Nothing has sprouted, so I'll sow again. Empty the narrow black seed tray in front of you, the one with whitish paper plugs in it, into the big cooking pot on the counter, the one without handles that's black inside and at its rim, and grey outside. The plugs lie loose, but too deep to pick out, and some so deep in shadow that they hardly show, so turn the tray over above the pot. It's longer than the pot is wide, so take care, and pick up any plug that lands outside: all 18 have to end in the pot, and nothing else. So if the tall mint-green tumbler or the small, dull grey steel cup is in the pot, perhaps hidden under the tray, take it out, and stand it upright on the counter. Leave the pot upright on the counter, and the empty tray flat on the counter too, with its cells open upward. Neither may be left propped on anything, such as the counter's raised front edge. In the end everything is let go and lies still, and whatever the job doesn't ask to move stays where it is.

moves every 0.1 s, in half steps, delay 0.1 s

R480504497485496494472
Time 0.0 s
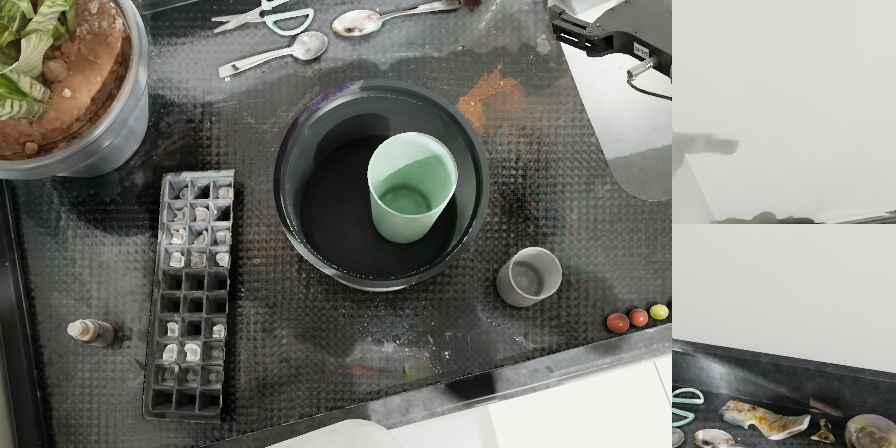C576 R552658341461559571588501547062e577643244 L412569330494579561600500510062e430539243

R460508494469492489472
R444494485466490484483
R444488476467492481500
R442484465474490482500
R448482458478494485500
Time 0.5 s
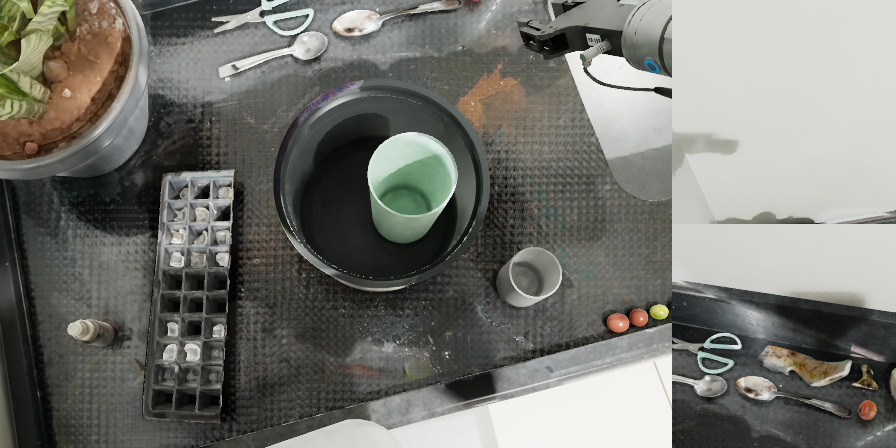C576 R539659335466581548586506551035e577633263 L412569330494579561600500510062e430539243

R452486458479496486500
R451484456481496485500e483452557
R453484451482498484500e483448552
R455482451484498484500
R470486471490498490500
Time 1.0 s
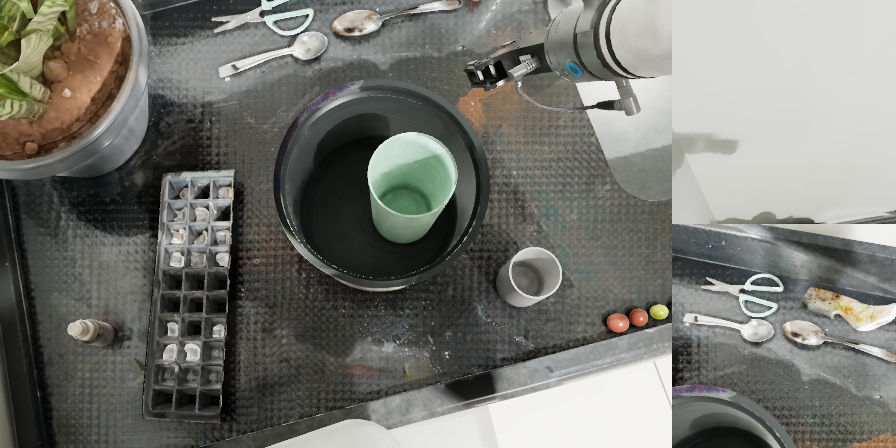C576 R528656323476591533587505550035e572623277 L412569330494579561600500510062e430539243

R467488468489496492500
R462490450483500489500e488444536
R453482448483498486500
R473484471493498490500
R471486468493498490500
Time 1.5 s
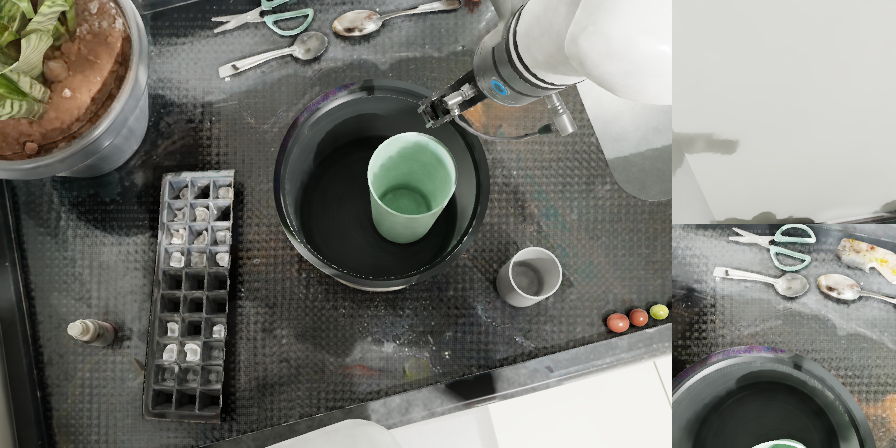C576 R518653312484597520587504549035e564612286 L412569330494579561600500510062e430539243

R465486453486500487500e468444524
R457480450484496488500
R471484468491498491500
R476490472492498493500
R477492469490498494500e480462509
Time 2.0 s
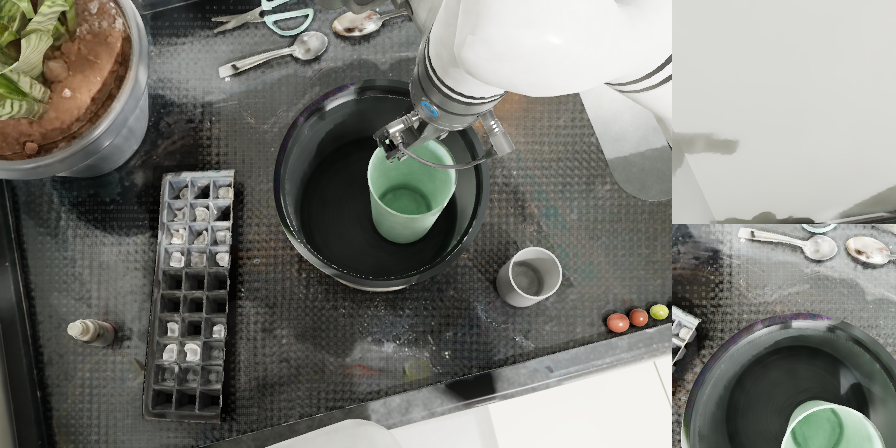C576 R510650302493599510587501549035e556601290 L412569330494579561600500510062e430539243

R478492471492498493500e484460509
R483490482495500496500
R485492485496500497500
R488494486495500496500
R490496485495500496500e500466504
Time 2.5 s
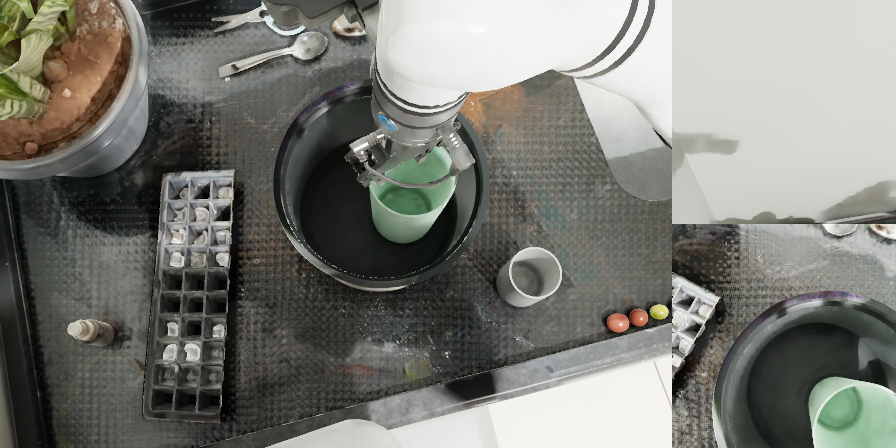C576 R506648297497600504587500549035e551595292 L412569330494579561600500510062e430539243

R491498487496500497500e507460505
R493492495497500499500
R491494491
R493496492497500499500
R497500495e505476502
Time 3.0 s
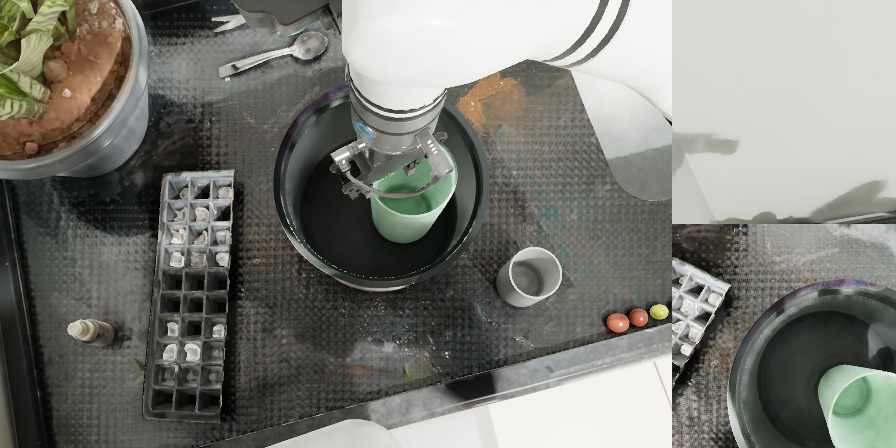C576 R503648294499600501587500549035e550589292 L412569330494579561600500510062e430539243

Re508476502
R500496504
hold
hold
hold
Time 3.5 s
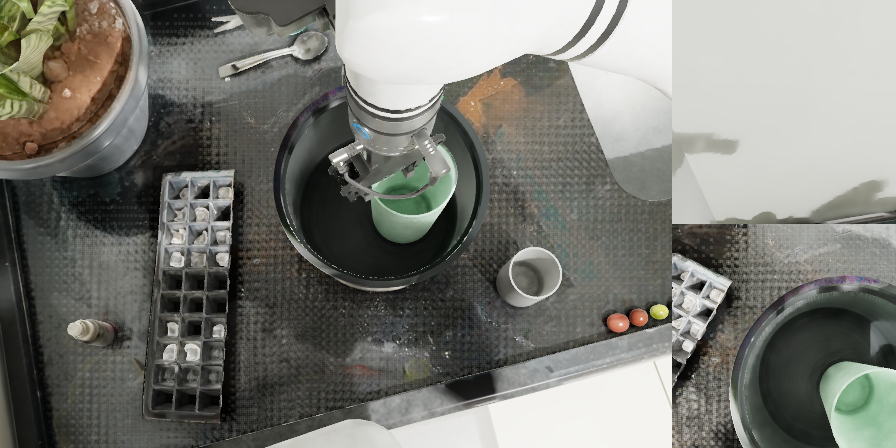C576 R503648293499600500587501549035e551587292 L412569330494579561600500510062e430539243

hold
R499530503
R497560506
R498544501
R497544499e506508499
R496560505e508516498
R500542504
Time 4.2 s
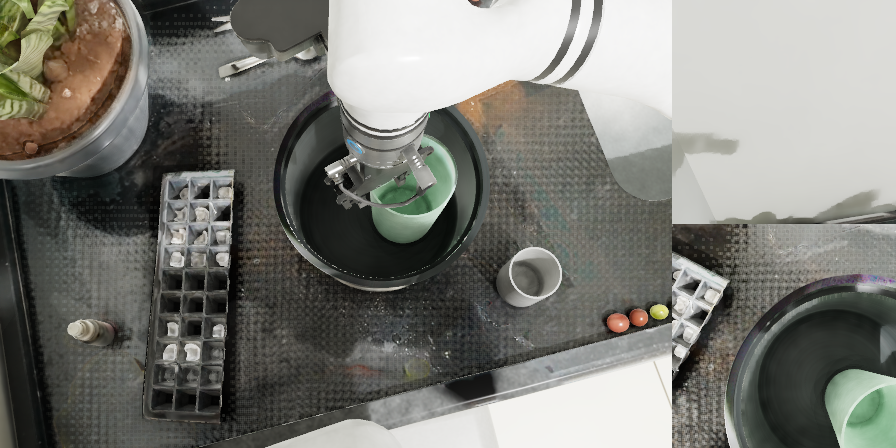C576 R502661295500600500587500549035e552592292 L412569330494579561600500510062e430539243

R498536501
R497542504
R498546501
R498530501
R499524498
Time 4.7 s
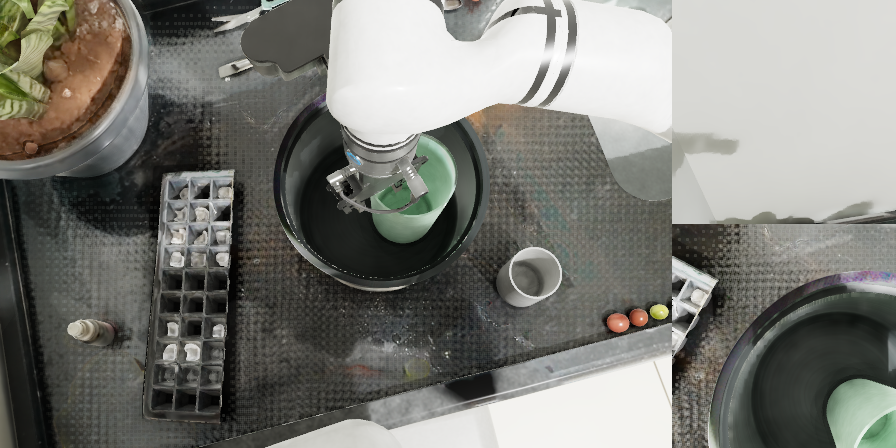C576 R502669296499600500587500549035e553597291 L412569330494579561600500510062e430539243

R502524499
R501522497
R501514497
R501512497
R502514499
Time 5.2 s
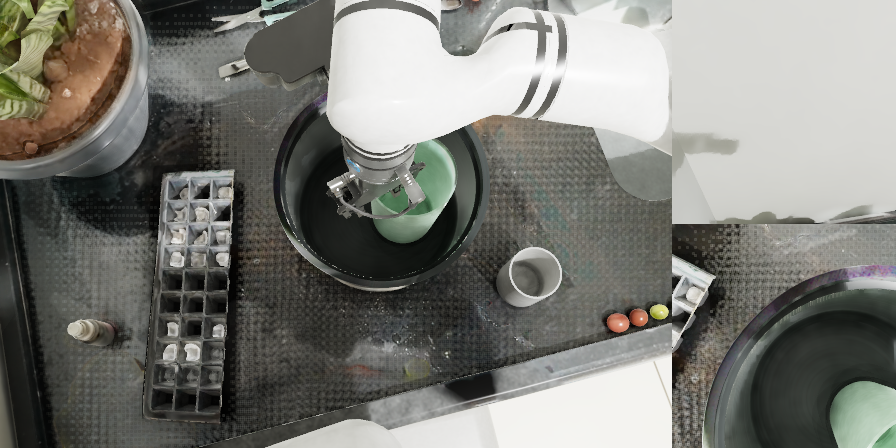C576 R502673296499600500587500549035e553599291 L412569330494579561600500510062e430539243

R501516497
R501518497
R501514497
R501508497499500498465
R500504500499500498465
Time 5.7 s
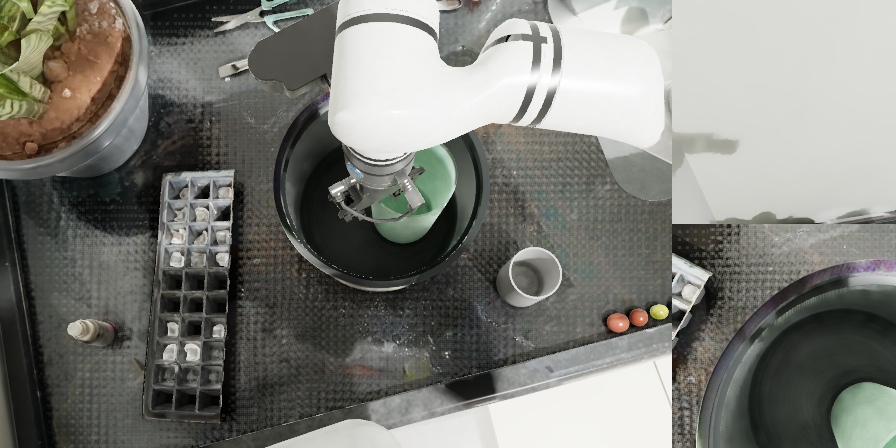C576 R502676296500600500587500549028e554601291 L412569330494579561600500510062e430539243

R500502500500498500479
hold
hold
hold
hold
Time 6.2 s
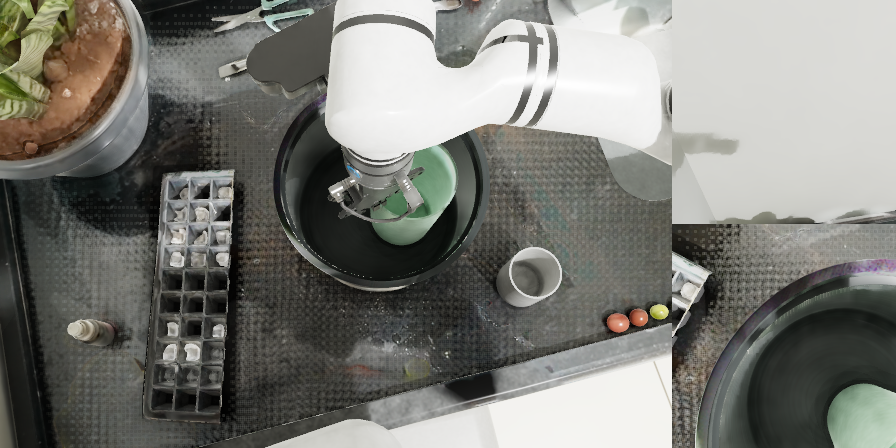C576 R502676296500600500587500550003e553599291 L412569330494579561600500510062e430539243

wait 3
R500478500
R500456500
R499422503
R500400504
R497390504
R495390503
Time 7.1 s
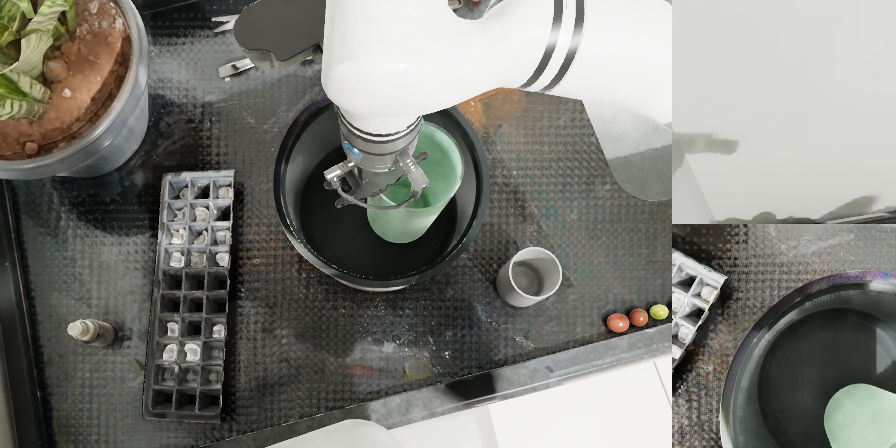C576 R502660295500600499587501549003e551592292 L412569330494579561600500510062e430539243

R480404488504500498498
R464420476505500497498
R455434459e451432486
R452442449e454432482
R456454449
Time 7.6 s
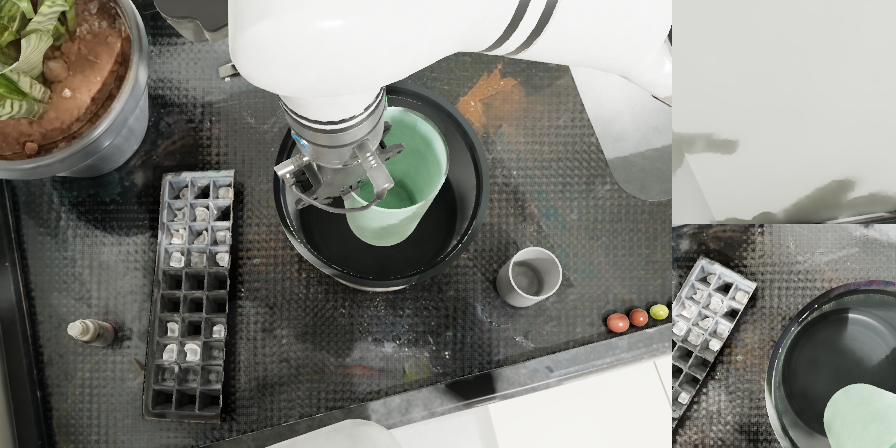C576 R494640288501600500587499549003e542577290 L412569330494579561600500510062e430539243

R460470447501498502498
R471484454
R472490452498498501498
R467494443496500500498e470474482
R471496450e477472483
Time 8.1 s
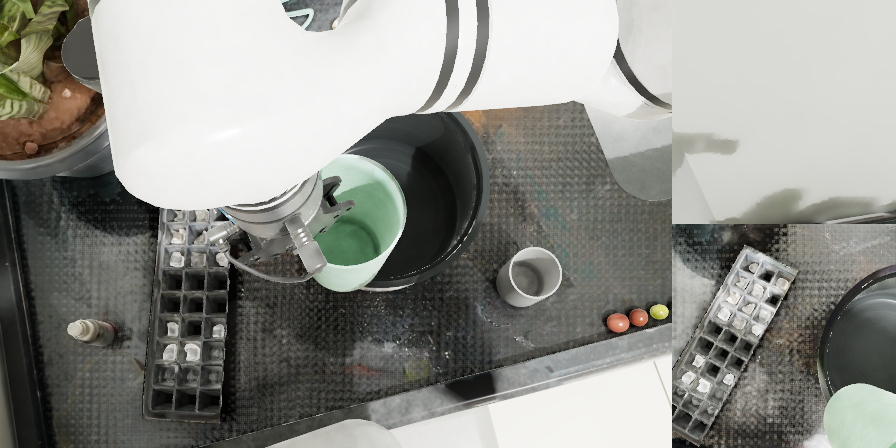C576 R485634275500600499588500548003e533570287 L412569330494579561600500510062e430539243

R471502454499498503498
R470510448498500501498
R476514452
R479530461
R478550464
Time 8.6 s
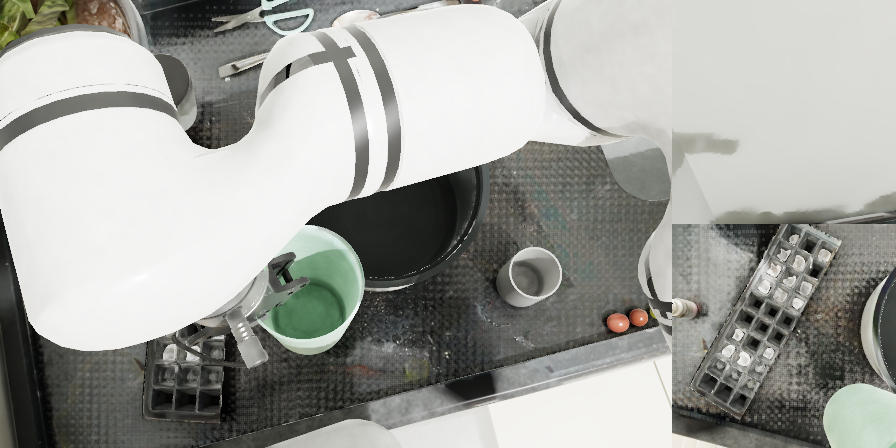C576 R478637263499600496588502548003e526568283 L412569330494579561600500510062e430539243

R482544471
R489548483
R491562491504498500498
R495556491
R495554491504498498498
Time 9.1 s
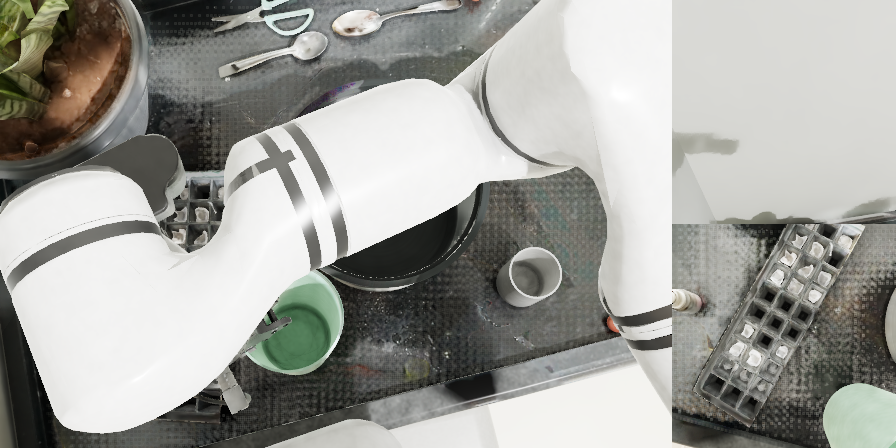C576 R474650258500600498587501548003e521575282 L412569330494579561600500510062e430539243

R495564496
R500554496
R501550497
R500550500
R503548496
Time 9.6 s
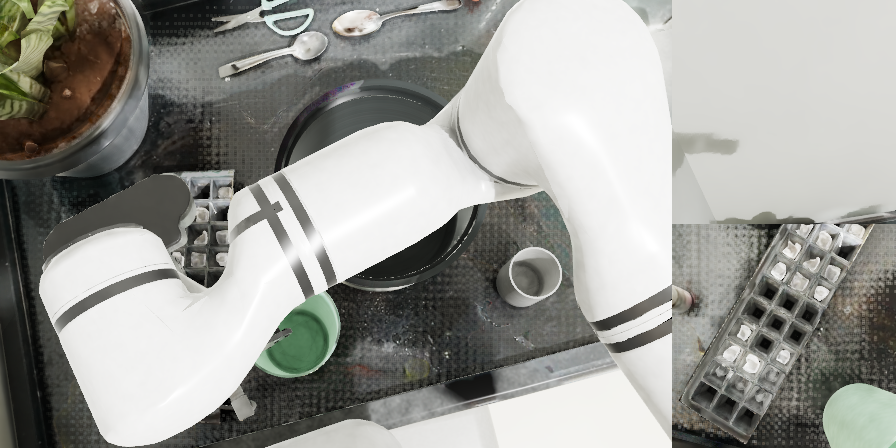C576 R473664258500600500587500549003e519582282 L412569330494579561600500510062e430539243

R501526497
R501520497
R500522500
R502524499
R502518499
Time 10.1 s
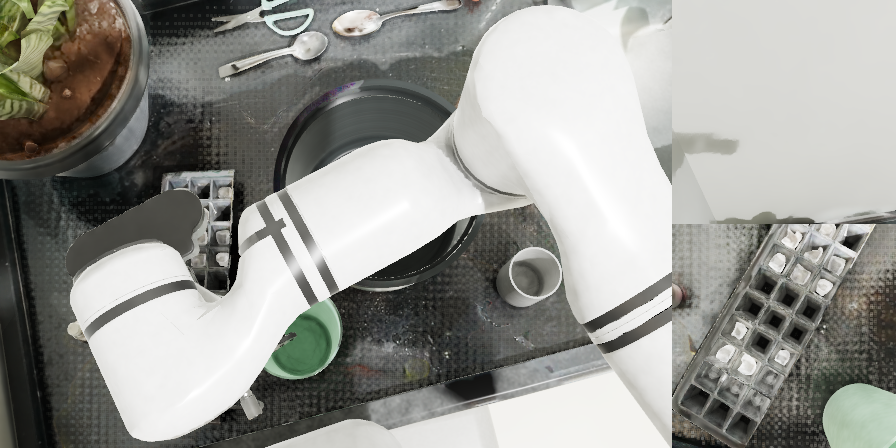C576 R473672258500600499587500549003e519587282 L412569330494579561600500510062e430539243

R502516499
R500514500
R500514500
R500514500
R502512499
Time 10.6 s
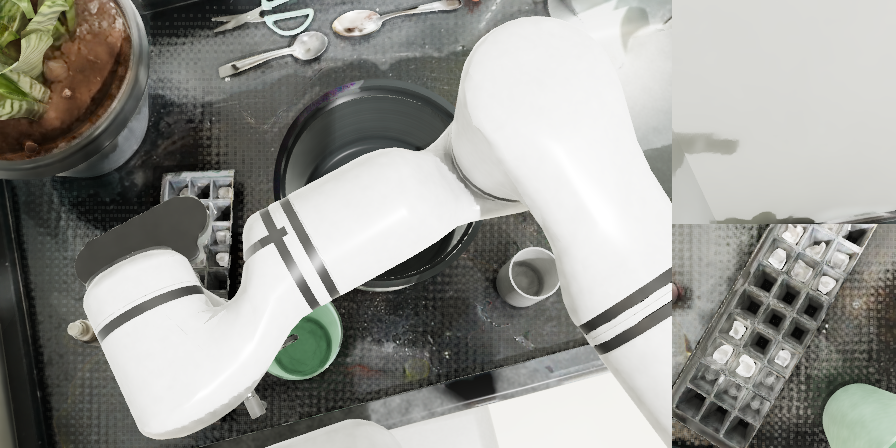C576 R473675257500600499587500549003e519589282 L412569330494579561600500510062e430539243

R502506499e499514498
Re499512498
hold
hold
hold
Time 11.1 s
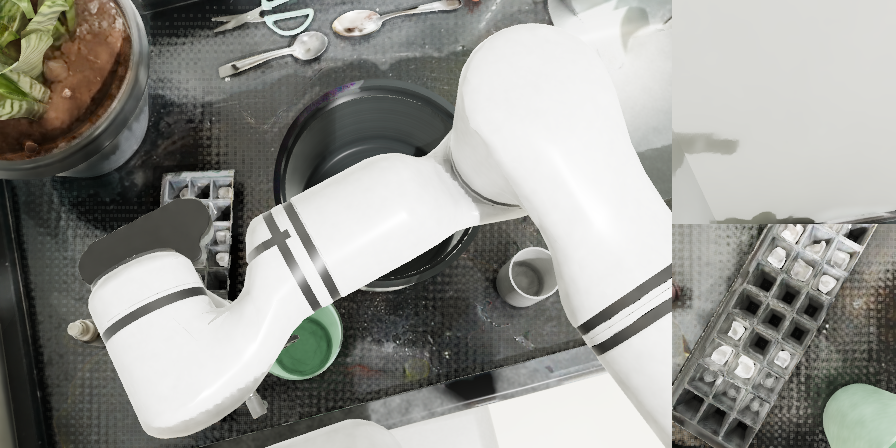C576 R473677258500600499587500549003e519591282 L412569330494579561600500510062e430539243

R500500500502498499526
R500500500502498499526
R501500502500500500519
hold
hold
hold
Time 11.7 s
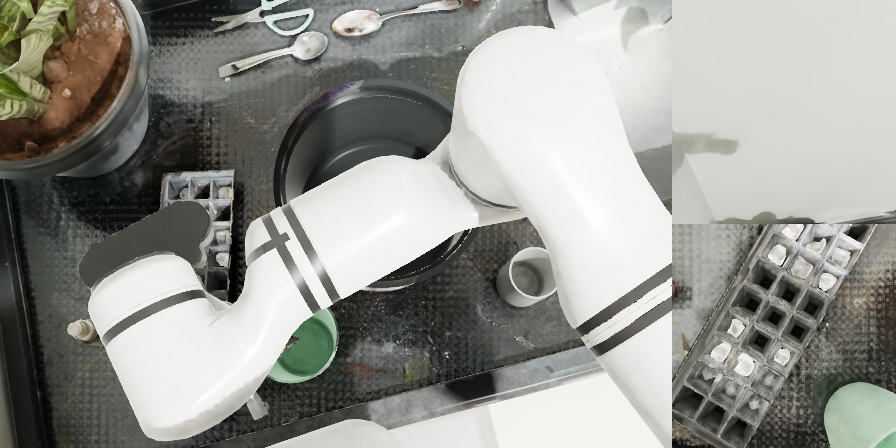C576 R473677257500600499587500549027e519591282 L412569330494579561600500510062e430539243

hold
R500482500
R500464500
R498446501
R498438501
R477462492502484504500
R459490483503468505500
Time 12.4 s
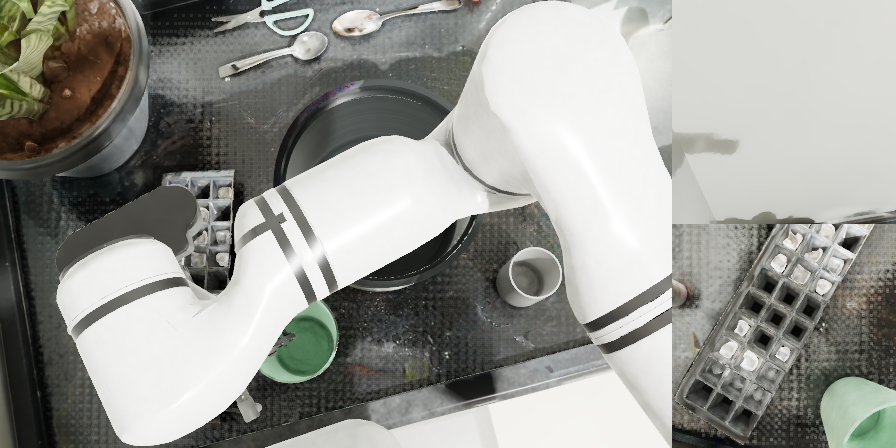C576 R473666257500600500586500551027e518586282 L412569330494579561600500510062e430539243

R454510477503464505500
R455520476503464505500
R462532480503464505500
R468540483500464504500
R475550484500464504500
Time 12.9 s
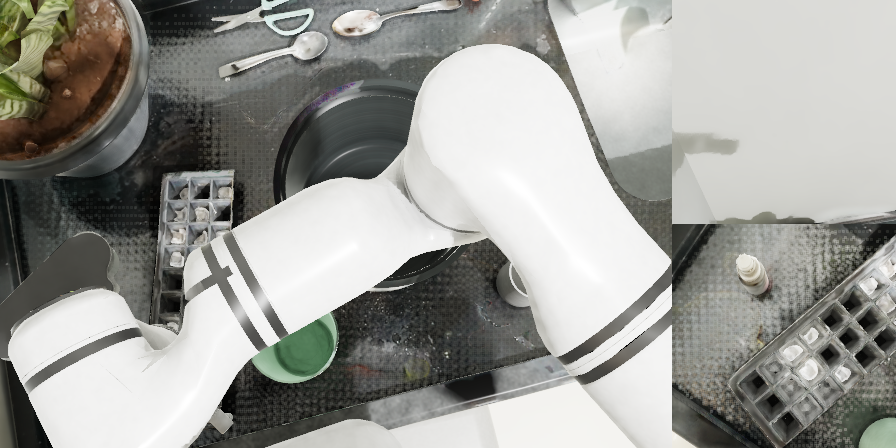C576 R462670253494600502564502577027e513587277 L412569330494579561600500510062e430539243

R478554485502466504500
R484558484502466504500
R485560485500466504500
R494560489500468504500
R499552489500474504500
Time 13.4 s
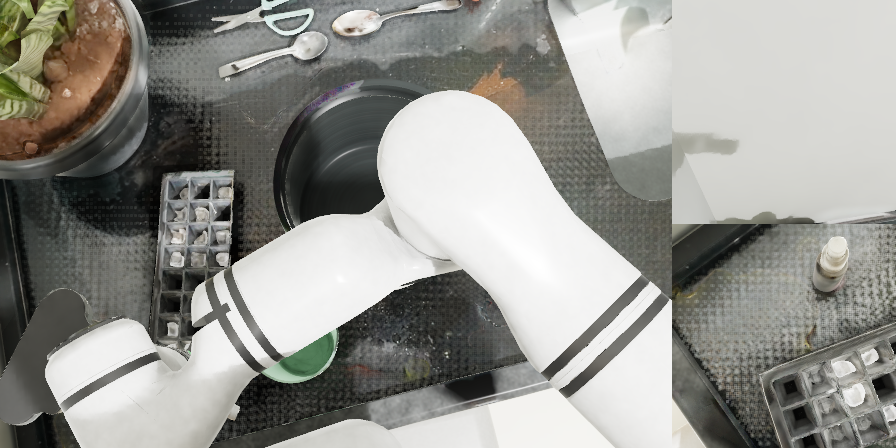C576 R457684251490599502535502594027e511594275 L412569330494579561600500510062e430539243

R501542490501478502500
R501534490501482502500e499504498
R503528494499486503500e501496502
R503518496499488503500
R502514499501492502500
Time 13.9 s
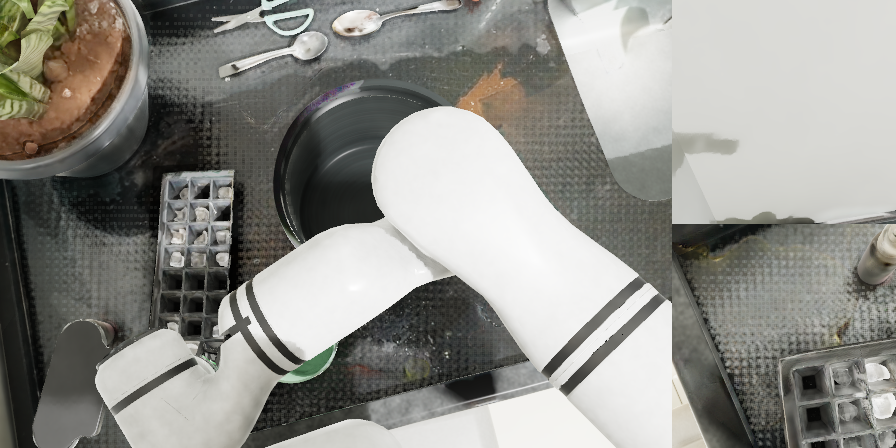C576 R457693250487599501517502598027e512598275 L412569330494579561600500510062e430539243

R504514498500494500500
R504516495500492500500
R503516494500492500500
R503516494500494500500e497492499
R502510495e496490500
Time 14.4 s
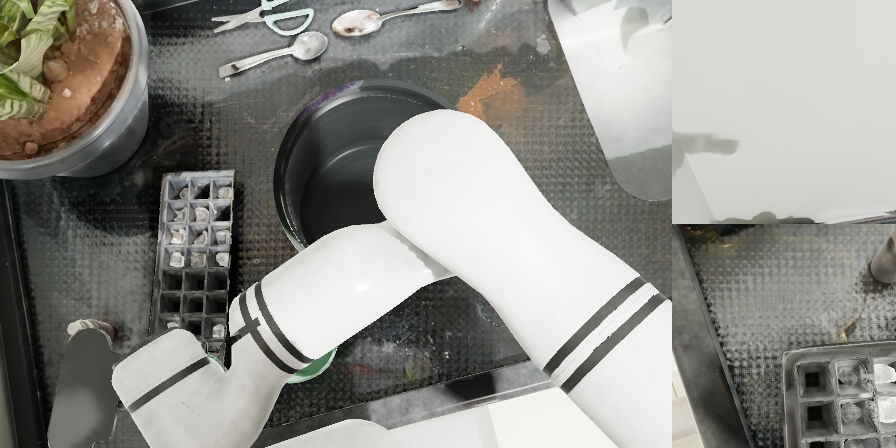C576 R458697250486599501510501599027e513599275 L412569330494579561600500510062e430539243

hold
hold
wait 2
R481506485500498500500
R465512469502496499500
R477510469
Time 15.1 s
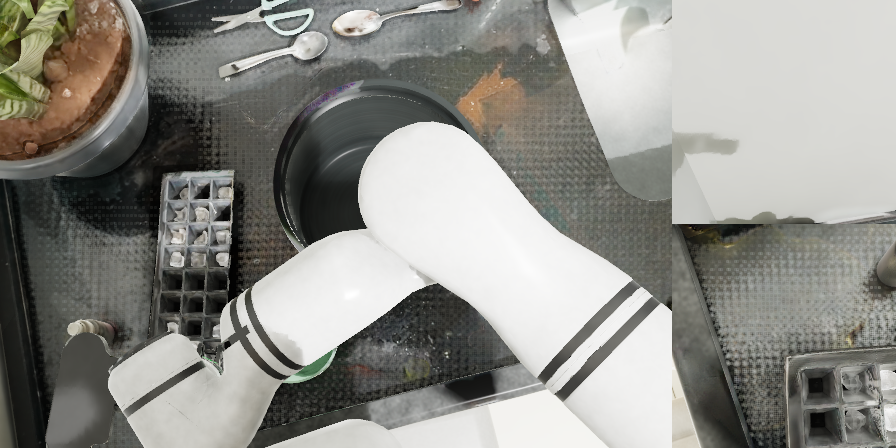C576 R455698249486599501510500600027e510598273 L412569330494579561600500510062e430539243

R482510471
R475512475501498497500e469492464
R477512469e467490461
R487508480499496498500
R498512492
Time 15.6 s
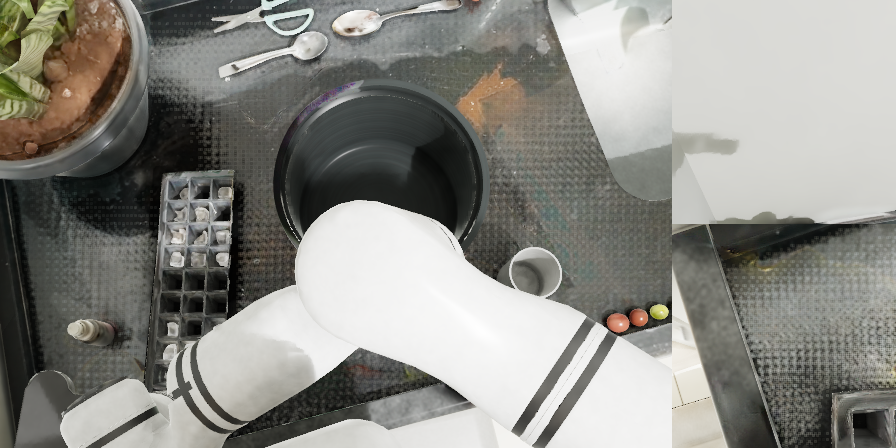C576 R449700243487599501507500600027e503598265 L412569330494579561600500510062e430539243

R500518496
R500520496e492496489
R501518497e492492489
R498510496
R499512498
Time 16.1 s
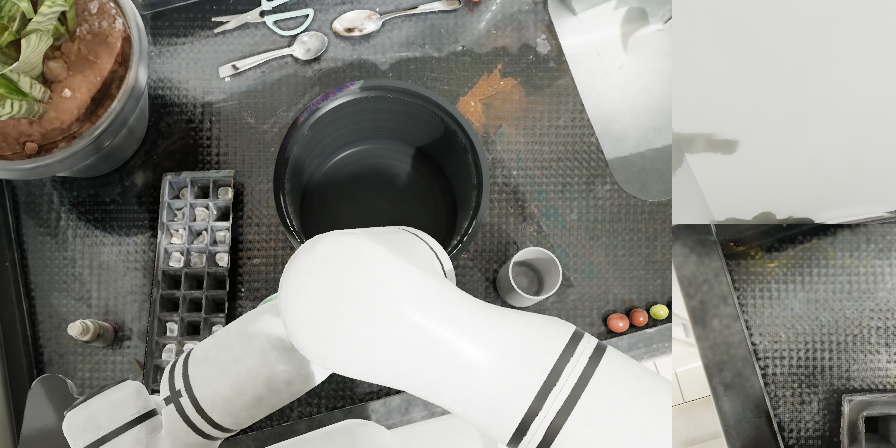C576 R448704242488599500507500600027e502598263 L412569330494579561600500510062e430539243

R503518496
R503518496
R503510496500498500473e493496492
R503504496500500500473e495492496
R499498498500500500485
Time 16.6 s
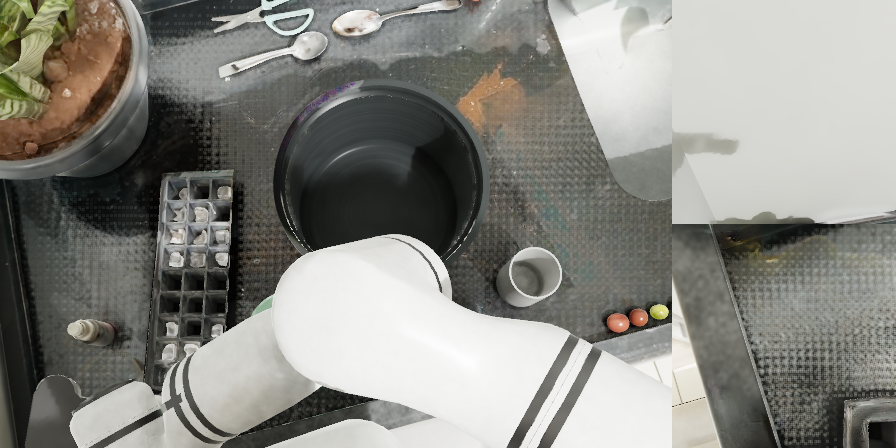C576 R448707242488599501507500600013e501599262 L412569330494579561600500510062e430539243

R500500500500500500490
R500500500500500500490
R502500499500500500490
hold
hold
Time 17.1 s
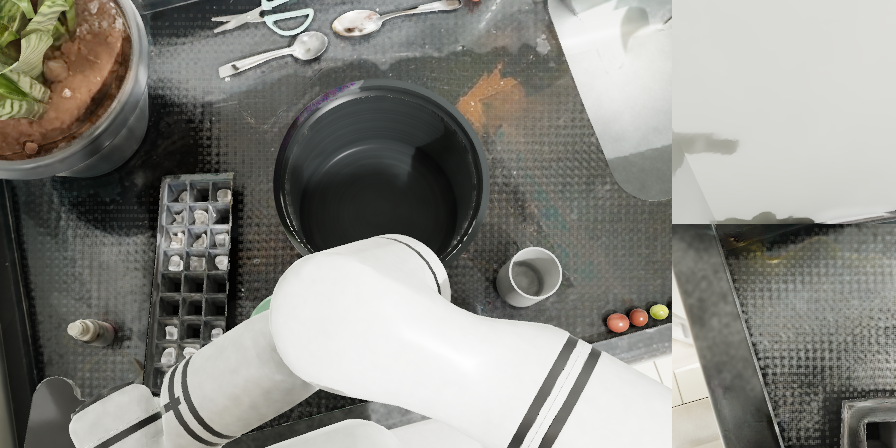C576 R448707241488599501507500600011e501597262 L412569330494579561600500510062e430539243

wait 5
R499480503
R499458507
R498440517499502503490
R499434523498504505490
R501416536492508515490
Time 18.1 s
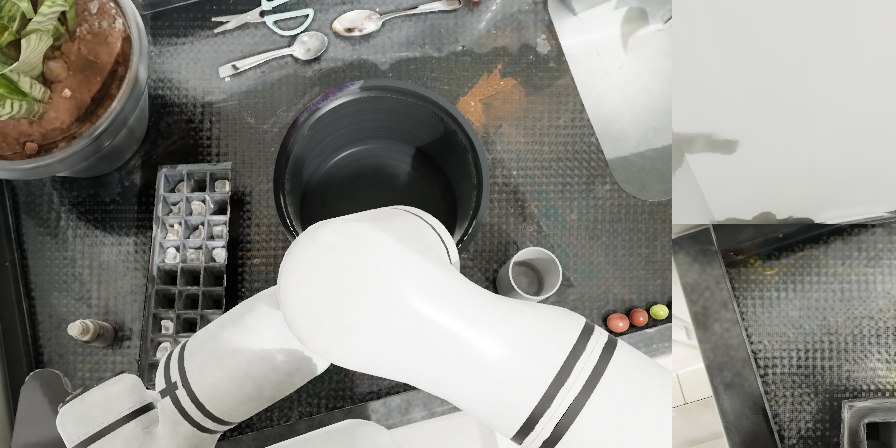C576 R449698243487599500507501600011e504592266 L412569330494579561600500510062e430539243

R502402546487514523490
R503396560487516523490
R502394558487516523490
R505394554487516523490
R505396556487516523490
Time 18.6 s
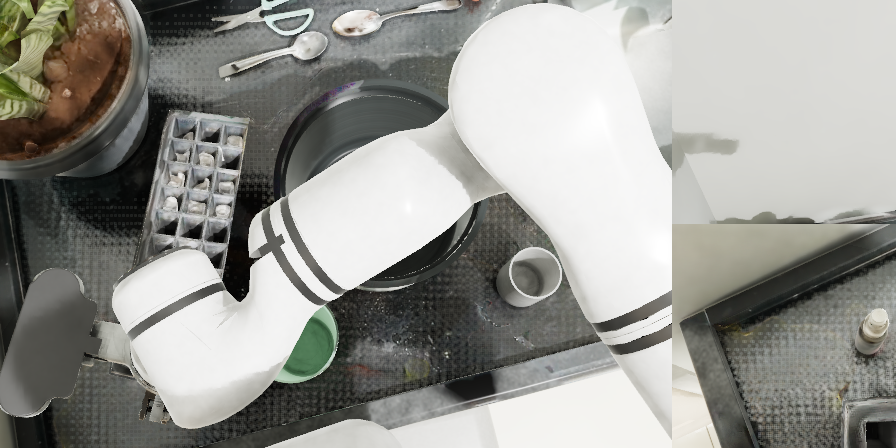C576 R450673254469595492517514598011e522579283 L412569330494579561600500510062e430539243

R508396557485516522490
R512396555485518522490e600490530
R514398556485520519490e596496521
R521404555484520518490
R523402556483522518490
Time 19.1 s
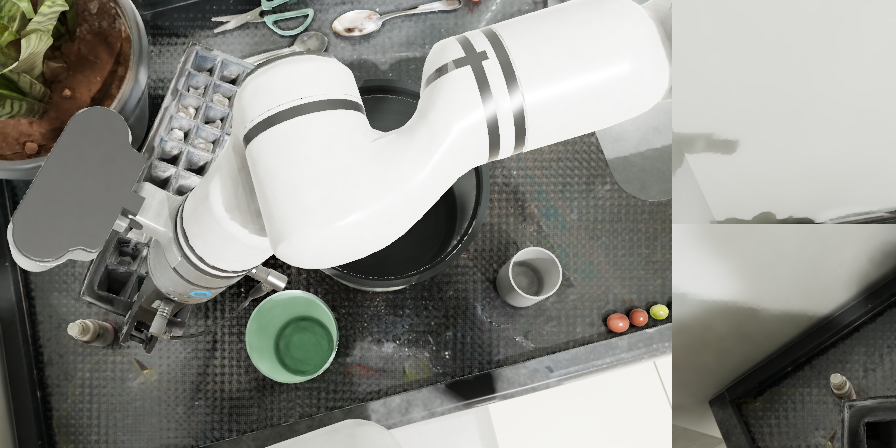C576 R452644268448584485527533590011e548574290 L412569330494579561600500510062e430539243

R527402554481522519490
R530404552478522519490
R535406552476524518490
R537414548473524517490
R539422543473524517490e564518488
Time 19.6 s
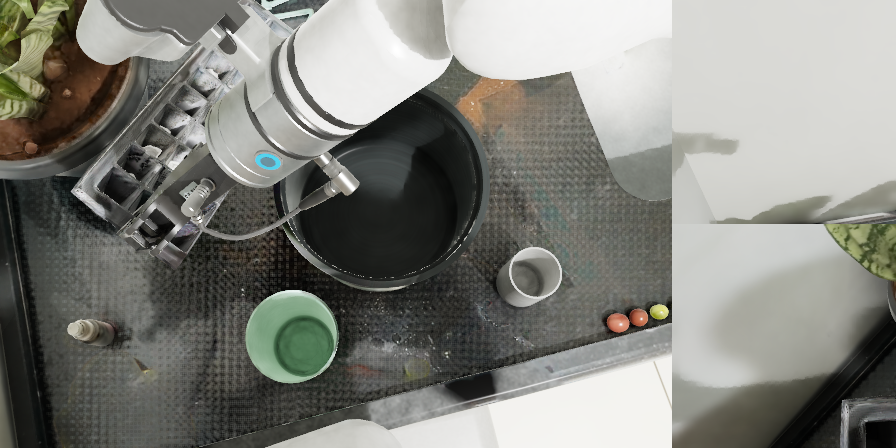C576 R459621278433572481535553577011e566573290 L412569330494579561600500510062e430539243

R542436539472524515490e559524486
R541446534471522514490
R542458532468520513490
R540464528469520514490
R542478527468520513490
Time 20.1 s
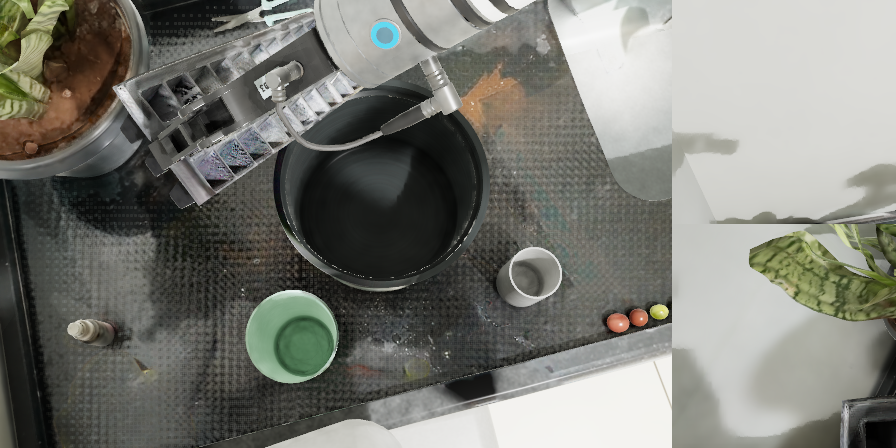C576 R469606287420556479539575553011e581578286 L412569330494579561600500510062e430539243

R540484528467520511490
R524492519481512506490
R522496515483512507490
R523494513480512509490
R526502518481512506490
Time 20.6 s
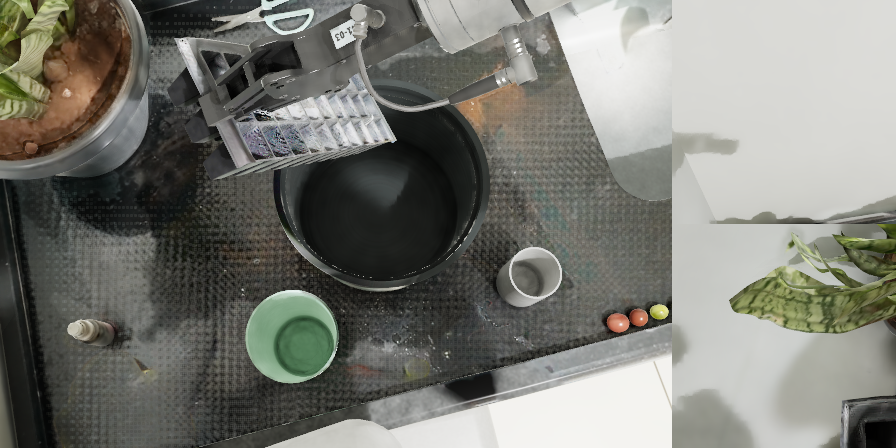C576 R476603291413545479538587530011e590583281 L412569330494579561600500510062e430539243

R514498508489506504490
R511498508490506503490
R511498508489506504490
R512500509489506504490
R511500508489506506490
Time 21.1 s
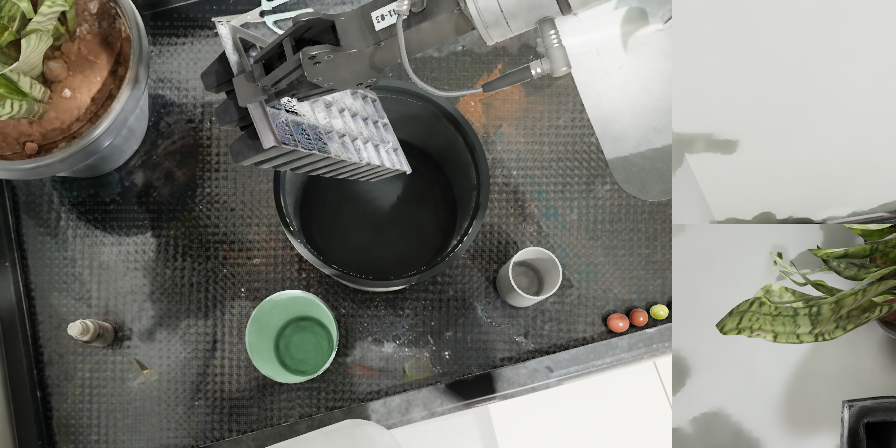C576 R481604294411541480538591518011e594586278 L412569330494579561600500510062e430539243

R510500506489506506490
R510500506489506504490
R506496503493504504490
R504496503
R500496500
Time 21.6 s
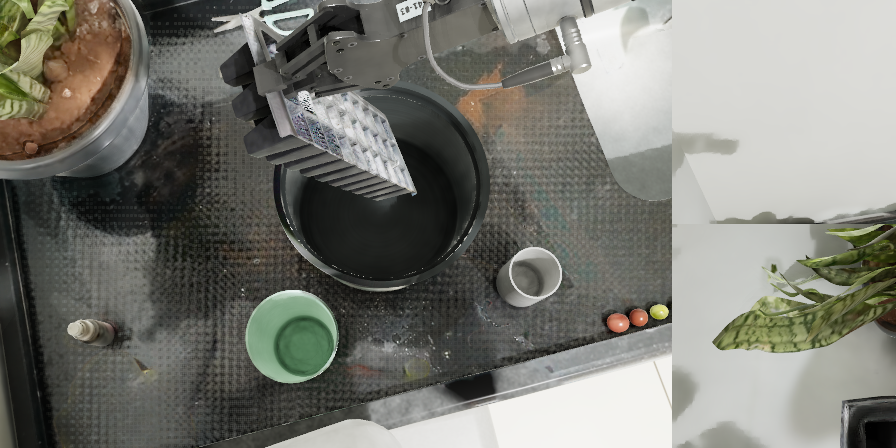C576 R483604296409537481536593509011e596589276 L412569330494579561600500510062e430539243

R497496499
R497496499
R497496499
R499496498
hold
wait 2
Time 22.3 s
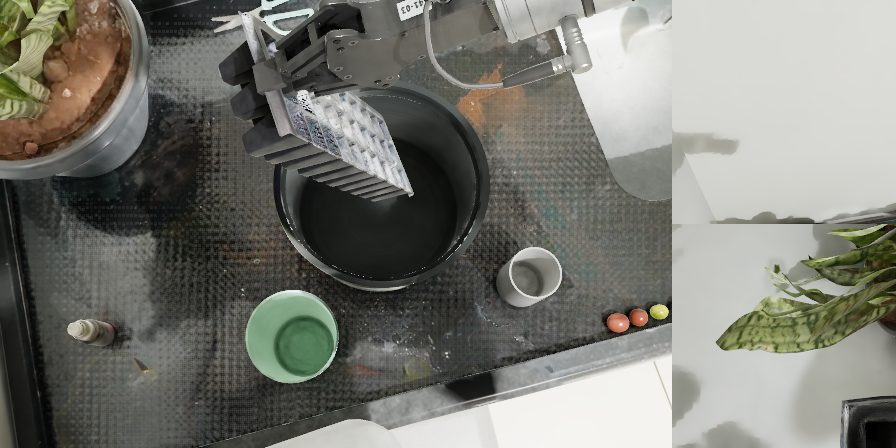C576 R483604296409536481535593509011e596590276 L412569330494579561600500510062e430539243

hold
R503498501494500515490
R504496503490502528490
R516496509485506531490
R527488512487506530490
R528492514488506525490
R524496510490506519490
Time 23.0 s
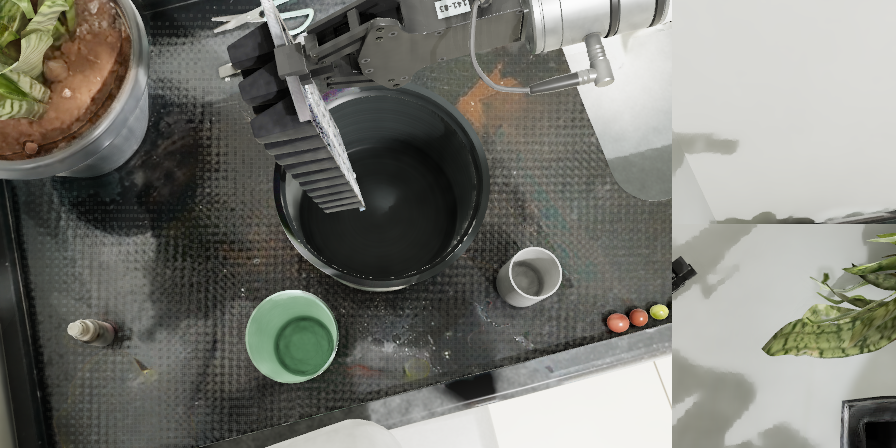C576 R487601298402513482513599502011e598603271 L412569330494579561600500510062e430539243

R520498507493504517490
R517500507494502515490
R515500506493502513490
R514498504495502512490
R516502505495502512490
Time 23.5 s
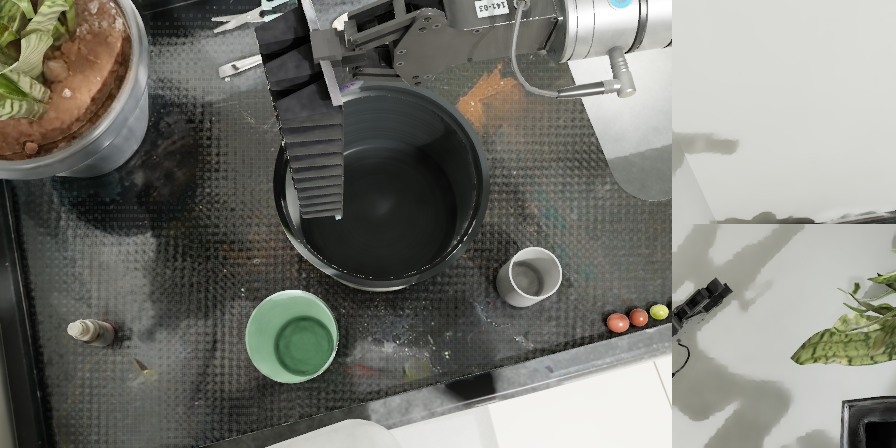C576 R491601300401499485499600497011e599612266 L412569330494579561600500510062e430539243

R516502505495504512490
R516502505495504512490
R516502505496502514490
R516504505496502514490
R515506503495502512490
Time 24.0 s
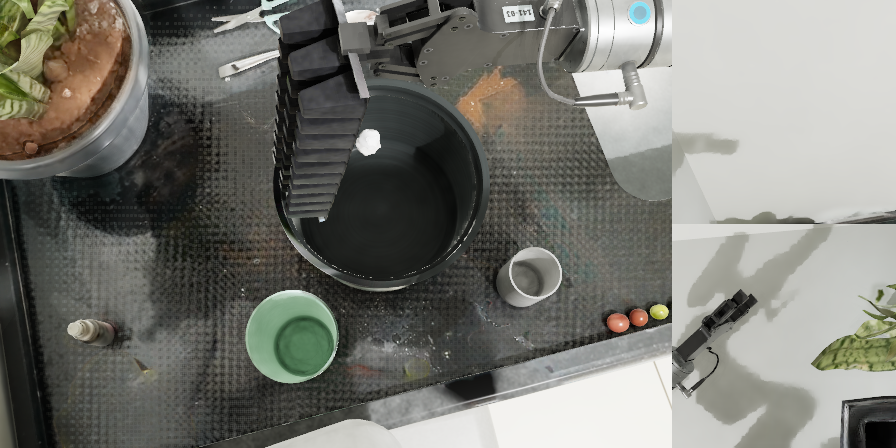C576 R496601301402486488487599494011e597618262 L412569330494579561600500510062e430539243

R514506501495502512490
R513506502495502512490
R511506503498502513490
R508508502498502513490
R507510501496502514490
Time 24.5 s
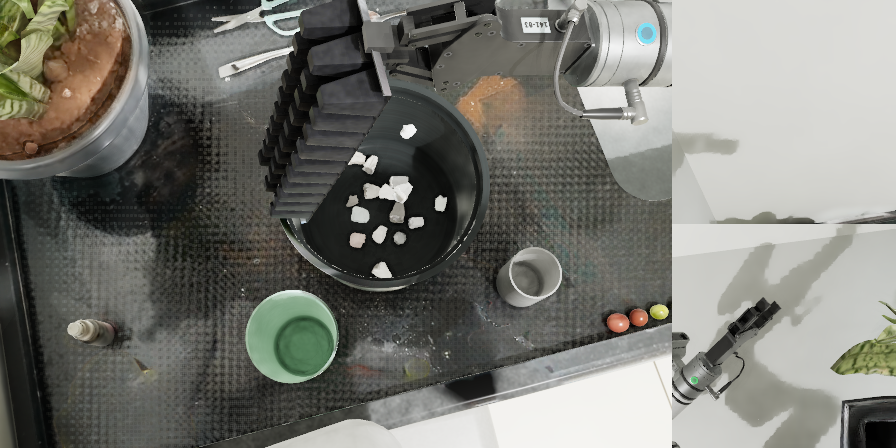C576 R498603302403476490477597492011e595624259 L412569330494579561600500510062e430539243

R507510501494502515490
R507514501495504516490
R506518499494504519490
R502524499492504523490
R499530498494504526490
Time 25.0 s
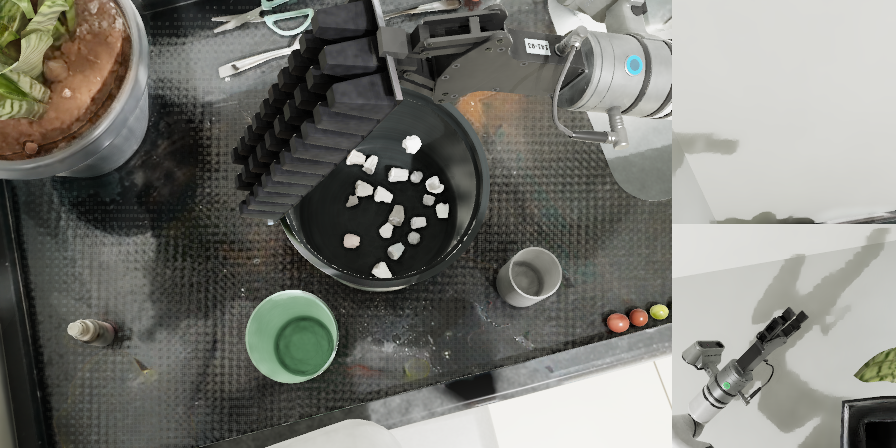C576 R500606303408462495462592490011e589631256 L412569330494579561600500510062e430539243

R501534497494504526490
R501532497493502524490
R498522496495500521490
R498518496497500515490
R498514496498500513490
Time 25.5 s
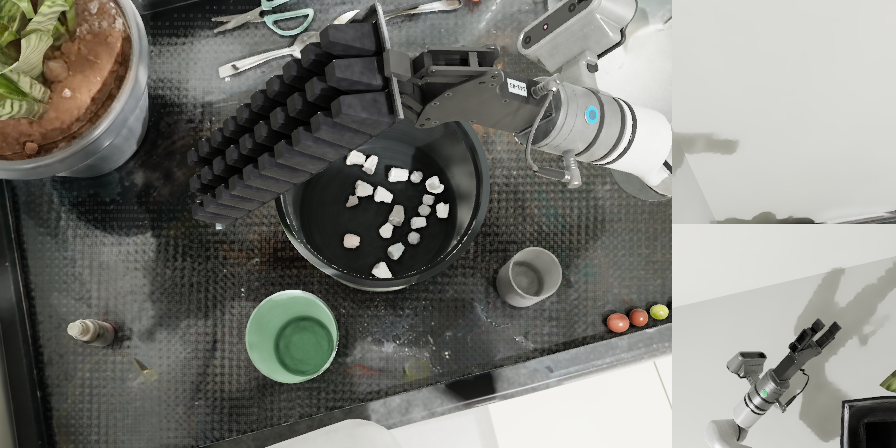C576 R501613303417444501444582489011e578639254 L412569330494579561600500510062e430539243

R499514498497500511490
R499512498499500510490
R501512497499500510490
R501510497499500510490
R499508498499500507490
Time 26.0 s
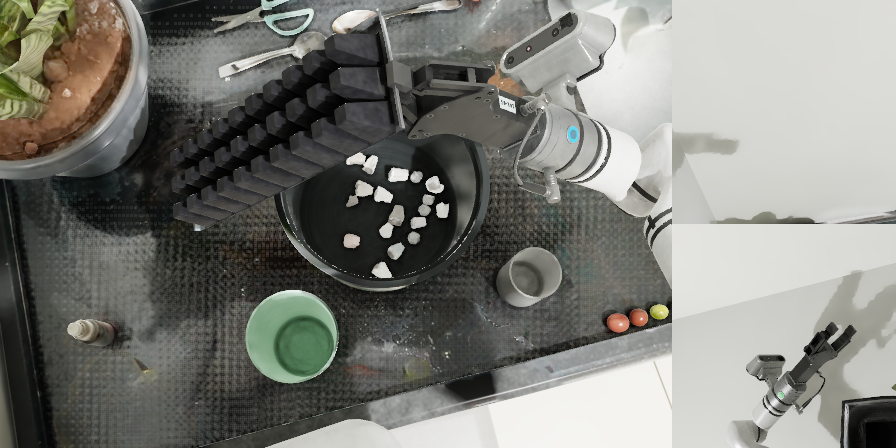C576 R502617303423436503437576489011e571640257 L412569330494579561600500510062e430539243

hold
hold
hold
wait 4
R479510482512498489490
R459520466524496478490
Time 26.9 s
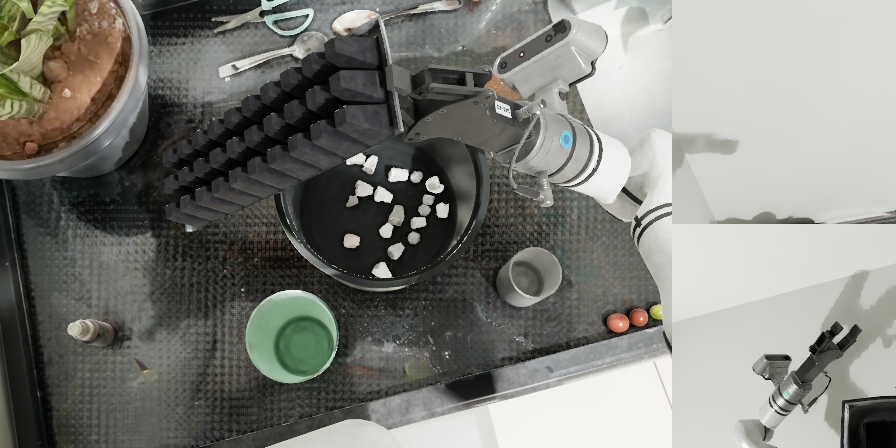C576 R501618302424436502436576490011e569640258 L412569330494579561600500510062e430539243

R455524459529494473490
R458526461529494473490
R458528461529494473490
R457528462529494473490
R459530463530494475490
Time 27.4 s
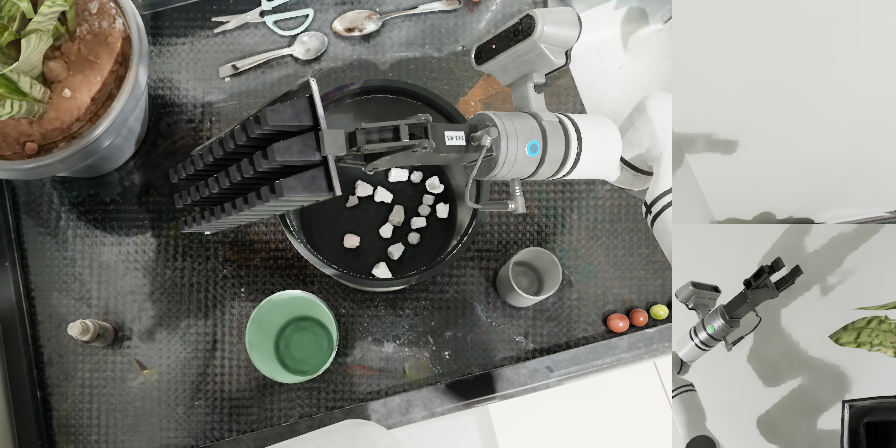C576 R488624291411458482456589510011e574638259 L412569330494579561600500510062e430539243

R462532464530494475490
R463532465527494474490
R463532465529494473490
R464534467529494473490
R467536468529494473490
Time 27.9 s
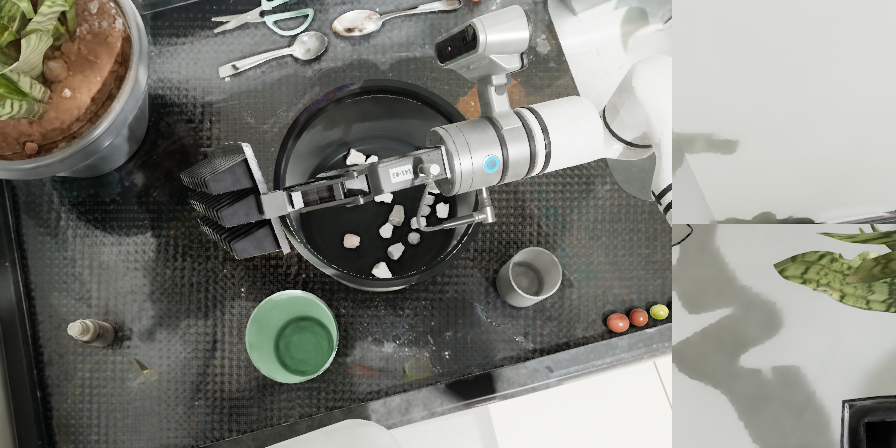C576 R477632281406486469476592532011e578635260 L412569330494579561600500510062e430539243

R467536468529494473490
R465534469530492475490
R466536471530492475490
R466538471530492475490
R469538472531492474490
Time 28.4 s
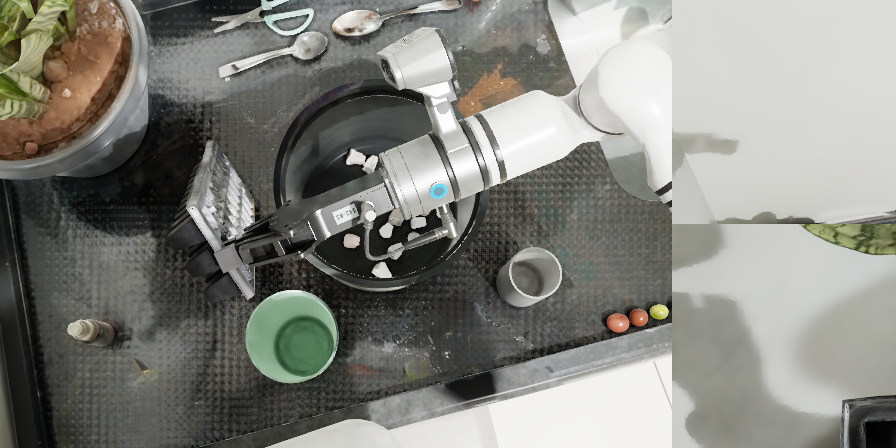C576 R469641274408513463492586551011e580631264 L412569330494579561600500510062e430539243

R470538473531490474490
R471540477531490474490e482476537
R471544477530490475490e474476537
R472544474531490477490
R475544475530490475490
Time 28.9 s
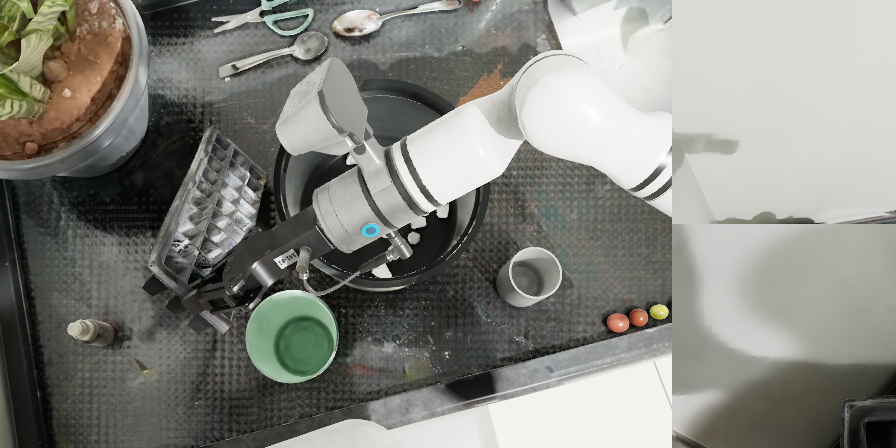C576 R461652267418544463506570571011e576625274 L412569330494579561600500510062e430539243

R477546478530490475490
R478550480530488475490
R480552479530488475490
R480550477529488473490
R484554475529488473490
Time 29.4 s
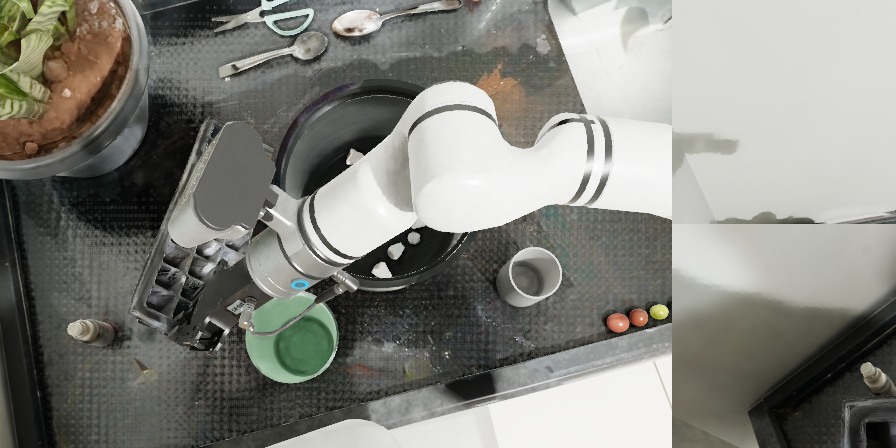C576 R455665261435570471515549586011e562616284 L412569330494579561600500510062e430539243

R485554476527486474490e407484509
R489558476524486473490
R490558473523488471490
R493558474525488471490
R491558475523486471490
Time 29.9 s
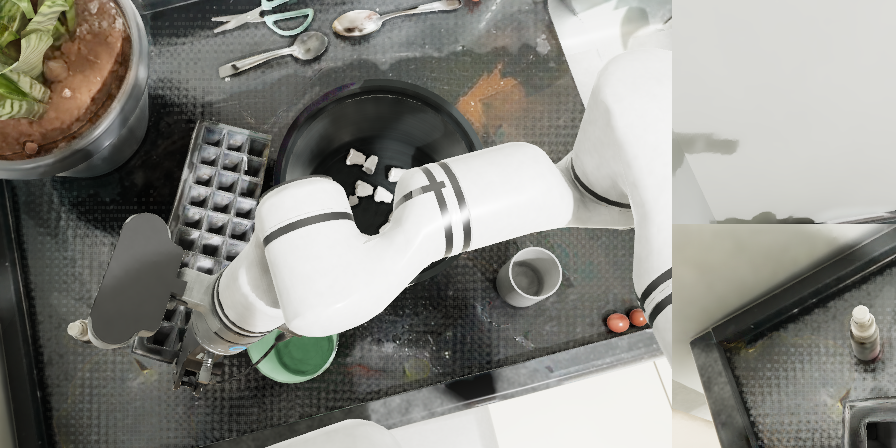C576 R453681256458589484516524596011e539611285 L412569330494579561600500510062e430539243

R493558474522486470490
R494558476522488470490
R496556475520488473490
R498550480517488477490
R500534487510492485490e449478461
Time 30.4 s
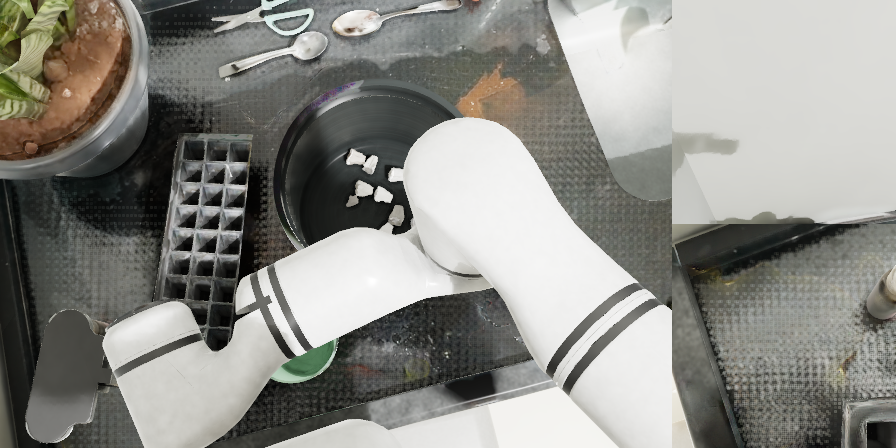C576 R452695251483599499509502600011e515607274 L412569330494579561600500510062e430539243

R501528493504498495490e474480482
R496524502
R499522507
R498514501
R500512500e490486494
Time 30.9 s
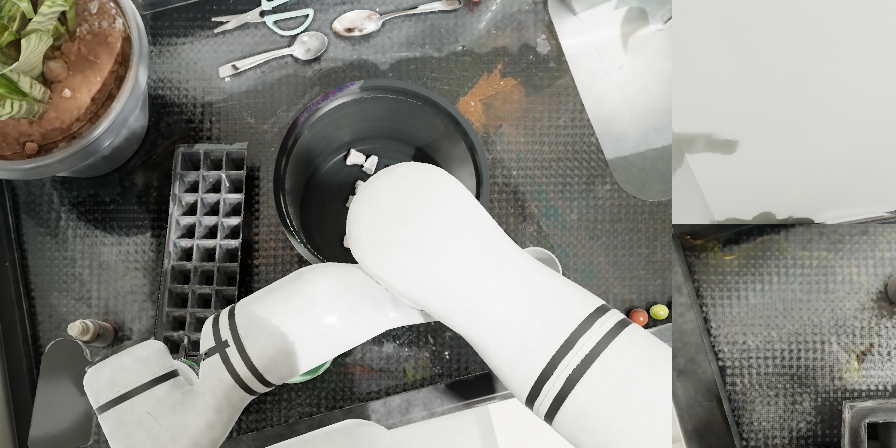C576 R452702250487599502507499600011e509605269 L412569330494579561600500510062e430539243

R500514500e488482495
R497512506
R496512509
R500514504
R502512499
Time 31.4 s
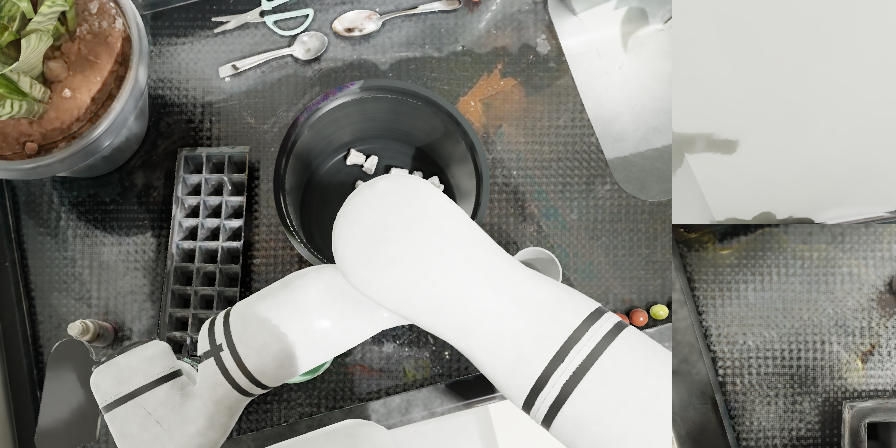C576 R452705250487599502507499600011e508604269 L412569330494579561600500510062e430539243

R502508499e491488496
R500504500e491486496
R496498502
R498500505
R500500504
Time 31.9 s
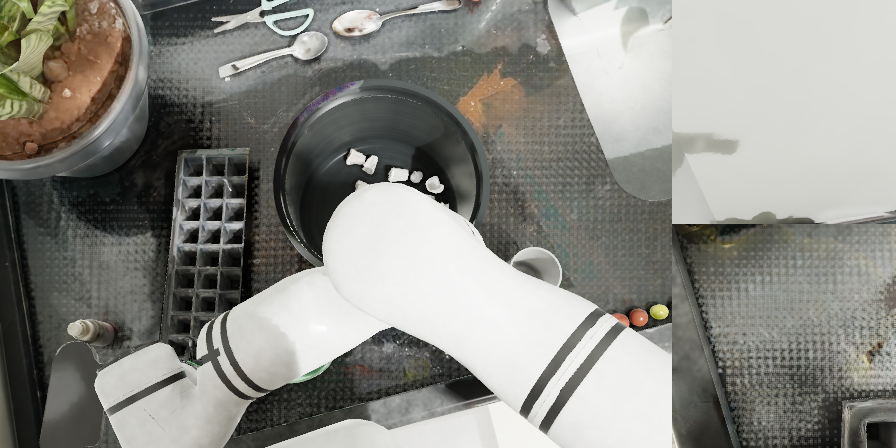C576 R452707250487599502507499600011e507603268 L412569330494579561600500510062e430539243

hold
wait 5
R500500500501500497515
R500500500501500497515
R498500496500498500511
R500500496
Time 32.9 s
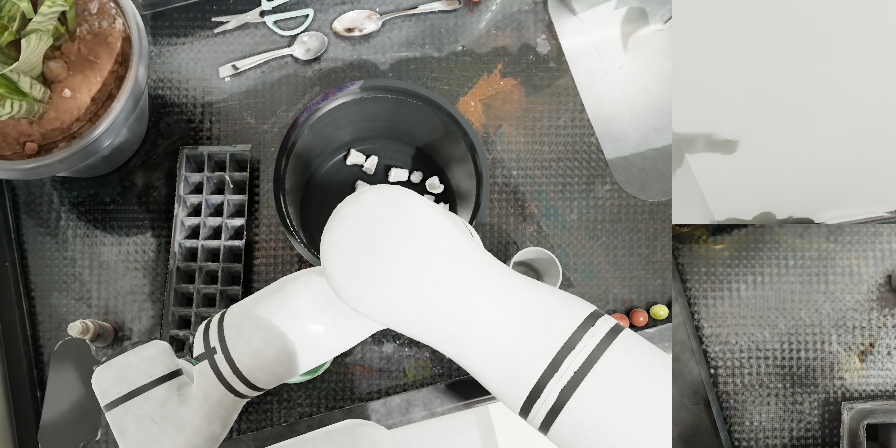C576 R452706250488599503508498600023e507603268 L412569330494579561600500510062e430539243

hold
hold
hold
R502484499
R504468498
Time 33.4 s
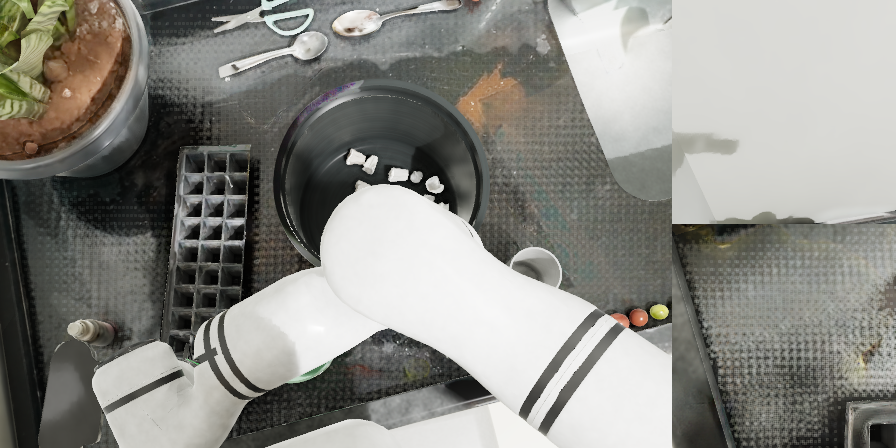C576 R452706250488599502507499600024e507602269 L412569330494579561600500510062e430539243

R506442515
R511424533
R511416542
R511416542
R512418539
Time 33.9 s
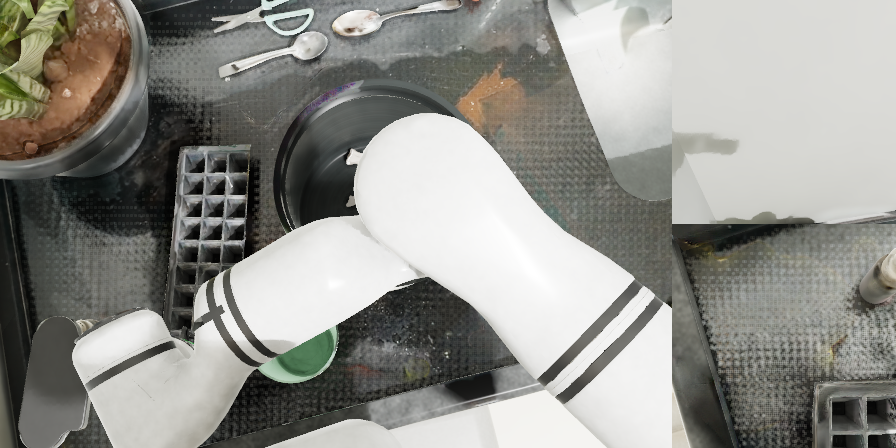C576 R455690254488599502507499600024e510593275 L412569330494579561600500510062e430539243

R513418541
R507450526
R502482512
hold
hold
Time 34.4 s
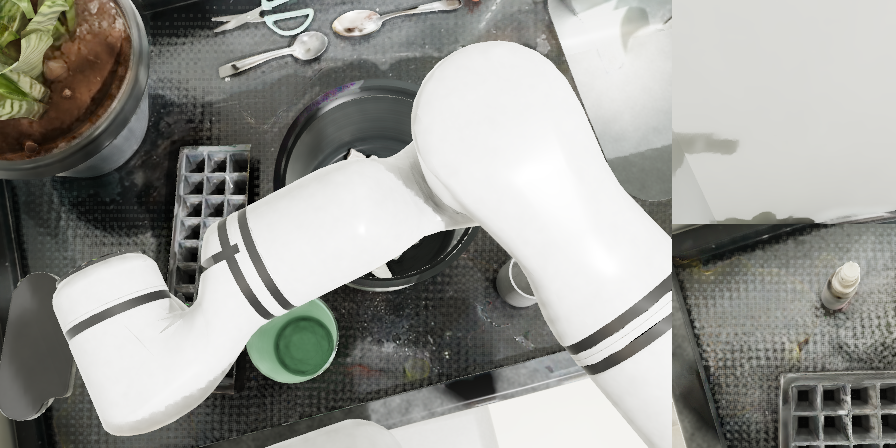C576 R457678260488599502507499600024e515585279 L412569330494579561600500510062e430539243

hold
hold
hold
hold
hold
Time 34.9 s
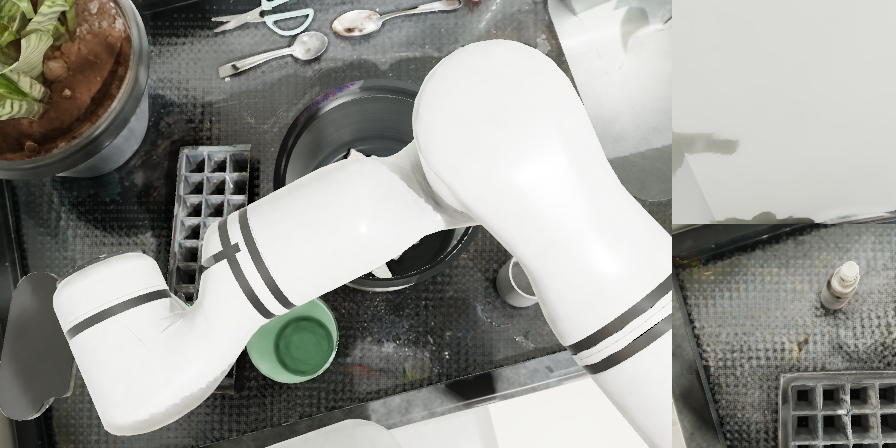C576 R457678260488599502507499600024e515585279 L412569330494579561600500510062e430539243

hold
hold
hold
hold
hold
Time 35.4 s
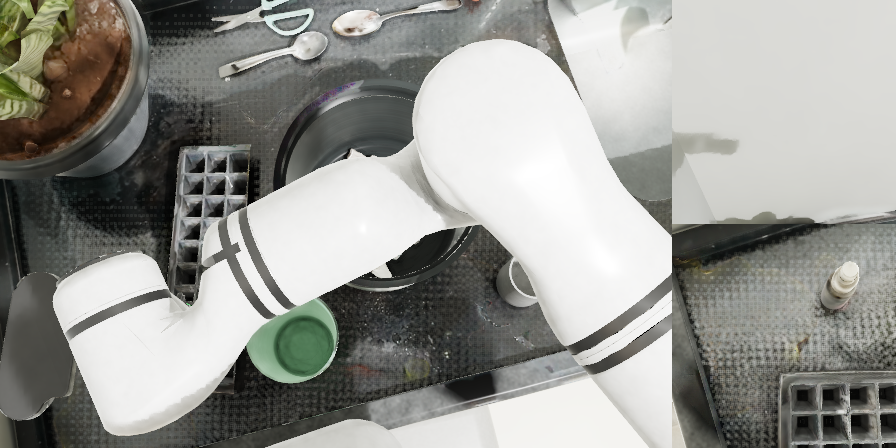C576 R457678260488599502507499600024e515585279 L412569330494579561600500510062e430539243

hold
hold
hold
hold
hold
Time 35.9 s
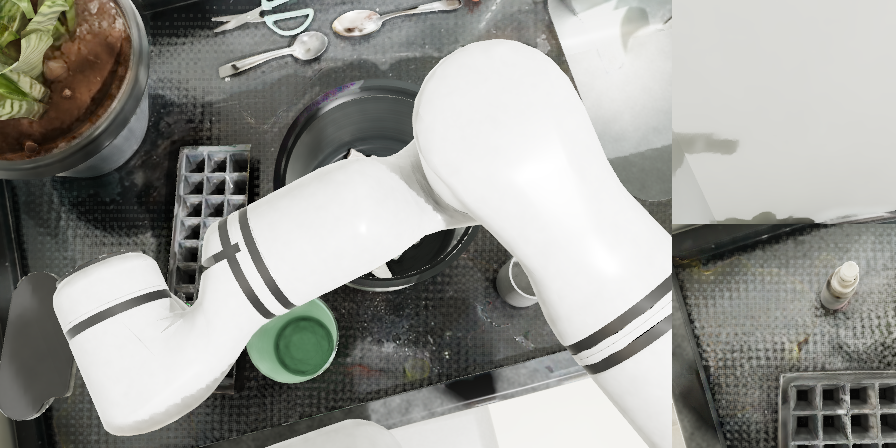C576 R457678260488599502507499600024e515585279 L412569330494579561600500510062e430539243

done
